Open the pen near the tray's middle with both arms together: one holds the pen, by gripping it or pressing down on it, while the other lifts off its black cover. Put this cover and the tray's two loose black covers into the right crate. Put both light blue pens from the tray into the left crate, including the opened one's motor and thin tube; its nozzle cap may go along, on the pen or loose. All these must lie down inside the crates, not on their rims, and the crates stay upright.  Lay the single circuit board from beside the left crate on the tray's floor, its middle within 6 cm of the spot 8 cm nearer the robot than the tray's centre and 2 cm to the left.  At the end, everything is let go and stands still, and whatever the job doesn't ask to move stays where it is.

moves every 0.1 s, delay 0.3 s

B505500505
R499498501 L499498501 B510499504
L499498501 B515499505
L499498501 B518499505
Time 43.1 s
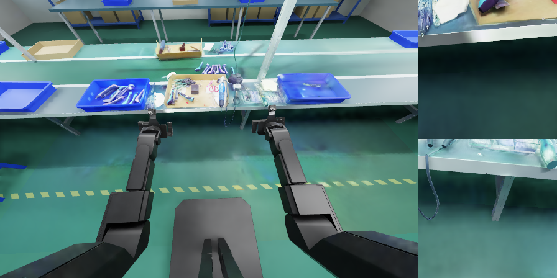C560 R570626353507552585599486501100e580605235 L434625348488551585599514506100e433605230

L499498501 B520498505
L499498501 B520498505
B520498505
B520498505
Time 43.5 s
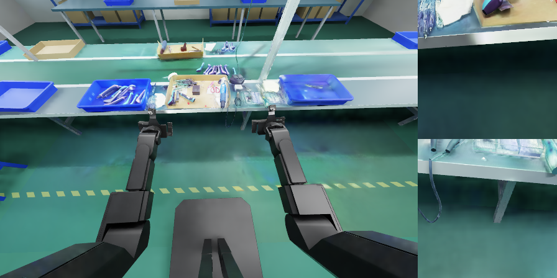C559 R574628352507552585599486501100e584606235 L438627348488551585599514506100e436606229

B520498505
B520498505
B520498505
B520498506
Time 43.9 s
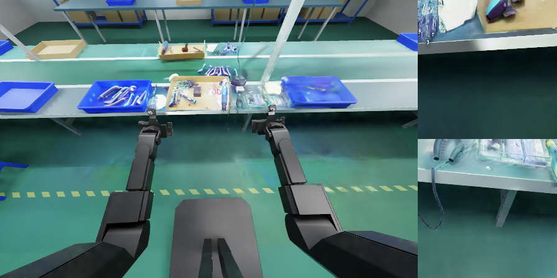C560 R569630353507552585599486500100e579609236 L433630350488551585599514505100e431609231

B520498506
B520498505
B520498505
B520498505
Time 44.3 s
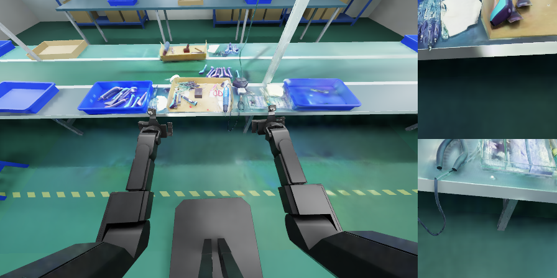C560 R573630349508552585599486500100e581609231 L437630346489551586599514505100e433609228

B520498505
B520498505
B520498506
B520498506
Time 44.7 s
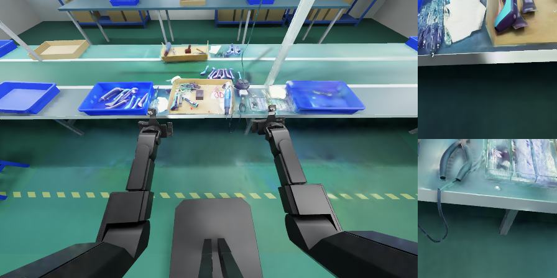C561 R572629353506552585599486502100e583608235 L436628347487551585599514507100e435608229

B520498506
B520498505
B520498505
B520498505
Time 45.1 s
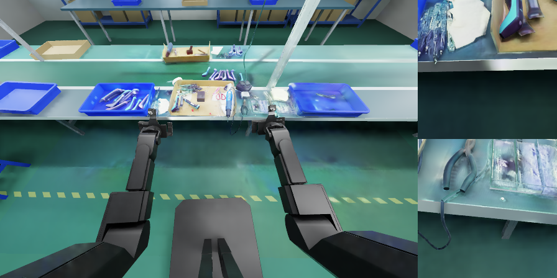C560 R570631352506552585599486502100e581609235 L434630347487551585599514506100e433609228

B520498505
B520498505
B520498505
B520498505
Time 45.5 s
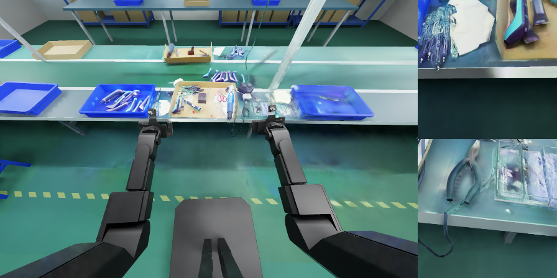C560 R570633356507552585599486501100e580611238 L434632352488551585599514505100e432611233

B520498505
B520498505
B520498506
B520498506
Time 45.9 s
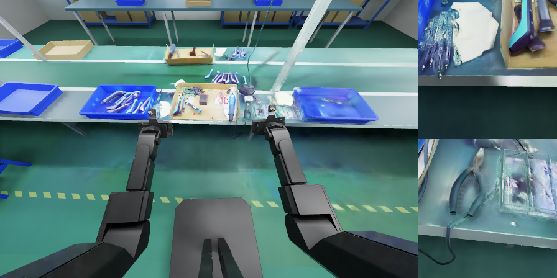C560 R572629354506552585599486501100e582608237 L436629349488551585599514506100e434608231

B520498506
B520498505
B520498505
B520498505
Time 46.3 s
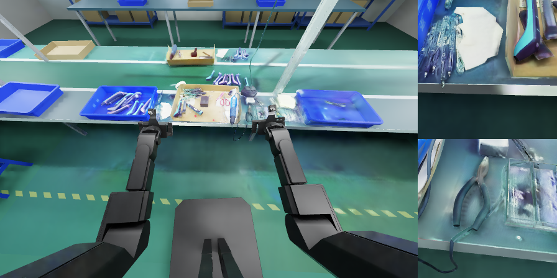C561 R569631352507552585599486501100e579609234 L433630347488551585599514506100e431609229

B520498505
B520499505
B520499505
B520499505
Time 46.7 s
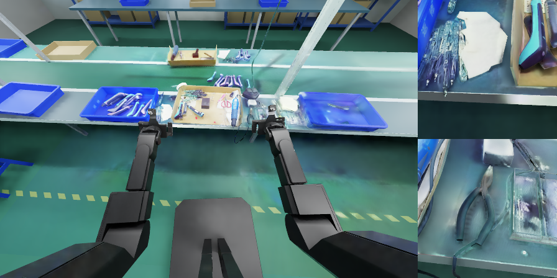C560 R572629351507552585599486501100e581608234 L436628347488551585599514505100e433608229

B520499505
B520499505
B520499505
B520500506
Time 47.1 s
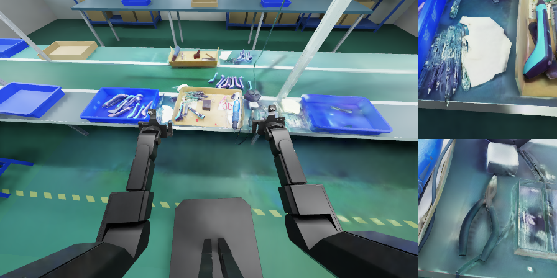C560 R572623353507552585599486501100e581602235 L436622349488551585599514505100e433602230

B520500506
B520500505
B520500505
B520500505
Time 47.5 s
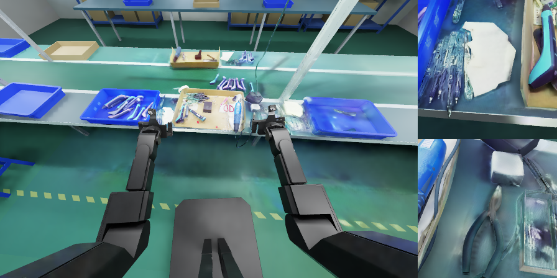C560 R570630353506552585599486502100e581609236 L434629348487551585599514507100e433609229

B520500505
B520500505
B520500506
B520499506
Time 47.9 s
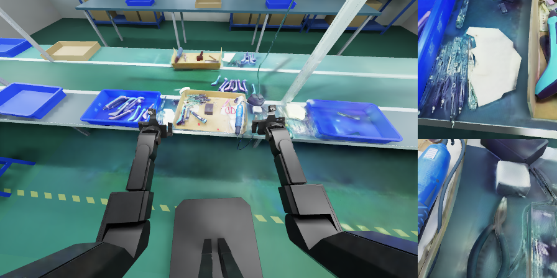C560 R569632350506552585599486502100e579610232 L433631344487551585599514506100e432610226

B520499505
B520499505
B520500505
B520500505
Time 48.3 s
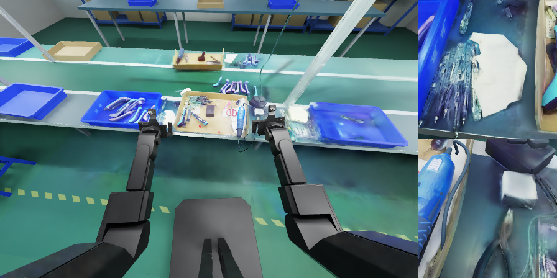C560 R566631351506552585599486501100e576610233 L430630346488551585599514506100e428610227

B520500505
B520500505
B520500506
B520500506
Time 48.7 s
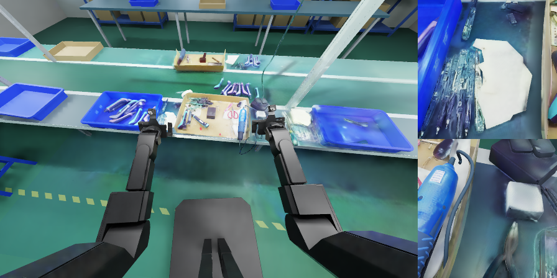C559 R567628356506552585599486501100e577607239 L431628351488551585599514506100e429607233

B520500506
B520500505
B520500505
B520500505
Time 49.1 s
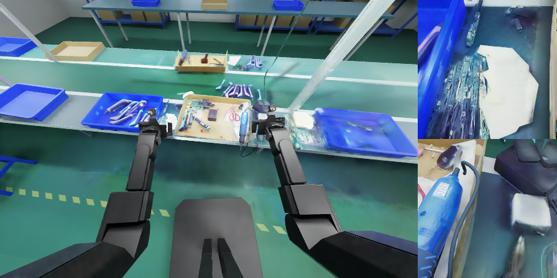C560 R575630354506552585599486502100e586609236 L439629348487551585599514507100e438609230

B520500505
B520499505
B520499505
B520499505
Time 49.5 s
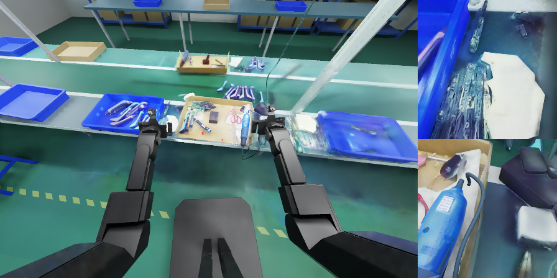C560 R571627354507552585599486501100e580606236 L435627350488551585599514505100e432606231

B520500506
B520500506
B521500505
B521500505
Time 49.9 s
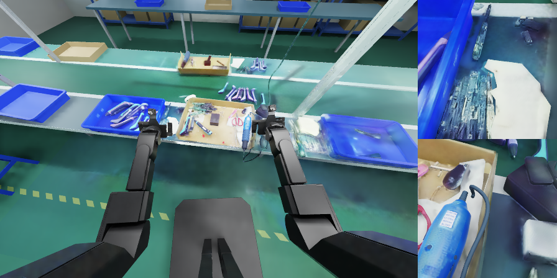C559 R573626356506552585599486502100e584605239 L437626350487551585599514507100e436605232

B521500505
B520500505
B520500505
B520500506
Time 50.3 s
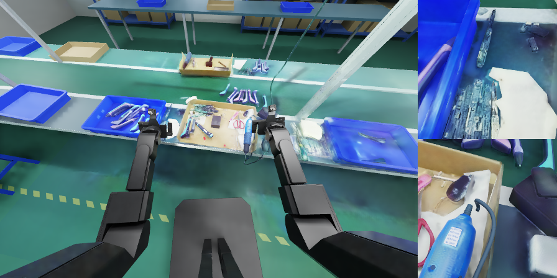C560 R570629355506552585599486502100e581608238 L434629350487551585599514507100e433608231

B520500506
B520499506
B520499505
B520499505
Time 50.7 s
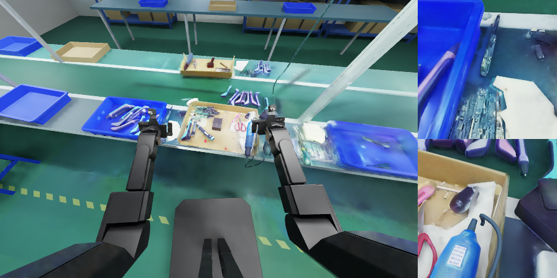C560 R571628353506552585599486501100e581606235 L435627348488551585599514506100e433606230

B520500505
B520500505
B520500505
B520500505
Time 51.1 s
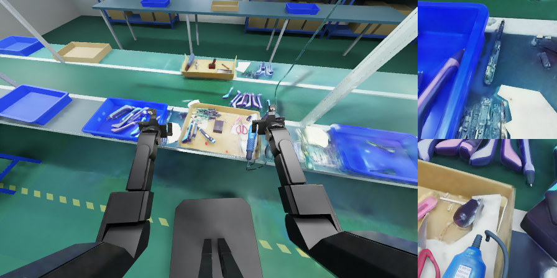C559 R572629361506552585599486502100e583608244 L436628355487551585599514507100e435608237

B520500505
B520500505
B521500506
B521500506
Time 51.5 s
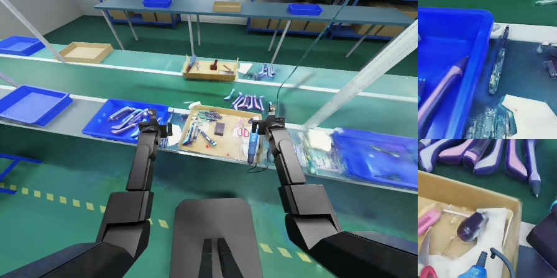C560 R573626354507552585599486500100e581604237 L437625351489551586599514505100e434604233

B521499506
B520499505
B520499505
B520500505
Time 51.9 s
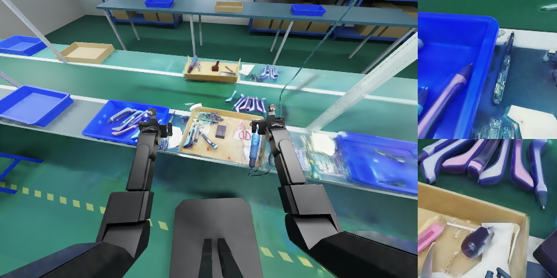C559 R570627356505552585599486503100e583606238 L435626348486551585599514508100e435606229

B520500505
B520500505
B520500506
B520500505
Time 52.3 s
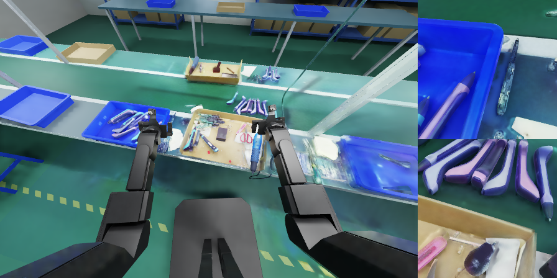C559 R569628354506552585599486502100e580607237 L433628349487551585599514506100e432607230

B520500505
B520500505
B520499506
B521499506
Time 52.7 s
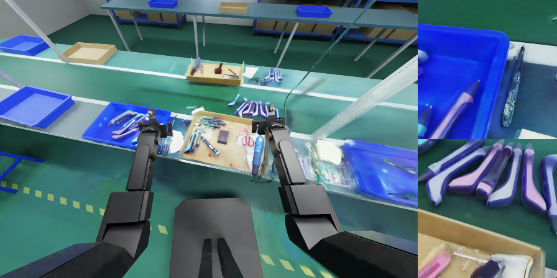C560 R572630352507552585599486501100e581608235 L436629349488551585599514505100e433608230

B521499505
B521500505
B520500505
B520500505
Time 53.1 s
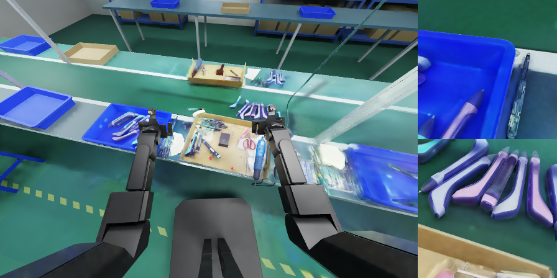C560 R572628354506552585599486501100e582607236 L436627349488551585599514506100e434607231

B520500505
B520500506
B520500506
B520500506
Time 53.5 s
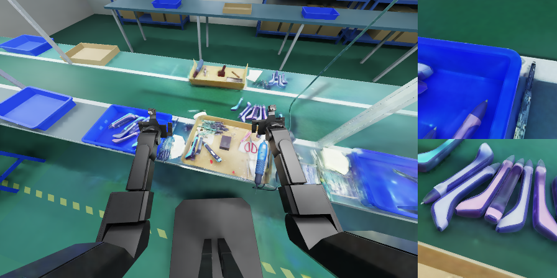C560 R572630352506552585599486502100e583609235 L436630346487551585599514507100e436609228

B520499505
B520499505
B520499505
B521500505
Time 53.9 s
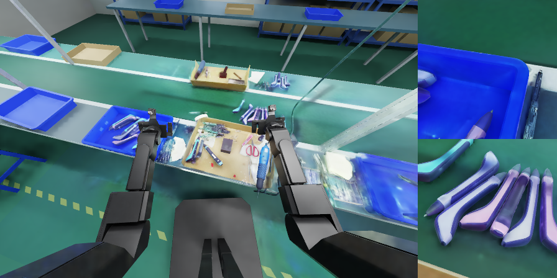C560 R573628354506552585599486501100e583606236 L437627349488551585599514506100e436606231

B521500505
B521500505
B520500505
B520500506
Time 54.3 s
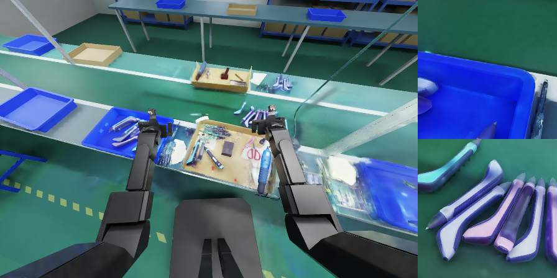C559 R569628356507552585599486501100e579607238 L433628352488551585599514505100e431607234

B520499506
B520499505
B520499505
B520500505
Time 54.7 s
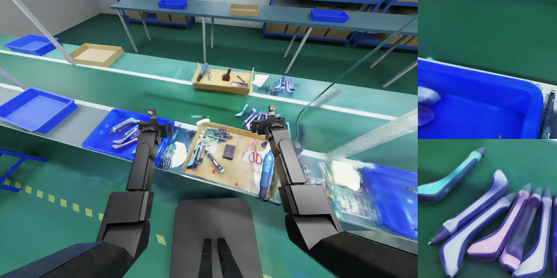C559 R567628356506552585599486502100e578607238 L431628350487551585599514507100e431607232

B520500505
B515500504
B511500503
B506500501
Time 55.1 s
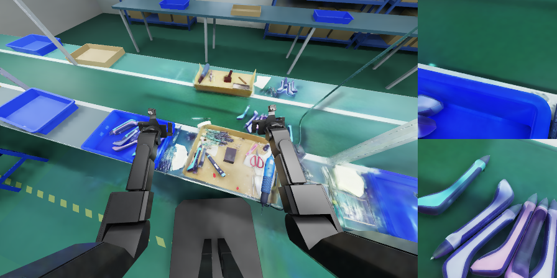C559 R571627356507552585599486501100e581605238 L435626351488551585599514506100e433605233

hold
hold
hold
hold
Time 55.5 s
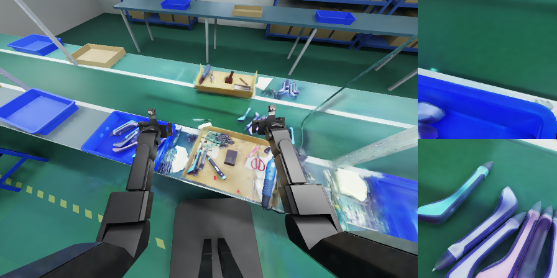C560 R570623351507552585599486501100e579601233 L434622346488551585599514506100e432601228

R499500498500500500460 L503501499500503501460
R497501496499499500460 L505501497499506501460
R492501490498497500460 L510503494498514503460
R488500485498496499477 L513504490497521505469
R482503477497495499493 L515507486496525506485
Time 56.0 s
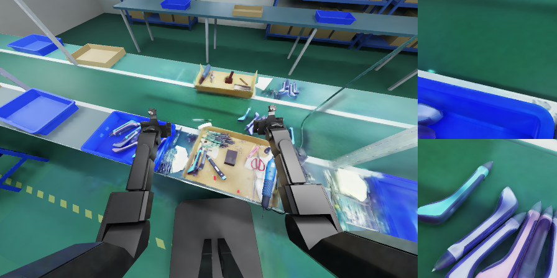C560 R570623351507552585599486501075e579602233 L435622346490551586599514503076e430601228

R478504472495494499500 L518507485496528506500
R474503468495493499500 L520508486496529506500
R472501467496492499500 L518508488496528506500
R472502465495492499500 L517507491496527506500
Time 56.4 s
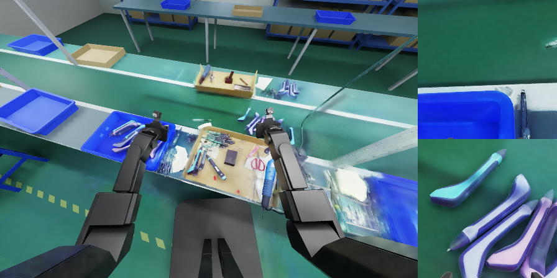C560 R565624345503556583599485507042e580602228 L442624343515554583594518471033e420597228

R472503464495492499500 L517505493497527506500
R471502465495491499500 L517506491496528506500
R470502464495491499500 L517508491496528507500
R471502465495492499500 L516507492496527507500
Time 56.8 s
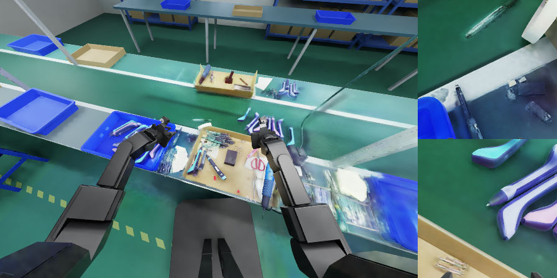C560 R556627331496563578597485518042e580602219 L453627337544560567572521434033e407590233

R471502464494492499500 L516508492496527507500
R470502465495492499500 L515509492496527507500
R469502465495492500500 L514509492496527507500
R469503463494492501500 L515508492496527507500
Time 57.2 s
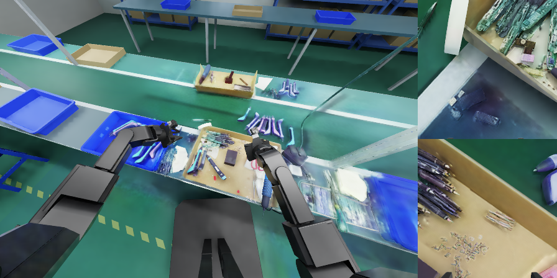C560 R546629317489570571594484530042e580601211 L463629331563566540536521409033e402582246

R469502464495492500500 L517508492496528507500
R470502464495492500500 L522508491496528506500
R468502464494492501500 L527508489496529505500
R471502466494493500500 L529510486496529506500
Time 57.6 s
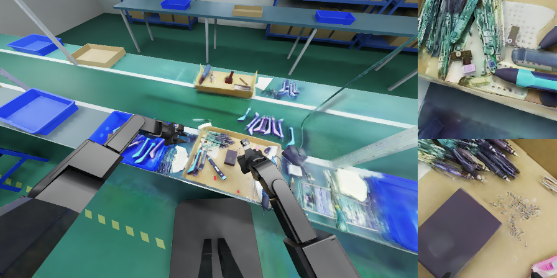C560 R536632303484576563590485541042e579600203 L469632327568573509495517402033e403573263

R472501469495493500500 L529511485496529507500
R476501473496494501500 L530511485496529507500
R479500476496495501500 L528512486497529507500
R483500480497496500500 L523510489498524506500
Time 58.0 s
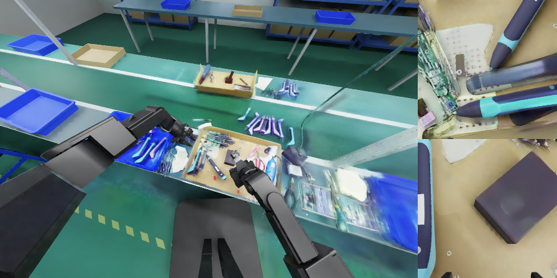C560 R526634290479581554585488551042e578598197 L479635321561576477454510412033e412563282

R484498484498497501500 L517509491498519506500
R489498489 L508507496499512505500
R492498492499498501500 L504505500500508504500
R494498496 L501501503500504502500
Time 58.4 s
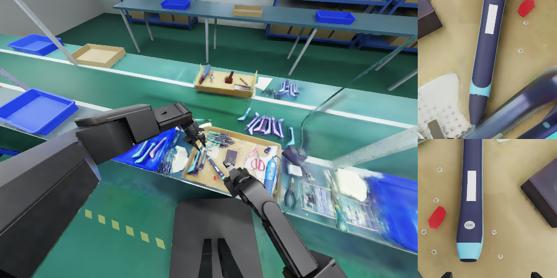C560 R520635281476584548581490557042e577598193 L491638315543577454425503434033e429556296

R496497497 L500500504
R497497498 L500499504
R497497498 L500499503
R497498498 L500499503
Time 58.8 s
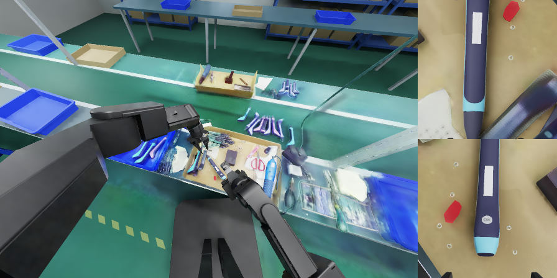C560 R518635279475585547580491559042e576598192 L493640314536578448419499442033e437554299

R497498498 L500499503
R497498498 L501499503
R498499498 L502499502
R498499499
hold
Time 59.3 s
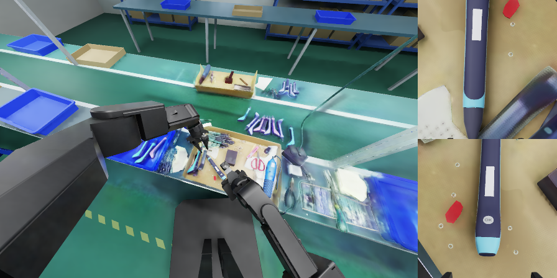C560 R518635279475585547580491559042e576597192 L492640314535578449418499442033e437554300

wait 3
R498504504 L502504498
R497509507500501500500 L504509496
R493521516 L509521490500501499500
R490534521499502498500 L513532485
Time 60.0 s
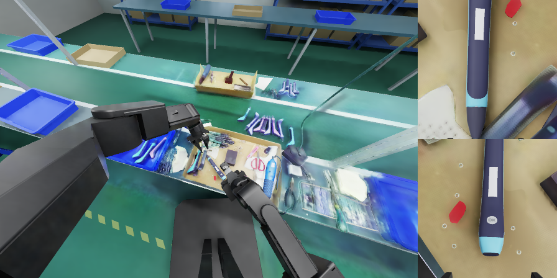C560 R518635279474585547580492559042e575598192 L493640315535578449418499442033e438554300

R491534524500502498500 L511535478497501501500
R492530519 L509531478497501501500
R497526512498501498500 L505523485
R498523512498501497500 L503519487
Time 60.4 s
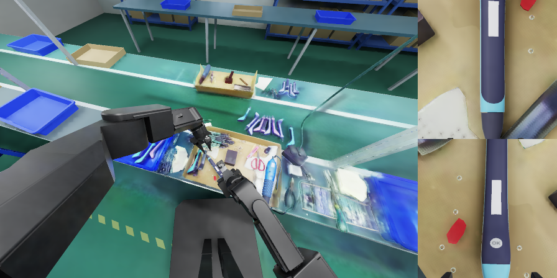C560 R514642283474584548581492558042e572599196 L497647314535579450417501444033e442557299

R498517512 L503517486
R499514511 L504515486
R501509507 L502510489
R502506505e504501508 L500506491
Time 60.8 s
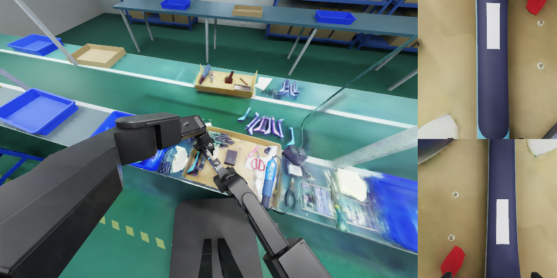C560 R511650287475585547582492557042e568602201 L499654310535579449417501444033e448562297

R502503504e505501507 L499504493
R503503505 L499504493
R505504505 L499504493
R506504505 L499504493
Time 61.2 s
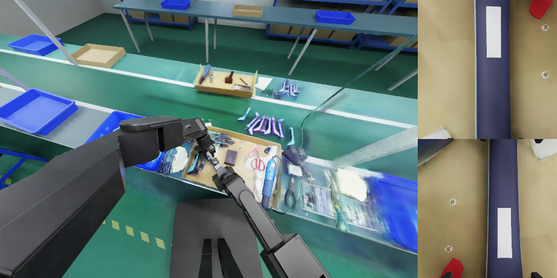C560 R510652289476585547582492557042e567602203 L500656309535579449417501444033e449563296

R506503503 L499504494
R505502501 L500502496
R503502500
hold
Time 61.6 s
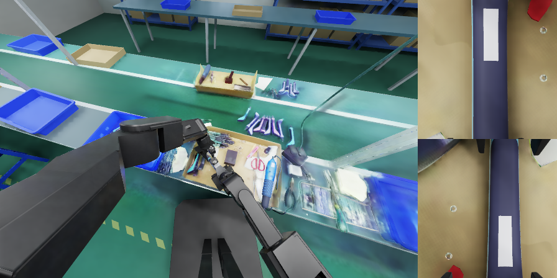C560 R510652290476585547582491557042e567602204 L500657308535579449417500444033e449564296

hold
hold
hold
hold
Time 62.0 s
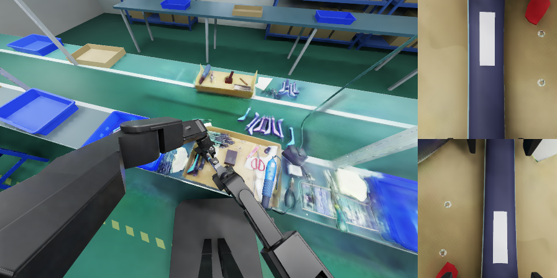C560 R511653290477585547582491557042e568602204 L500657307535578448417500444033e449564296

hold
R501501502 L500500500500500500467
R502502503501499501500 L500500500500500500467
R502503503 L500500500500500500481
R504505502 L500500500500500500481
R502503502 L500500500500500500481
R502501502
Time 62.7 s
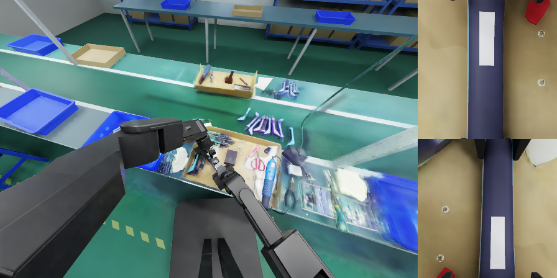C560 R511653290475584548582491557042e568602205 L500657307535578448417500444020e449564296

R502500501
hold
hold
hold
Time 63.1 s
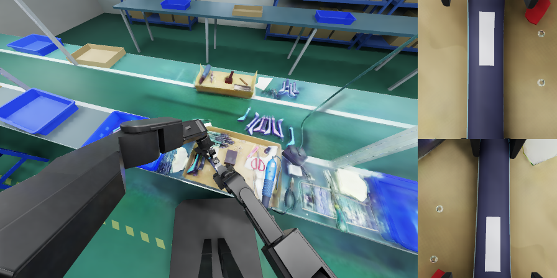C560 R511654291475584548581491557042e569603206 L500657307535578448417500444020e449564296

hold
hold
R500500499500500500474
R500500499500500500474
R500500499500500500486
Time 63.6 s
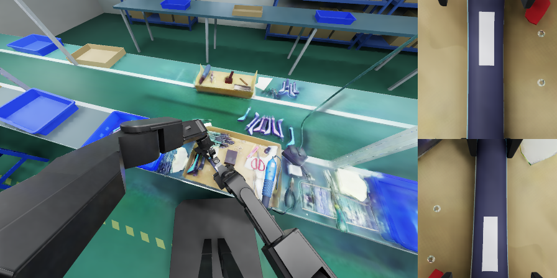C560 R511654291476584548581491557042e569602206 L500657307535578448417500444020e449564296

hold
hold
hold
R500500500500500500506
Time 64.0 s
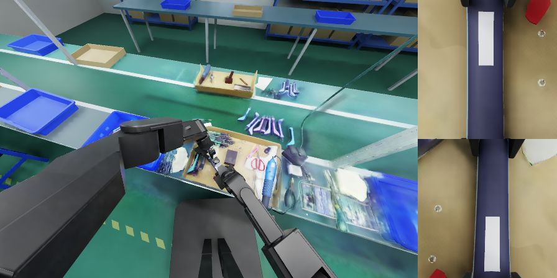C560 R511654291475584548581491558020e569602206 L500657307535578448417500444020e449564296

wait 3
R500496500
R500493500
R500487500
R501483500
R502474500
R503470496
R501475496
R499481497
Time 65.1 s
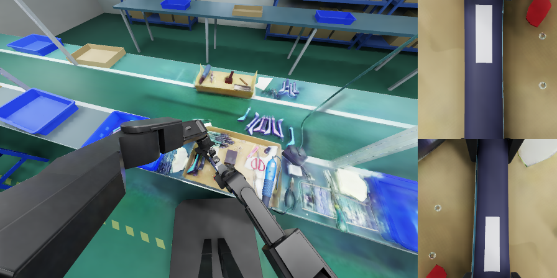C560 R512651291476585547581491558020e569602205 L501657307535578448417500444020e449564296

R499489498
R499493498
R499496498
R499496498
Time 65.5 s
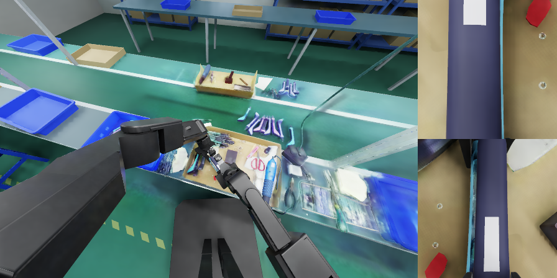C560 R513644290476584548581490557020e571602204 L501657307535578448417500444020e449564296

R499497499
hold
hold
hold
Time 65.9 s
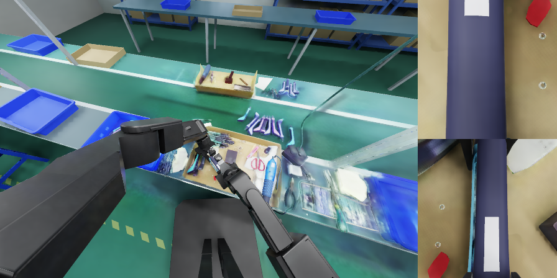C560 R513643290476584548581491557020e571602203 L501657307535578448417500444020e449564296

hold
R504498494500501500500 L498495502
R508495488500502500500 L497491504
R518490472499504500500 L495484507
R526484463500506501500 L494478511
R537481458500508501500 L496474515501498498490
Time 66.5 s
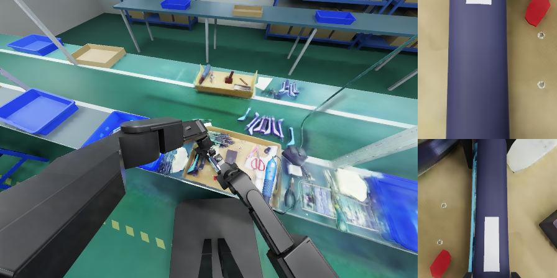C560 R513642289476584548582491557020e572601200 L500657307534578448417499444020e449564296

R544481461500509501500 L498474514501495498490
R556485476501512501500 L495472517500487497490
R563490487501515501500 L491468522500480497490
R571495497501516500500 L483467528501476497490
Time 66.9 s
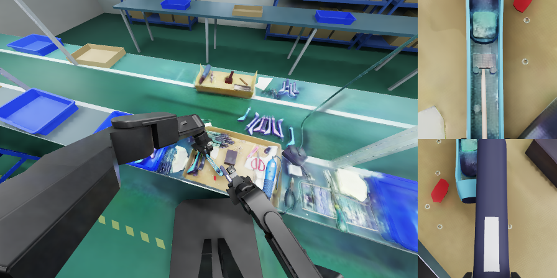C560 R526638274479585549587493549020e579594185 L496651311533580450418498442020e444561297

R571497498500515500500 L481467527500474495490
R575499498500515498500 L478476518500473495490
R574500497500515499500 L474486509500473496490
R574502496499516500500 L469492503499474495490
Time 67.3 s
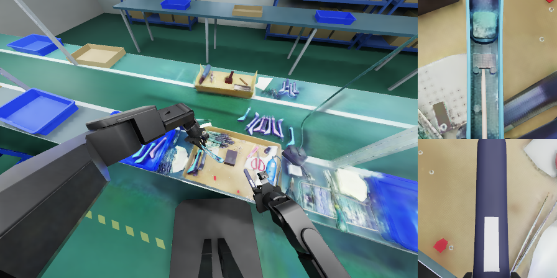C560 R551635269486584552595497530020e590582174 L490641321545581463439498421020e430560294

R576505495498516499500 L465493505500473495490e461522457
R577507492498516499500 L462493507501473496490e463516457
R577507489497516499500 L453497506502474500490
R578508486497520499500 L459496503501473497490
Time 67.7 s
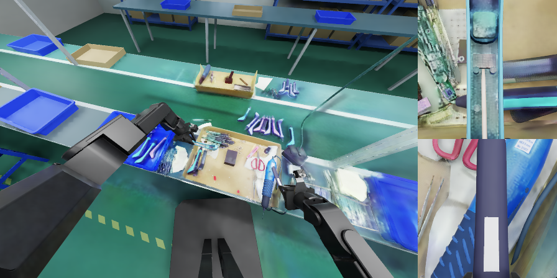C560 R578633269495583555600500509020e599574170 L478636325558580483474498404020e415569279

R577507486498525499500 L460498502501474498490
R575507482498529499500 L460495504501474497490e476504461
R573507481499532500500 L457494506502474498490e476501463
R570508480500534501500 L454496504502475500490
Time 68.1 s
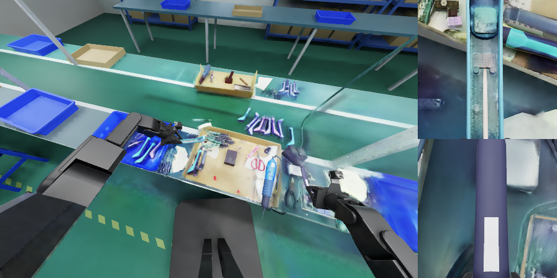C560 R607633267507584554599502484020e604568168 L460637327559580506513498401020e403575262

R568508482502534501500 L459495503501474499490
R568507482502533501500 L461495502501475499490
R568508479501533502500 L460493504503475499490
R568508480501533502500 L458492505502474499490
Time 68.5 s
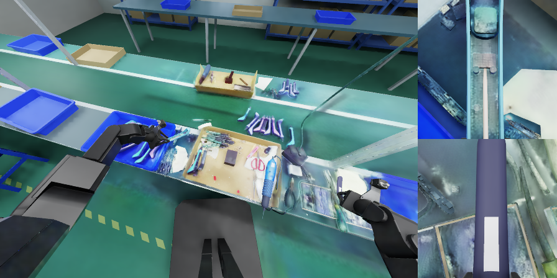C560 R637633261530584545583500444020e602570168 L442637329552580529551499414020e396577247

R569507481501534502500 L458493504502474499490
R571505483501533501500 L463494505503476499490
R570505483501532501500 L469496503502478498490
R564509481501531502500 L482500503502483498490
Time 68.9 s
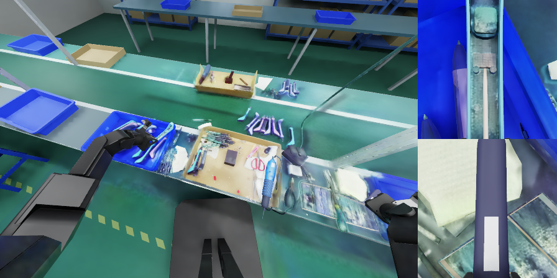C560 R664634253546584528549502413020e602577177 L424638330536581546580499440019e395580235

R559510480501530503500 L493503503503487497490
R541517485500523503500 L500508502502494497490
R527522488499517502500 L497512501
R511531491499510503500 L495518501
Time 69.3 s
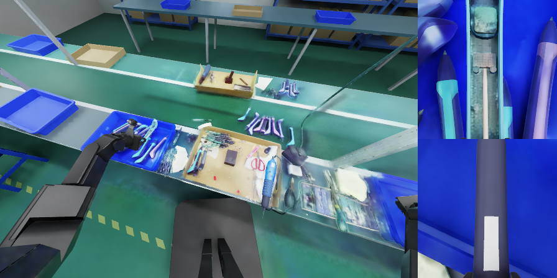C560 R691634248554584508508505400020e610581193 L410639331520581556594500466019e396582229

R504537493500505504500 L497522502
R501539494500503503500 L503522504
R499540496499503503500 L506522505
R495534498500502504500 L507517504
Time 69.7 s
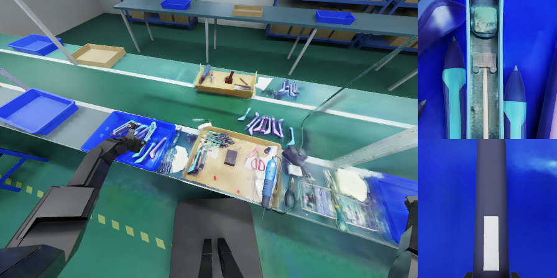C560 R702640245555584499490505401020e615581205 L407645330518580557595500470019e397583229

R494527498500502504500 L506512504
R496514498 L506503505
R496508502 L506498506
R498503504 L506497505
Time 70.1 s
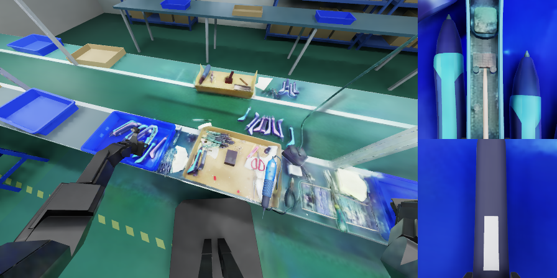C560 R703652244554584498488505401020e616581210 L407654330518580557595499470019e399584232

R498503504 L507497505
R498503504 L507497505
R498503504 L506497505
R498503503 L505497505
R498503501 L503497504
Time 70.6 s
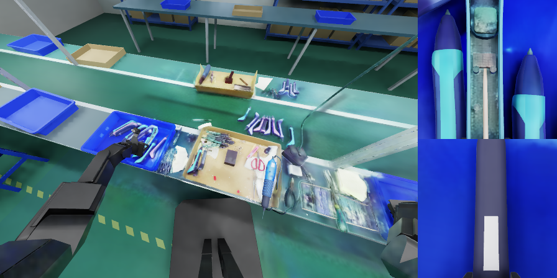C560 R702654243553585497488505401020e617581211 L407655330518580557595499470019e399584233

R498503501 L501498502
R498503501
R497502500
R497502500
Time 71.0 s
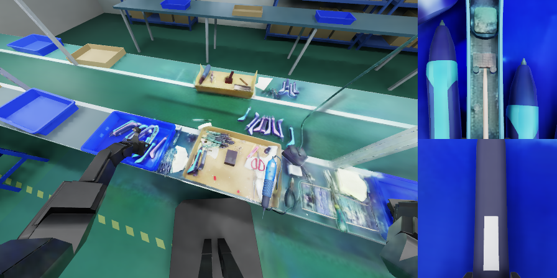C560 R702654243553585497487505401020e617581212 L408654331519580557595499470019e399584233

hold
R499500500499499500524 L501500500500500500515
R499500500499499500524 L501500500500500500515
R499500501500499500515 L501500500500500500513
hold
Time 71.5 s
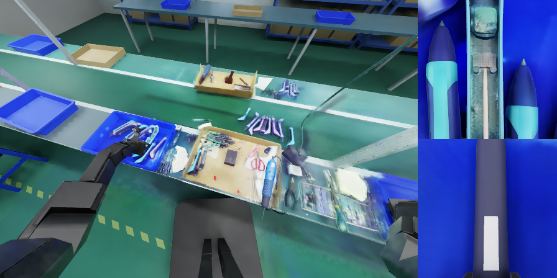C560 R702654243553585497487505401024e617581212 L408654331519580557595499470020e399584233

hold
R499502499
R499502499
R499498499 L500497499
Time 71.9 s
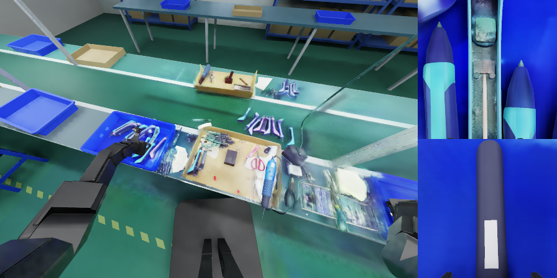C560 R703654244553585497487504401041e617581212 L408654331519580557595499470033e399584233

R499495499 L500494500
R498480500 L500479500
R499465501 L499466499
R494454504500496496500 L507455494
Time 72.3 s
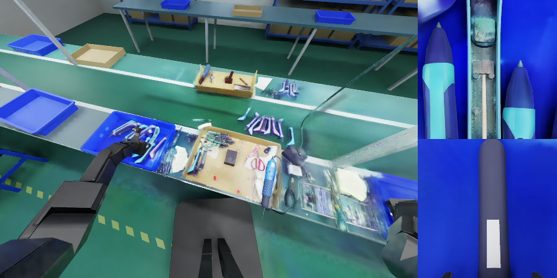C560 R702654244552585498488505401042e617581212 L409654332519580557595499469033e399584233

R487450510500493496500 L511455487501499502500
R467465517500486497500 L531467479499500503500
R453479521500480497500 L547477475499500503500
R441490522499479499500 L563486471499501501500
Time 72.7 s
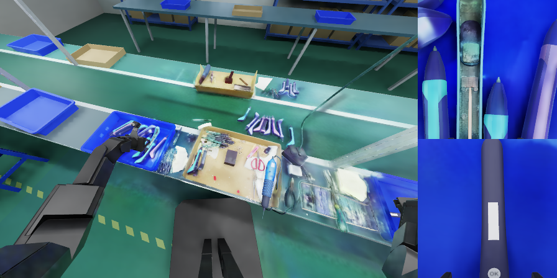C560 R698644245549587498488504401042e614582205 L412642331519581556595498470033e400585229

R438493521499479500500 L568491467498501500500
R440489524500479499500 L566492467497502501500
R440489523499479499500 L565491468497502501500
R438492523499479500500 L564492468497501501500
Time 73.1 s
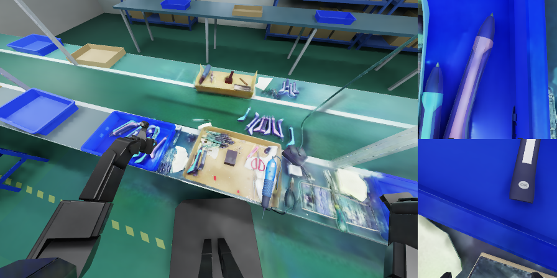C560 R677639251548587508513502401042e605584192 L429635322513584552596502473033e406590221

R438493522499479500500 L565493467497500501500
R437493522500479500500 L563494466496501500500
R437493521500480500500 L562494467496501500500
R437494520499480501500 L548495473497500501500
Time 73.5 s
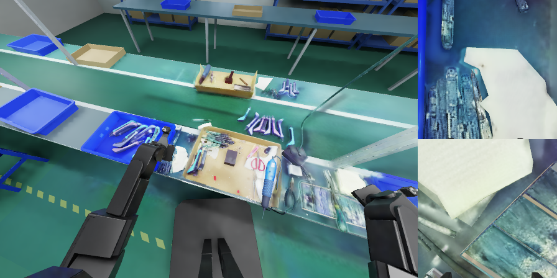C560 R652637259543588519541500409042e597585184 L454632311508588548596506473033e420598216

R436494521499480501500 L543497476497501498500
R439494520499480501500 L524499483497500500500
R439496519500481502500 L515501487
R452496514500485501500 L505501493
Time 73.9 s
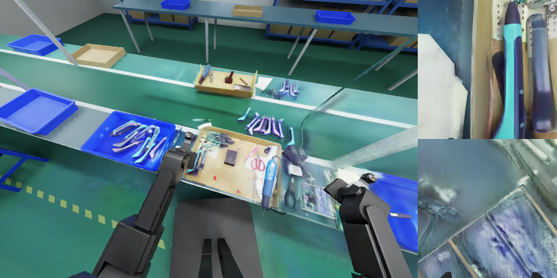C560 R627637267534590528565499424042e593586180 L476630302507590544596506472033e436603213

R460497511499488501500 L501502493
R476496508500492500500 L498502494
R484496507501495500500 L498503494
R495496503 L498503495
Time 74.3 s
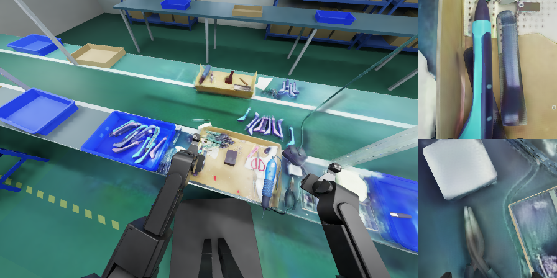C560 R604636273525591533581499442042e590587181 L482629300507590542596505472033e441604212

R499496502 L498503495
R502496502 L498502496
R502496502 L498501498
R502496502
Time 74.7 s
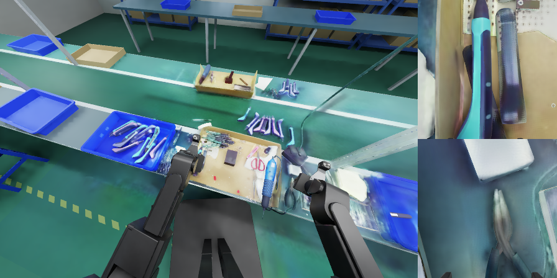C560 R598637273522591534585499447042e590588181 L482629299507590542596505472033e441603211

R502496502
R502497501
R502498501
R502499501
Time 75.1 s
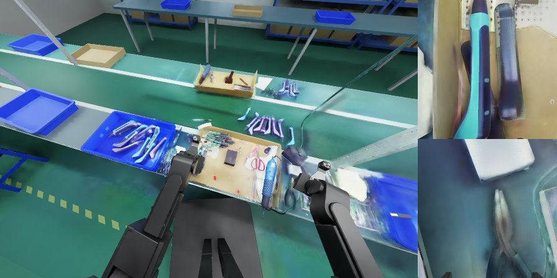C560 R598636274522591534585499447042e590588181 L482630298507591542596505472033e441603211

R502499501
R502499500
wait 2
L500504503
L500509506
L500523513500499501500
L500534519
L500540523498498501500
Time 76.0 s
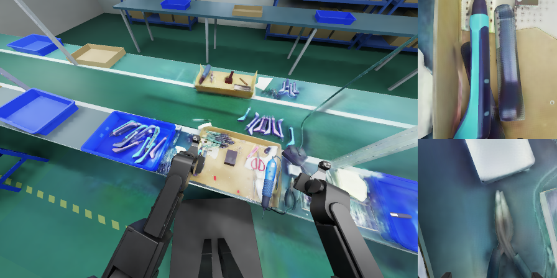C560 R598636274522591534585499447042e590588181 L482630298507590542596505472033e441603211

L502539526498498500500
L504534521498498500500
L504528516
L504522513
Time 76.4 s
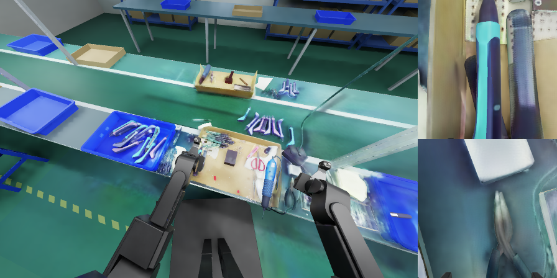C560 R598636274522591534585499447042e590588181 L481642304505590543596507473033e441604214

L503519514
L503514512
L504511510
L505505507
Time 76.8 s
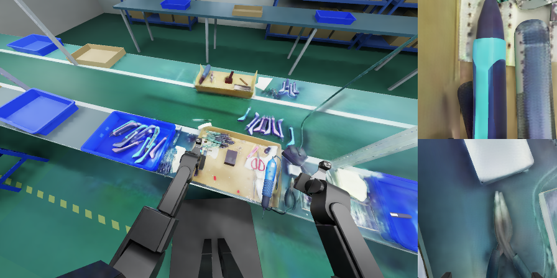C560 R598636274522591534585499447042e590588181 L481653309504591542596508474033e443604219

L505501507
L504497507e500499508
L504497507
L504497507
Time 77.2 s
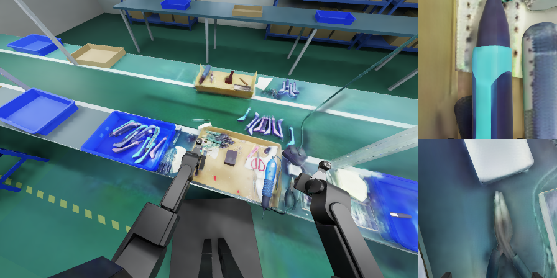C560 R598636274522591534585499447042e590588181 L481657310503591541596508474033e444604221

L503498506
L503499504
L502500501
hold
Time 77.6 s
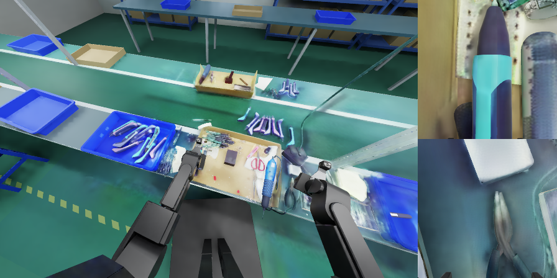C560 R598636274522591534585499447042e590588181 L481657312504591542597507475033e444604222

hold
hold
hold
L500499501500500500467
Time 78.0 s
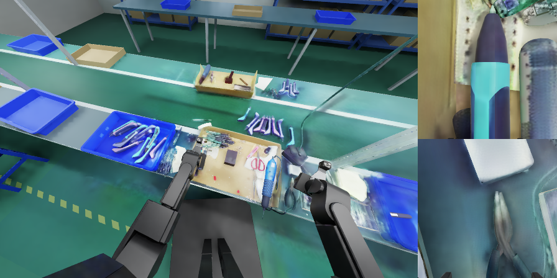C560 R598636274522591534585499447042e590588181 L482657312505591542597507475033e444604223

L500499500500500500468
L500500500500500500480
L500500500500500500480
L500500500500500500480
hold
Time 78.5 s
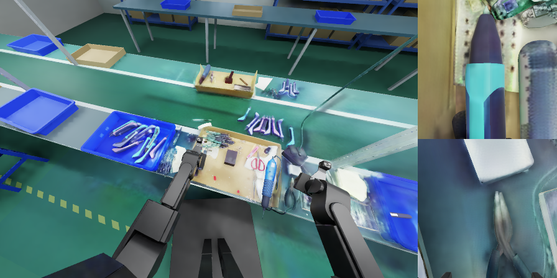C560 R598636274522591534585499447042e590588181 L482657312505591542597507475021e444604223

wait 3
L500495498
L501490497
L502479495
L503470494
R498500501 L499460495
R496500501 L494456495
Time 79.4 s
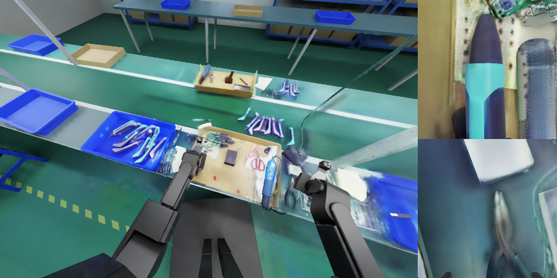C560 R598636274522591534585499447042e590588181 L482655312505591541597506475021e444604223

R483500503500496501500 L480461504
R469500505500494502500 L468469510503501500490
R447501507500491503500 L450484516501501501490
R432502509500489504500 L439488526503500502490
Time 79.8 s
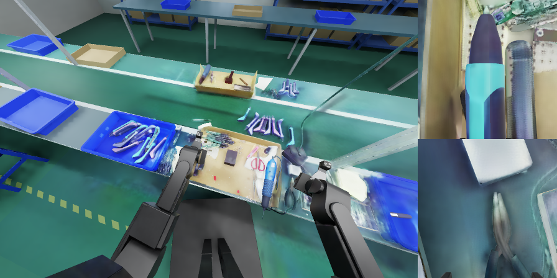C560 R598636274523591535585499447042e589588181 L483641311506591540596505474021e442604222

R423501512501488505500 L435492528503500502490
R423500513501487505500 L436497525
R423501512500487505500 L435501523500500503490
R425500512501487505500 L435500523
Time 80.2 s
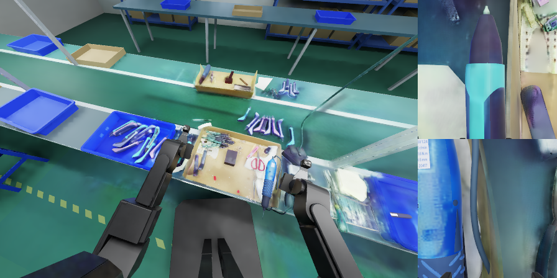C560 R579636275518592536591499458042e583591182 L467635316509591541595504470021e430601225

R423502511500487505500 L435499524500500503490
R425505509499488504500 L437499523
R423506509498487504500 L444502520500499502490
R424506508498487503500e475511527 L451505516500500501490
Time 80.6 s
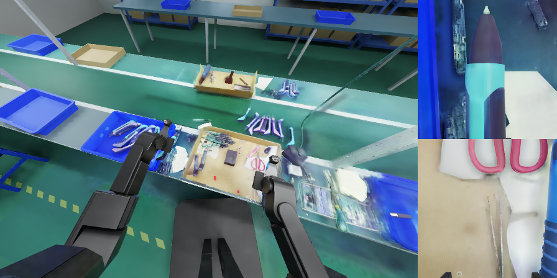C560 R551635278507592539597503474042e571596187 L445635324510591541594504467021e415595229

R424506508498487504500e478511531 L464511510
R453505505499490501500e492508525 L477508504499498502490e492493505
R452504504499492502500 L484509503
R469504502499493500500e496505520 L490505503e496497503
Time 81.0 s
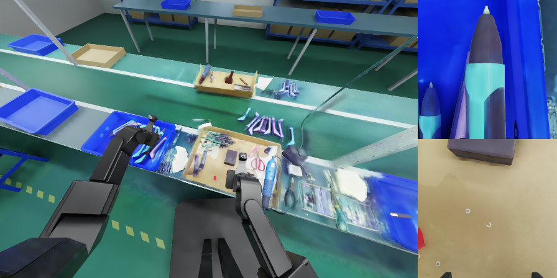C560 R523636281497592539599508490042e559600194 L427637330511590541593505464021e406589234

R454504504498492501500e489506528 L488513501
R468502505500494500500e496505525 L493509500e498498502
R456505504499491501500 L493515500
R453505503499490501500 L494519501
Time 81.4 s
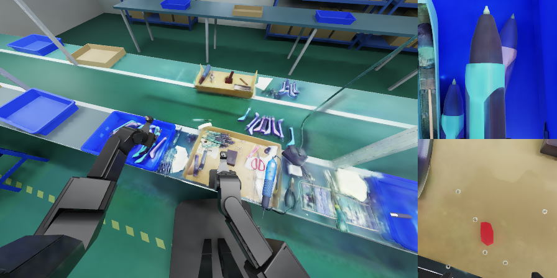C560 R507636282491592538600510500042e555603202 L423640332510590541594505466021e404587235

R463503502499493501500e490503525 L494515499e502500503
R468502502499495501500e494502528 L497518498
R478504503500494499500 L500516500
R481506500499495499500 L502516498
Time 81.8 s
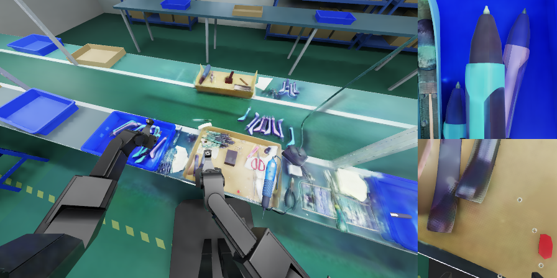C560 R492636284486592536599512508042e550604211 L421646332510590541594505466021e404587237

R488505498498497500500 L504508499
R490502499e499500510 L503502501
R494500501e502500510 L503501501
R497501501 L503501501
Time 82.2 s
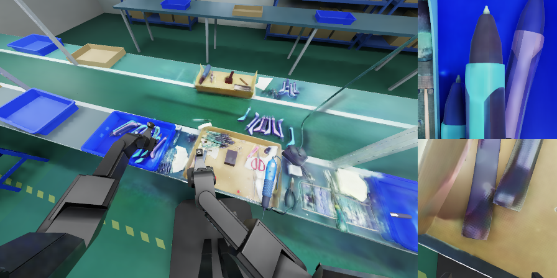C560 R486637284484592536598512513042e548605217 L420651332509591541594506467021e404587237

R499504498 L503501500
R500504498 L504501500
R500503498 L503500500
R501502500 L503500500
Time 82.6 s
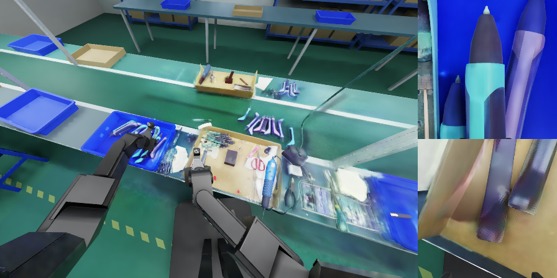C560 R483636285482592535598514514042e548605219 L420651332509591541594506466021e404587238

L503500500
L503500500
L502500500
hold
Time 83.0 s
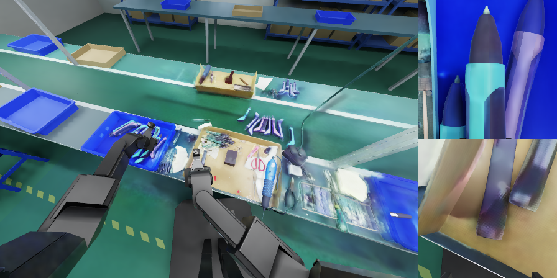C560 R483637284483592535598513514042e548605219 L420652332509591541594506466021e405587238

hold
hold
hold
hold
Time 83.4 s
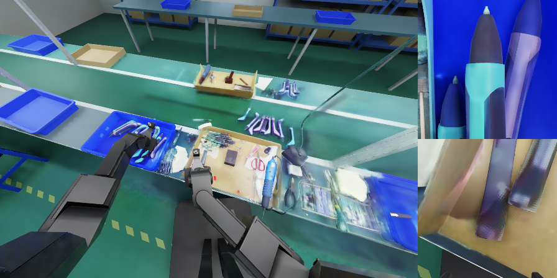C560 R483637284483592535598513515042e548605219 L420652332509591541594506466021e405587238

hold
hold
R498507501499502499500 L499500499500500500514
R497514502498504497500 L499500499500500500514
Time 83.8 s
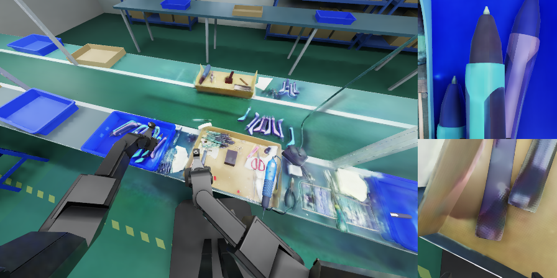C560 R483637285483592535598513515042e548605219 L421652332509591541594506466021e405587238

R493527503494508496500 L499498499500500500513
R488533506492512495500e474496521 L499496499
R488530507493510496500e480497526 L499483500
R492524508497503496500 L498470501
R493519502 L497462502
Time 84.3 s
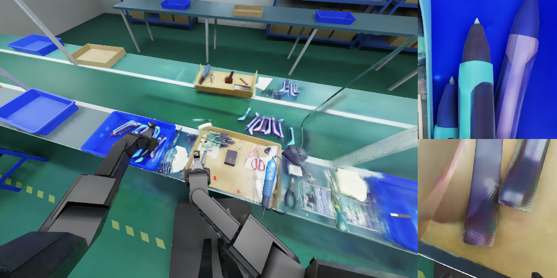C560 R483645285490595531600508505042e545604221 L421651332509591541594506466033e405587238

R493517500 L491461501
R496513504e500499515 L489471500
R496510504e503499518 L490480499
R498502507503498499500 L492491498
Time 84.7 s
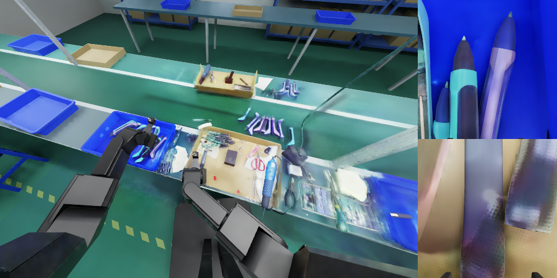C560 R481655287496596528600504499042e540604228 L423642332511591540593505464034e404587237

R501503500 L491495498
R501502497 L490498497
R500502496 L490498497
R499501496 L490498497
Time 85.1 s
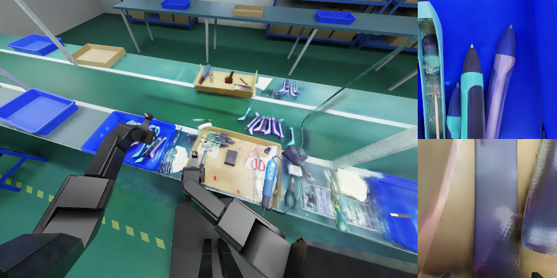C560 R480658289495596528600505498042e540603233 L423636333510591541593506464034e403586236

R499501496 L490498497
L492498498
L497499499
hold
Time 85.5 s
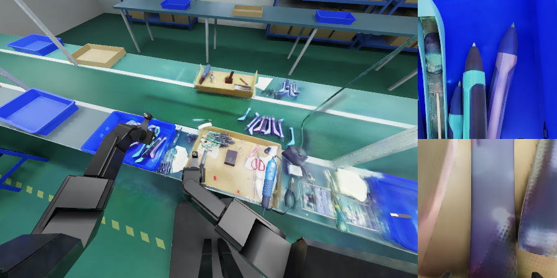C560 R480658289496596528600505498042e540603233 L422636333510591541593506465034e403586236

hold
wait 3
R500499500500500500479
R499500500500500500479
R499500500500500500489
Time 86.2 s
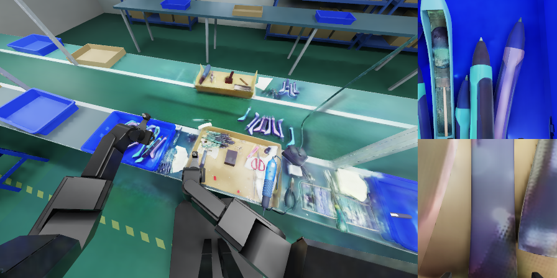C560 R480658289496596528600505498042e540603233 L421635332509591541594506465034e402586235

hold
hold
hold
R500500500500500500507
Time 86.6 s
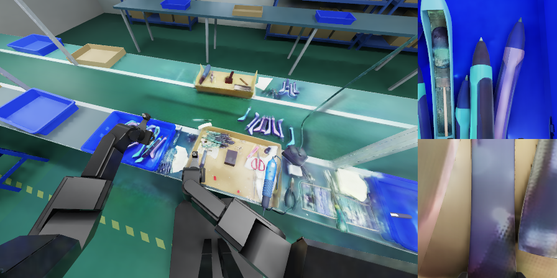C560 R480658289496596529600505498025e540603233 L421635332509591541594506465034e402586235

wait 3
R497498500500503500500
R494496500500507500500
R496483498499505501500
R501471498e510500513
R519462496e534503513
R538460497504498501500
R552458498506500501500
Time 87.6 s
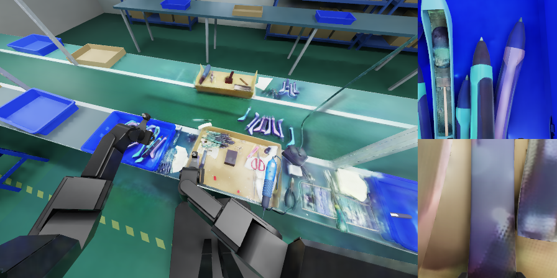C560 R480656287499597525600503492025e540603233 L421635332509591541594506465034e402586235

R551459492505500503500
R555468486504506503500
R561478481502513502500
R565490476500516501500e534497443 L507500501500500502500
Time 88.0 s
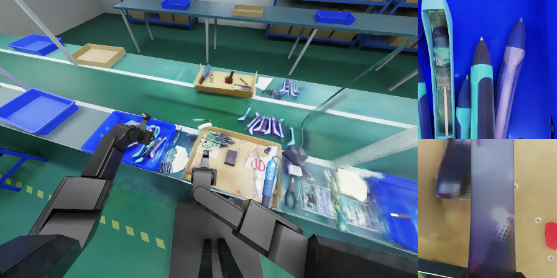C560 R496643284500597526600502492025e556604234 L421635332509591541594506465034e402586235

R569492480502517500500e531493437 L514501502501499504500
R571495475500520501500 L536502505502500510500
R573494480501518500500 L561506506502501512500
R574493483502517500500e535481455 L584506509504503511500
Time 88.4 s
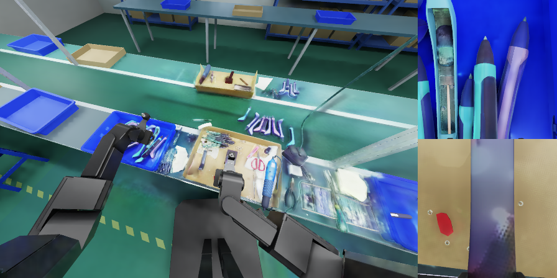C560 R520637278505596528597502476025e573603223 L420635333506591542594508467034e403587236

R572492481502517499500e529478451 L584503512505502514500
R571494474500519500500 L573499513505502512500
R573493480502517499500 L562498514504502509500
R577490483503517497500 L537501509501501507500
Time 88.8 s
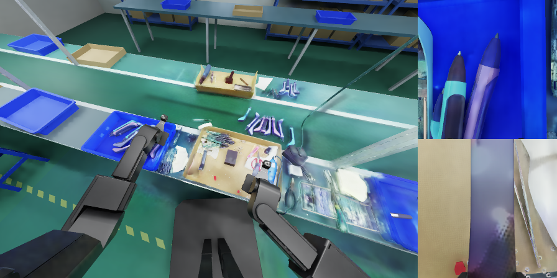C560 R549637270512596526588502453025e588597205 L436638334484589543591531471034e415593239

R574491479502518497500e513473458 L525503506500501504500
R573491480502518497500e505475459 L513500505501501503500
R573492479501519498500 L511499504
R573493480501518497500 L509497505
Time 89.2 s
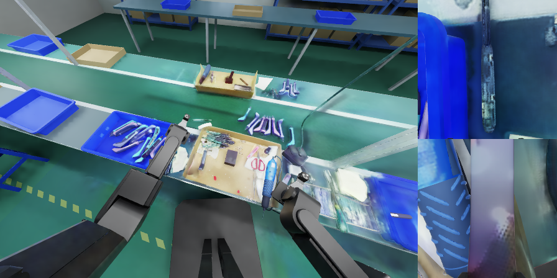C560 R577638261518596521574501433025e598587189 L455638338473584547586543472034e429597246

R576494479501517496500 L508497505
R578496476500518496500 L508497505
R578497474499518496500 L507497504
R577497475499518496500 L504499502
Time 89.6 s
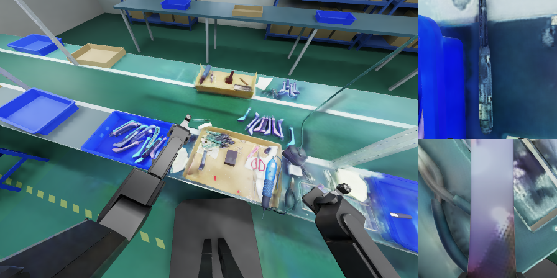C560 R603637255523596518556502417025e600579177 L456639338472584547585544472034e430597247

R578497474499518496500
R577497475499518497500
R577497476499518497500 Le505502498
R576497478500518497500e514501515 Le505502498
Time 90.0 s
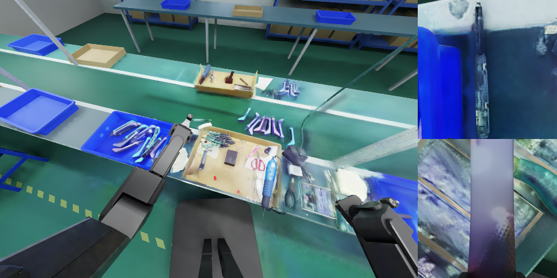C560 R632637247529595511534501406025e602575173 L458638339472583548585544472034e431597248

R575497480501519498500e516503521
R574498479501519498500 L497501498
R575497478500519498500 L496501499
R566498480500517499500 L497500499
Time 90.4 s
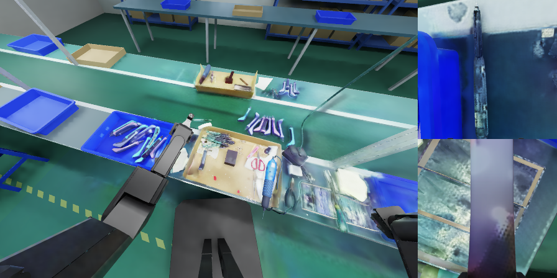C560 R660637237533594503511499401025e607573176 L459638339472583548585545471034e432597248

R558501483500516499500 L498500499
R541509485500512500500
R528516490501509501500
R515524493501506501500
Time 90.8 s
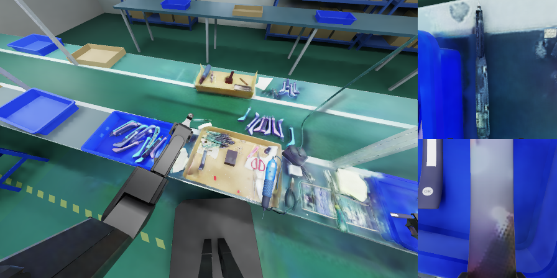C560 R687637230535594495489499401025e616572186 L458638339472583548585545472034e432598248

R508528497501503501500
R503531500
R501532500
R500524501
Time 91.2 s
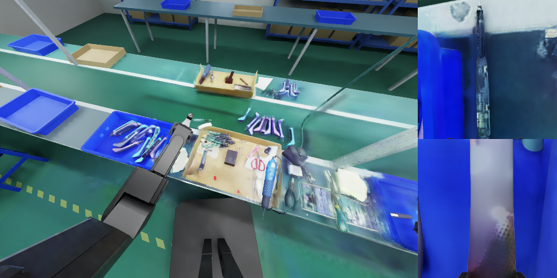C560 R697644227535593492480499402025e621572195 L458638339472583548585545472034e432598248

R500515501
R503504502
R504499505
R503498505
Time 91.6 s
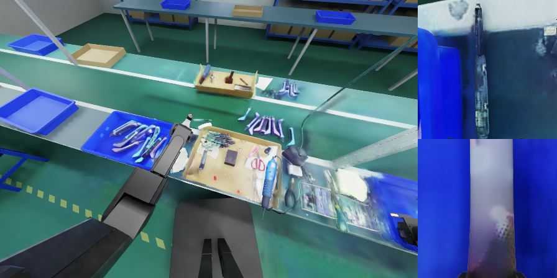C560 R697656226534594491479498402025e621574201 L458638339472583548585545472034e432598247

R502497505
R502497505
R503497506
R502497505
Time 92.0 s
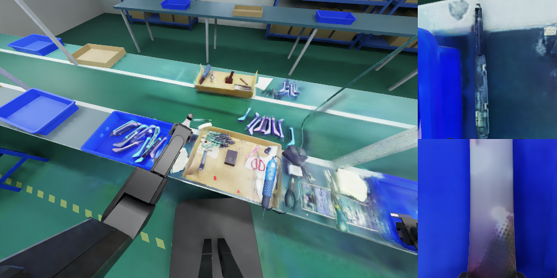C560 R697657225533594491479498402025e621574202 L458638339472583548585545472034e432598247

R502497504
R502498503
R502498502
R501498502
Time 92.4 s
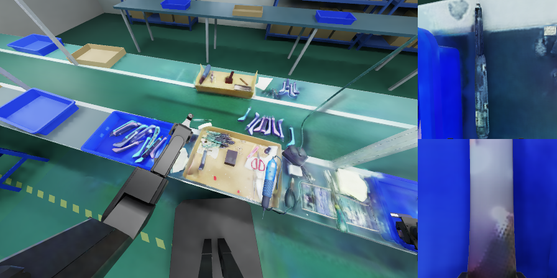C560 R697657226533594491479498402025e621574203 L458638339472583548585545472034e432598247

hold
hold
hold
R500500499500500500517 L500504507500498501489
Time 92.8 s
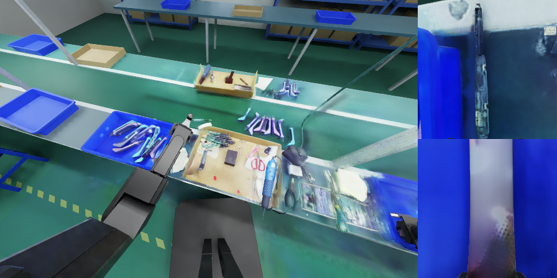C560 R697656227534594492479499402025e621574203 L458638339472583548585545472034e433598247

R499500499500500500517 L499508513501496503489
R499497499500501500511 L500518527501493505493
R500494500 L504521541502491507500
R500479501 L504523542500490507500
R500466499 L502525535499491506500
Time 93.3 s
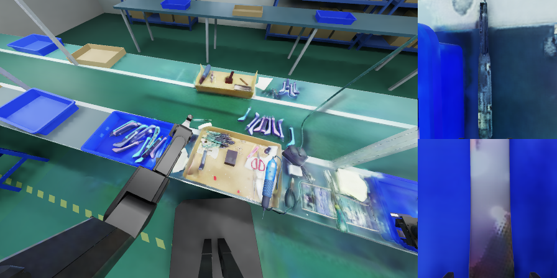C560 R697656227534594492479499402040e621574202 L456641341467582547584548476022e435597250

R503458498500498497500 L495523522498494505500
R503458500500498497500 L493520512496497503500
R503468502 L491516509498499502500
R503479500 L493512511
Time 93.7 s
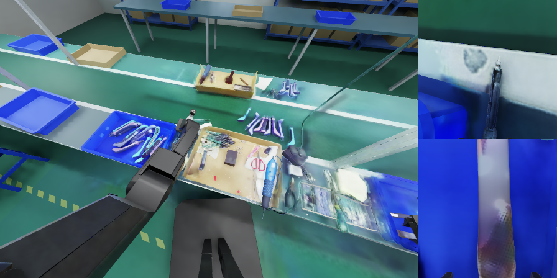C560 R697647228532594491477499403041e621572199 L457649356455577546582555488022e446592265

R502489498 L496509511
R503493496 L498507510
R503495496 L500502506
R503496495 L501499503
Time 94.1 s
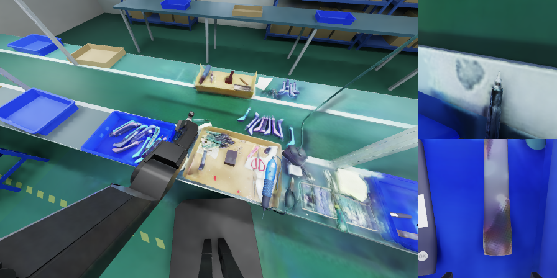C560 R697638229533594493479500402041e621570194 L452656359452576544581558488022e449589272

R503496496 L503497504
R503496497 L503497504
R502497499 L503496504
R501498499 L504495505
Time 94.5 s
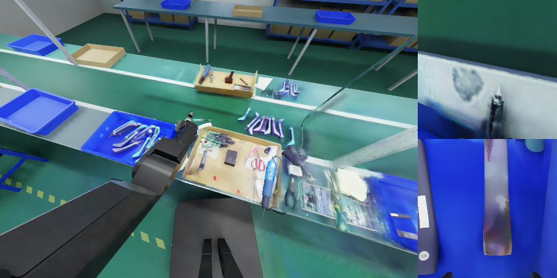C560 R697637228534594493479500402041e621570193 L451658360452576543581558488022e450586275

L504495505
L503496504
hold
hold
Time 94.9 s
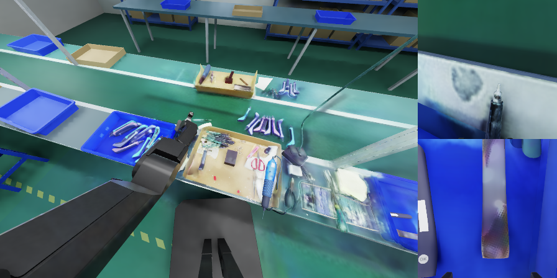C560 R698637228534594493479500402041e622569193 L452658361452576543581558488022e451586275

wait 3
L499501500
L499503499
L499503499
L499503499
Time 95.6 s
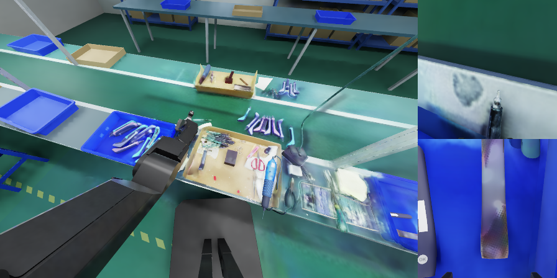C560 R698637228534594493479500402041e622569193 L452657361452576543581557488022e451586276

L500502501
L499502501
L500500500
L500500500
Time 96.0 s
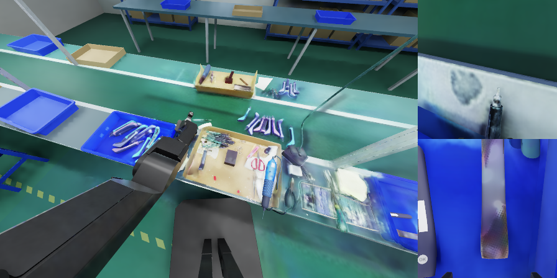C560 R698637228534594493479500402041e622569193 L451658361452576543581557488022e451586276

hold
hold
L500501500500500500495
L500502500500500500495
L501503500500500500494
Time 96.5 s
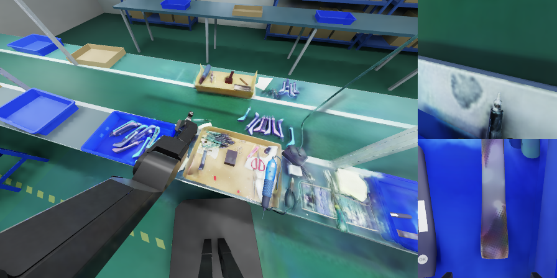C560 R698637228534594493479500402041e622569193 L451658361452576543581557488022e451585277

L501503500500500500494
L500503499500500500495
L499502499500500500495
L498501499500500500495
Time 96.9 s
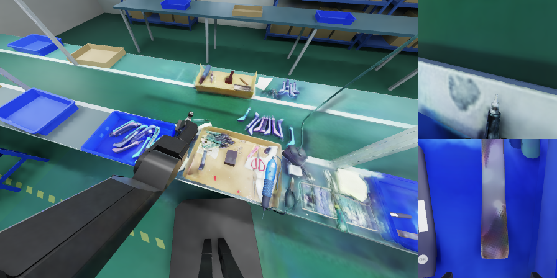C560 R698637228534594493479500402041e622569193 L451659362452576544581557488014e452585277

L498501499
L498501499
L498501499
L498501499
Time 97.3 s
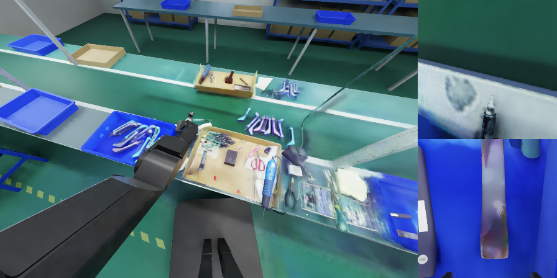C560 R698637228534594493479500402041e622569193 L452659362452576544581557489007e452584278

L498501499500500500507
hold
R494500503500498500500 L501494499
R487500507500495500500 L503488498
R469501516500489500500 L506480498501503500500
R453504522500485500500 L508476498501506501500
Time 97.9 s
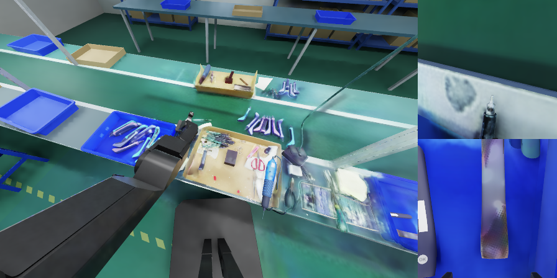C560 R698636228535594493479500402041e621570192 L452659362452576543581557489007e452585277

R439505530501479500500 L511466500502513501500
R435501536502477500500 L515458500501518500500
R433499538502476499500 L519455493503521499500
R433499539502476499500 L524458486503524498500
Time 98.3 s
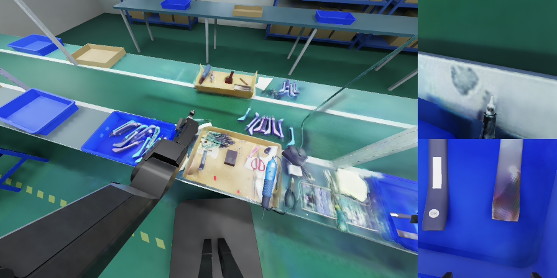C560 R686636233536593497493500400041e616571186 L455653360456579543582555483007e448589271

R431500538501476500500 L536475467501525498500
R431500537501476500500 L542488454501524499500
R430500537502476500500e484509496 L549498444499525498500
R429501536502476501500e485510499 L549500442498525498500
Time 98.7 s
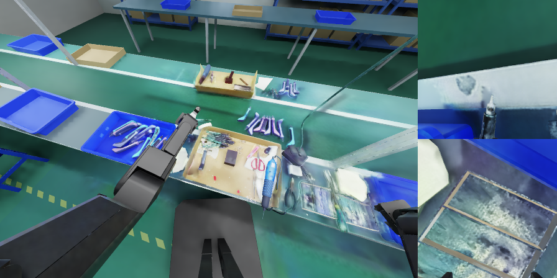C560 R661635245537592509524500403041e608574178 L464639356472580553574553459007e438592262

R427503535502478502500 L545496446499524498500
R430500536501477501500 L544495447499524498500
R430500535502477502500 L545497444499525498500
R432500535502478501500 L546499442498525498500
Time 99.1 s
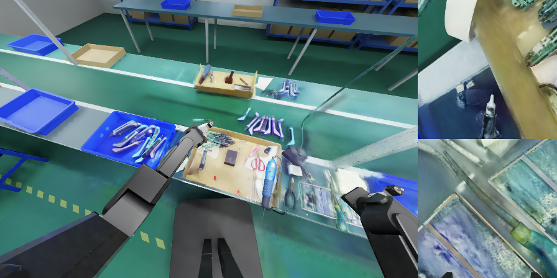C560 R636635257535591521554499416041e604576176 L482638336494582556558549435007e432596250

R442500531502482501500 L545500442497525498500
R450499530502485502500 L545499443498524498500
R467499520501490501500 L544500444498524499500
R476500515502493502500 L544503443498525499500
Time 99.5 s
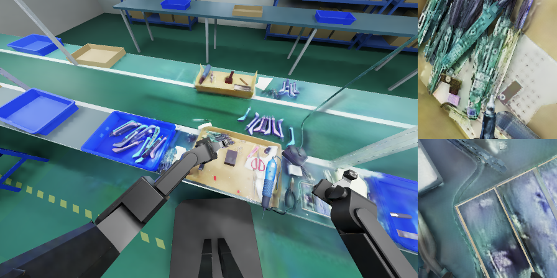C560 R612635267529591530576497436041e604578179 L501637316515584553534546418007e430598245

R488499510502496501500e495506504 L542511452499519498500
R493499507 L541518460499513499500
R495499506 L538529469497508500500
R497499506 L532536479498503501500
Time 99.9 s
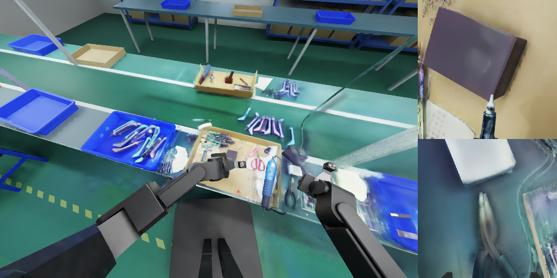C560 R601635272524591534584498446041e604581184 L518638296533584542506543410007e432599244

R497498506 L517536487
R497499504 L509532487498501502500
R498500502 L504524491
R499500501 L503518492
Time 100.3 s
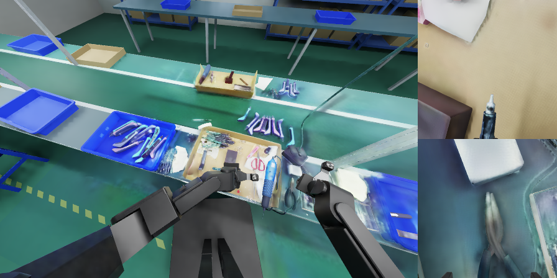C560 R600635273523591534585498447041e603582184 L532647289539583539500543410007e440601243

R499500500 L504510493
L505504492
L505502493
L505501493
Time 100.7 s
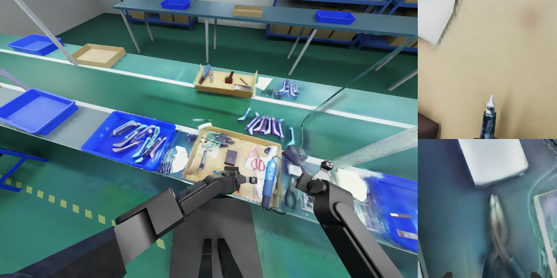C560 R599635274523591535585499447041e603582184 L532655288538584539500542409007e442601243

L505501493
L505502493
L504501494
L501501497
hold
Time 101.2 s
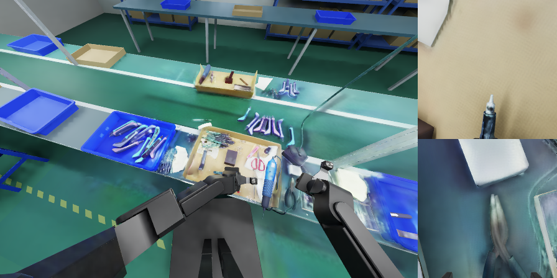C560 R599635274523591535585499447041e602582184 L533655287538584538499542409007e442601243

hold
hold
L500500500500500500514
L500500500500500500514
L500500500500500500510
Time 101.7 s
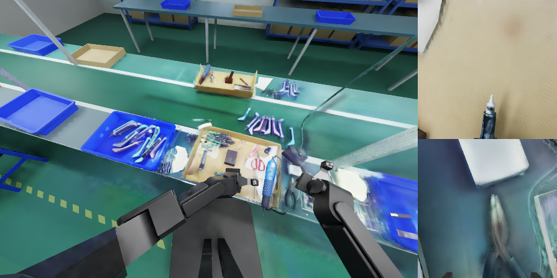C560 R599635274523591535585499447041e602582184 L534656286538584538499542409007e443601242

hold
hold
hold
hold
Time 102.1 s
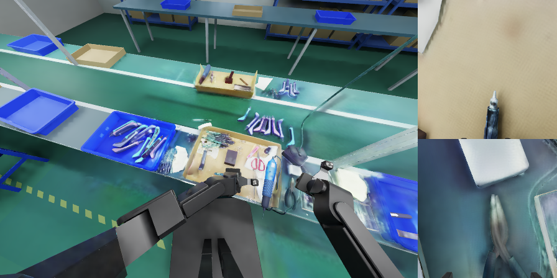C560 R599635274523591535585499447041e602582184 L534656286538584538499542409020e443601242

L500498500
L499496500
L498482498
L497469497
L493450497
L484442501
L469449508500494495500
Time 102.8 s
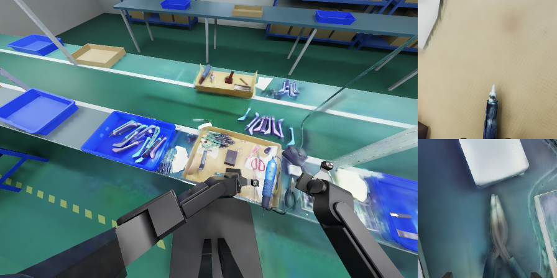C560 R599635274523591535585499447041e602582184 L533653285536585538497541409020e442601242

L458461513498489492500
R499500501 L438481517497485494500
L429492520496484494500
R487500503500499501500 L426495522495483493500
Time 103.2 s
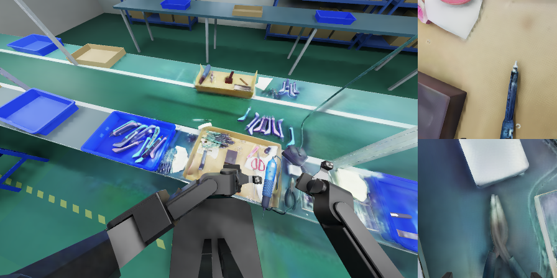C560 R599635274523591535585499447041e602582184 L527635284538585537503539408020e435600239

R476501504499497501500 L426494524496483494500
R454502509500494502500 L427494522496483494500
R443501512500492503500 L427494522496483495500
R431502513500490505500 L426495521496483495500
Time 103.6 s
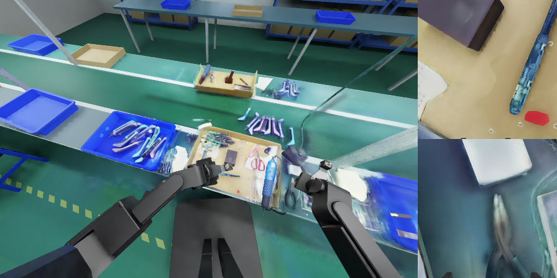C560 R597635274523591535585499447041e601584185 L502633290539584538527529408020e417595230

R432501514501490503500 L426495522496483495500
R430502513500491504500 L424497522495483496500
R429504513499491504500 L423499523495483496500
R431506513499491504500 L424499522495483496500e476476487
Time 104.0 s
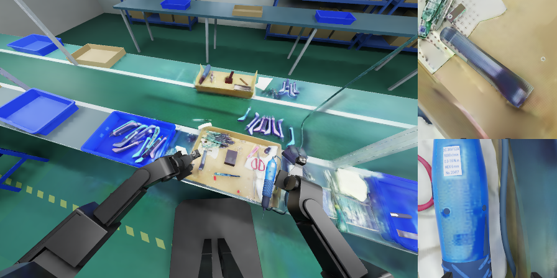C560 R575635278517591537590501457041e593591191 L475631296539582541550518415020e401586222

R432508511498491503500e456517518 L425499521495483496500e479478489
R432508509497490502500e455514518 L437499517496485496500
R430509509497491503500 L444499514496488499500
R432509511498490502500 L462498510498492499500
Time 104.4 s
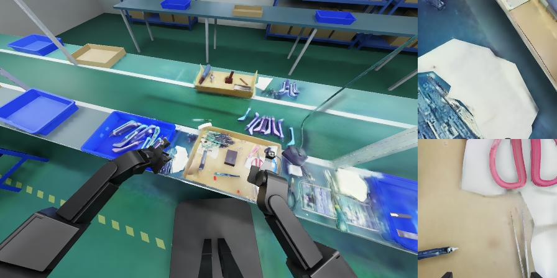C560 R547634284508591540595506469041e578599199 L449630303538582543569506428020e390577217

R432509510498490502500 L474497508499495499500
R434509509498490501500 L487496505
R436509508498490501500e470503532 L490496505
R447509507498492500500e479502532 L493494505
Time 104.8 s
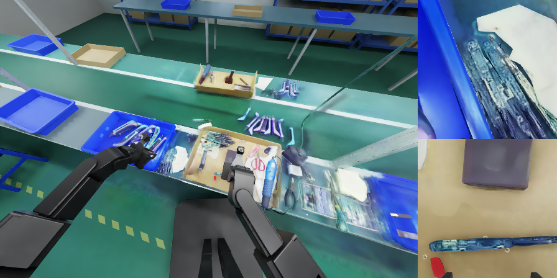C560 R520635288498592540598510480041e561603207 L432631306535582544579499438020e386572216

R457508506498493499500 L494493505
R471508501497495500500 L494493505
R481508498498496500500e498500518 L494493505
R494507498e506501514 L496494504
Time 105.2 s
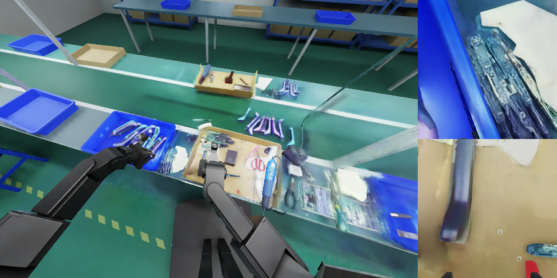C560 R497635292492592539599512492041e549605218 L431632306536583543579498439020e386572216

R501506500500498496500 L498496502
R506509497498500497500 L500497502
R505509496498500497500 L500498501
R505508497 L500498502
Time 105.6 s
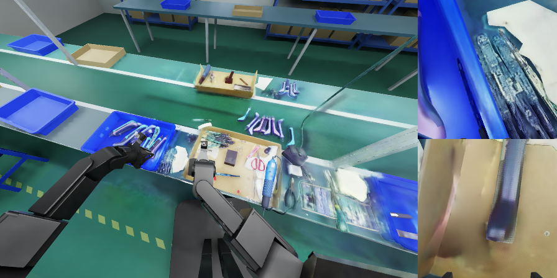C560 R488635293488592538599515495041e545605223 L429631307535583544580499440020e385571216

R505508497 L500498501
R504506498
R504504498
R503502499
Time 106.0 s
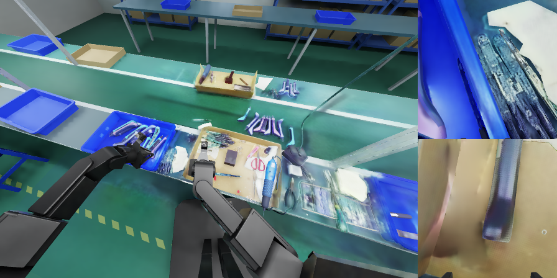C560 R488636292489592537599514495041e546605223 L429631307535583544580499440020e385571216

hold
hold
hold
R499507501499502499500
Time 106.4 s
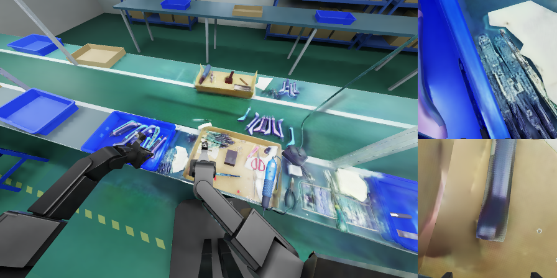C560 R489637292490592537599513495041e546605223 L429630307535583544580499440020e385571216

R498514502497504499500
R494527504493508498500e488498518
R489533509492512498500e479496527
R488528512495507497500
R488523504494504499500
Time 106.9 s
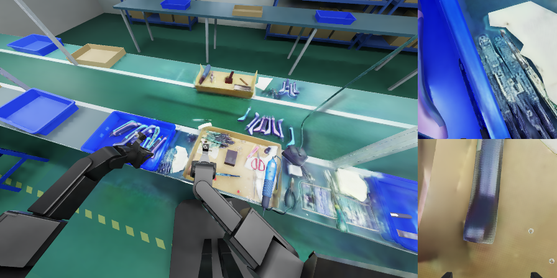C560 R491642292495594534599509489041e545604224 L429630307535583544580499440020e385571216

R494520502496503500500
R496517505e501498517
R494511506e504498520
R497507510502497499500
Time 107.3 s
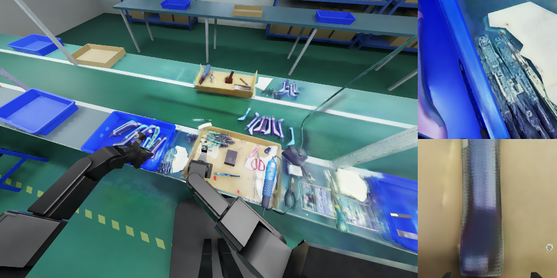C560 R489654295502596529598504479041e540603231 L429630307535583544580499440020e385571216

R501506504
R501504499
hold
hold
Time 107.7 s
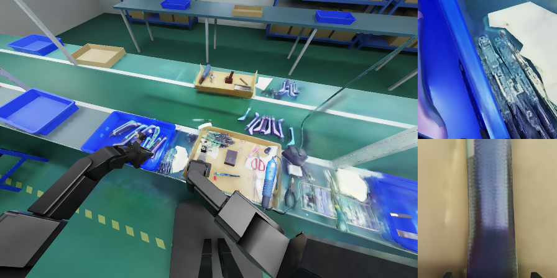C560 R487658297501596528598505479041e540603235 L429630307535583544580499440020e385571216

hold
R499500500499501501482
R499499500500501500482
R499499501500500500491
hold
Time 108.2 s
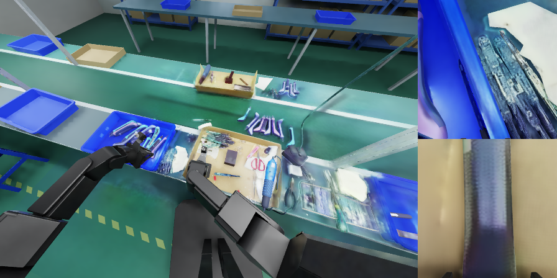C560 R488659296501596528598505479037e540603235 L429630307535583544580499440020e385571216

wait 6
R500492500500500500495
R500486500500500500508
R506476498
R515468498e529502511
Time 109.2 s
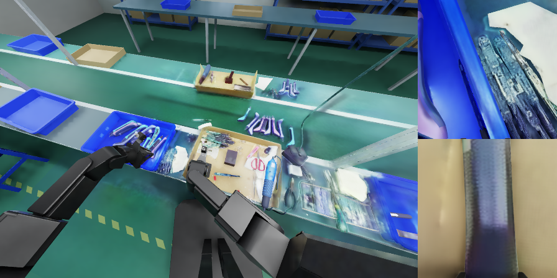C560 R488659296502596527598504479027e540603236 L429630307535583544580499440020e385571216

R533462494504500501500e548503510
R545458494505498501500
R551460489504501502500
R554465484504503502500
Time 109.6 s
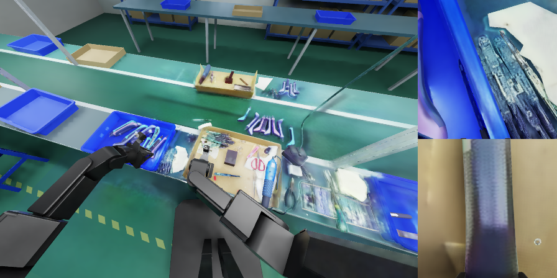C560 R493651293503597524597503477027e547603238 L429630307535583544580499440020e385571216

R557477480503507502500e542500458
R563488473502512501500e535499441
R568497467499517502500
R572496474501515500500
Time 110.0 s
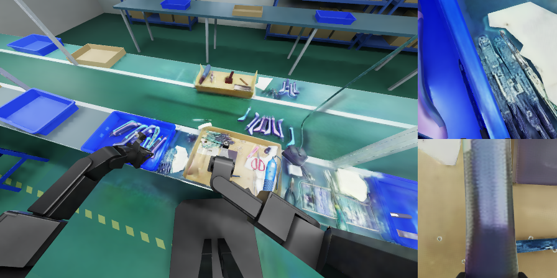C560 R515637292505596528597503474027e568603237 L429630307535583544580499440020e385571216

R574494477502515500500e537485449
R571494475502515500500e529483445
R568497468500516501500
R572495474501515498500
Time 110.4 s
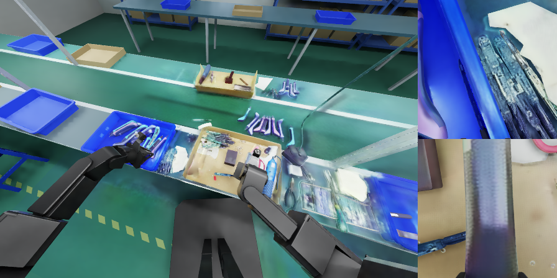C560 R542637284511595528589503455027e583600219 L429630307535583544580499440020e385571216

R576492478502515497500
R571494475502515499500
R572494474502515498500e510475454
R573493474501516497500e505477459
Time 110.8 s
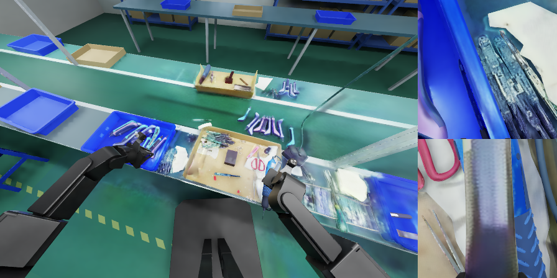C560 R570637275516595525577503436027e595593202 L429630307535583544580499440020e385571216

R573495474501516498500
R574496474500516497500
R578498470498517496500
R576500471499516497500
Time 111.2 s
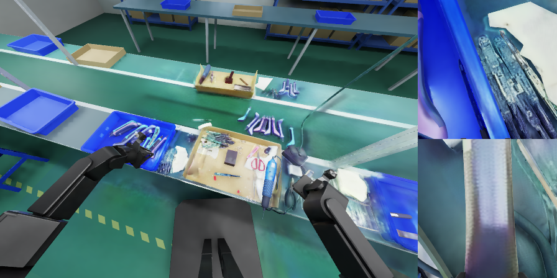C560 R598636267521595523562506422027e601585187 L429630307535583544580499440020e385571216

R577500470499516497500
R577500468498516497500
R577499469498516497500
R576500469498516498500e510494504
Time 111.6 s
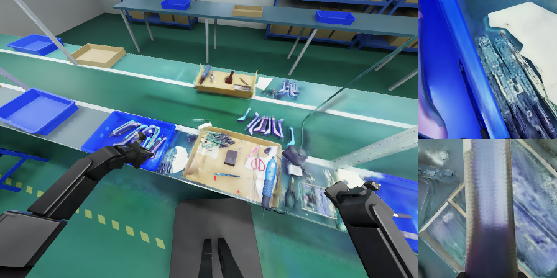C560 R626636260527594520544506410027e603579180 L429630307535583544580499440020e385571216

R575500471499517498500e512496509
R575500473500518498500
R575498476500516498500
R575498474499516498500
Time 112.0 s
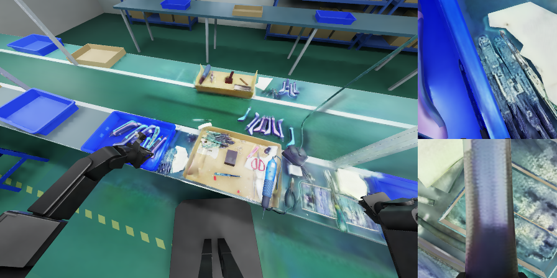C560 R655636249532594512524504403027e607576179 L429630307535583544580499440020e385571216

R566501475499516499500
R558503477500515500500
R543510482500511500500
R531516484499509500500
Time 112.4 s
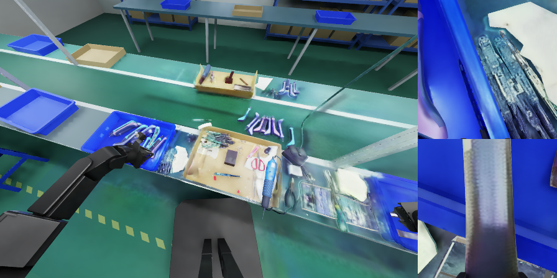C560 R684636241537593505503505400027e615573187 L429630307535583544580499440020e385571216

R515526490500505502500
R508530493
R503533494
R500535496
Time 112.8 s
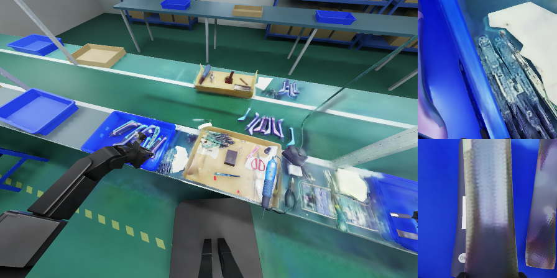C560 R699640237538592502491506401027e621572197 L429630307535583544580499440020e385571216

R499527497
R499517496
R503505497
R503499499
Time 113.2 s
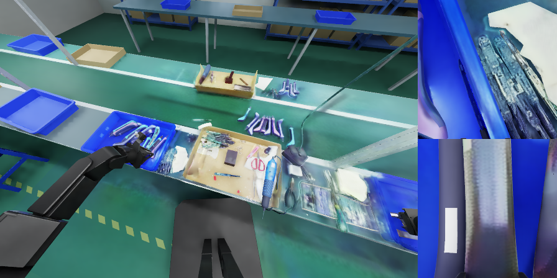C560 R700653236537593502490506401027e622573204 L429630307535583544580499440020e385571216

R504496502
R504496502
R504496502
R503496502
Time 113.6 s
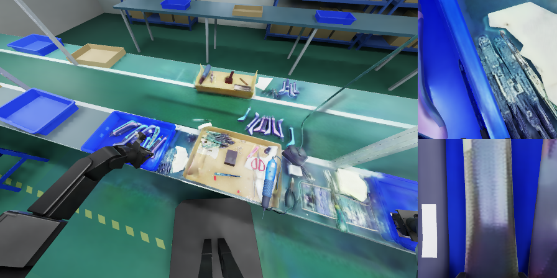C560 R700657235536593500489505401027e623574206 L429630307535583544580499440020e385571216

R502497502
R501498502
R501498502
R501498501
hold
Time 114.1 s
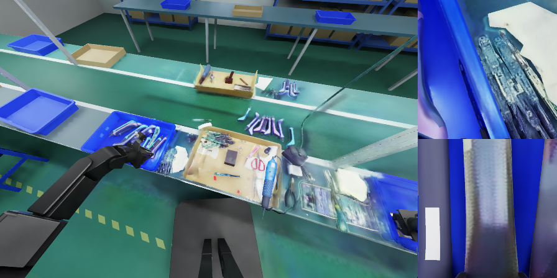C560 R700657235536593500489505401027e623573207 L429630307535583544580499440020e385571216

R501499500500500499514
R501499500500500499513
R500499501500500500508
hold
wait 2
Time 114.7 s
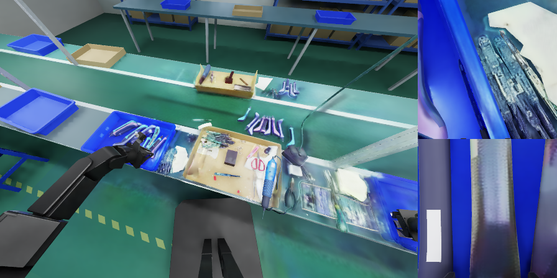C560 R701657235537593500489505401039e623573207 L429630307535583544580499440020e385571216

hold
R500499500
R500488500
R499478500
R500463500
R497455496
R496457500
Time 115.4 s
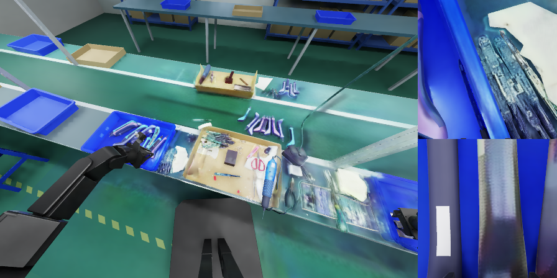C560 R701653237536593500488505401039e623573205 L429630307535583544580499440020e385571216

R495463502
R496476500
R498485497
R498495495
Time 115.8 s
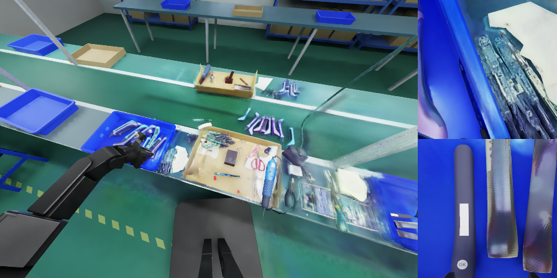C560 R700637237537593501488505401039e623570197 L429630307535583544580499440020e385571216

R499498495
R499501494
R499501493
R499502493
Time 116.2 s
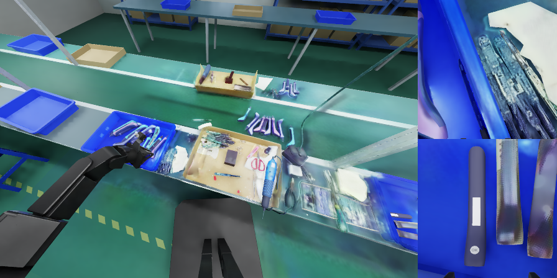C560 R699631238537593502490507401039e623568194 L429630307535583544580499440020e385571216

R499502493
R499502494
R499502495
R498502497
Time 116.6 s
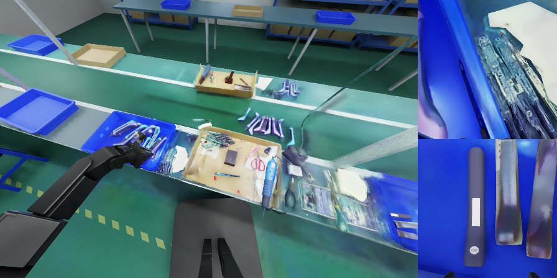C560 R700631238538593502490507401039e623568193 L429630307535583544580499440020e385571216

R499502498
hold
hold
hold
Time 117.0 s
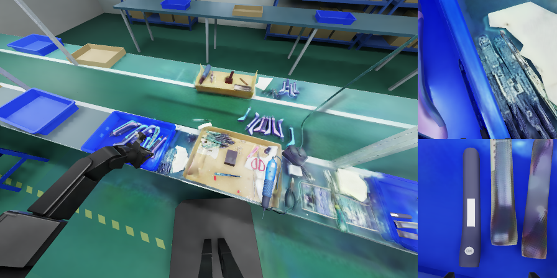C560 R699631237537593502489506401039e623568193 L429630307535583544580499440020e385571216

hold
hold
hold
hold
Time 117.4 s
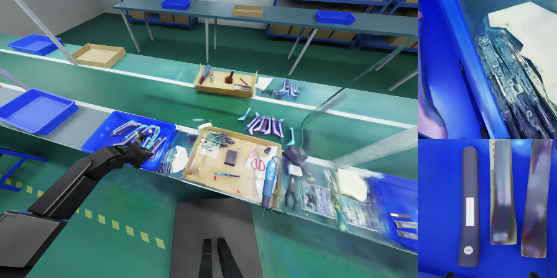C560 R699631236537593502489506401039e623568193 L429630307535583544580499440020e385571216

hold
hold
hold
hold
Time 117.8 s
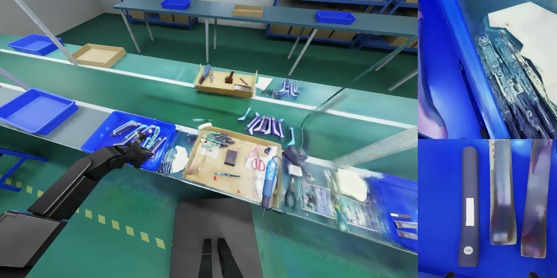C560 R699631236537593502489506401039e623568193 L429630307535583544580499440020e385571216

hold
hold
hold
hold
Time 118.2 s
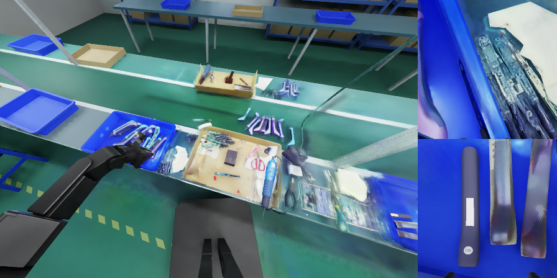C560 R699631236537593502489506401039e623568193 L429630307535583544580499440020e385571216

done
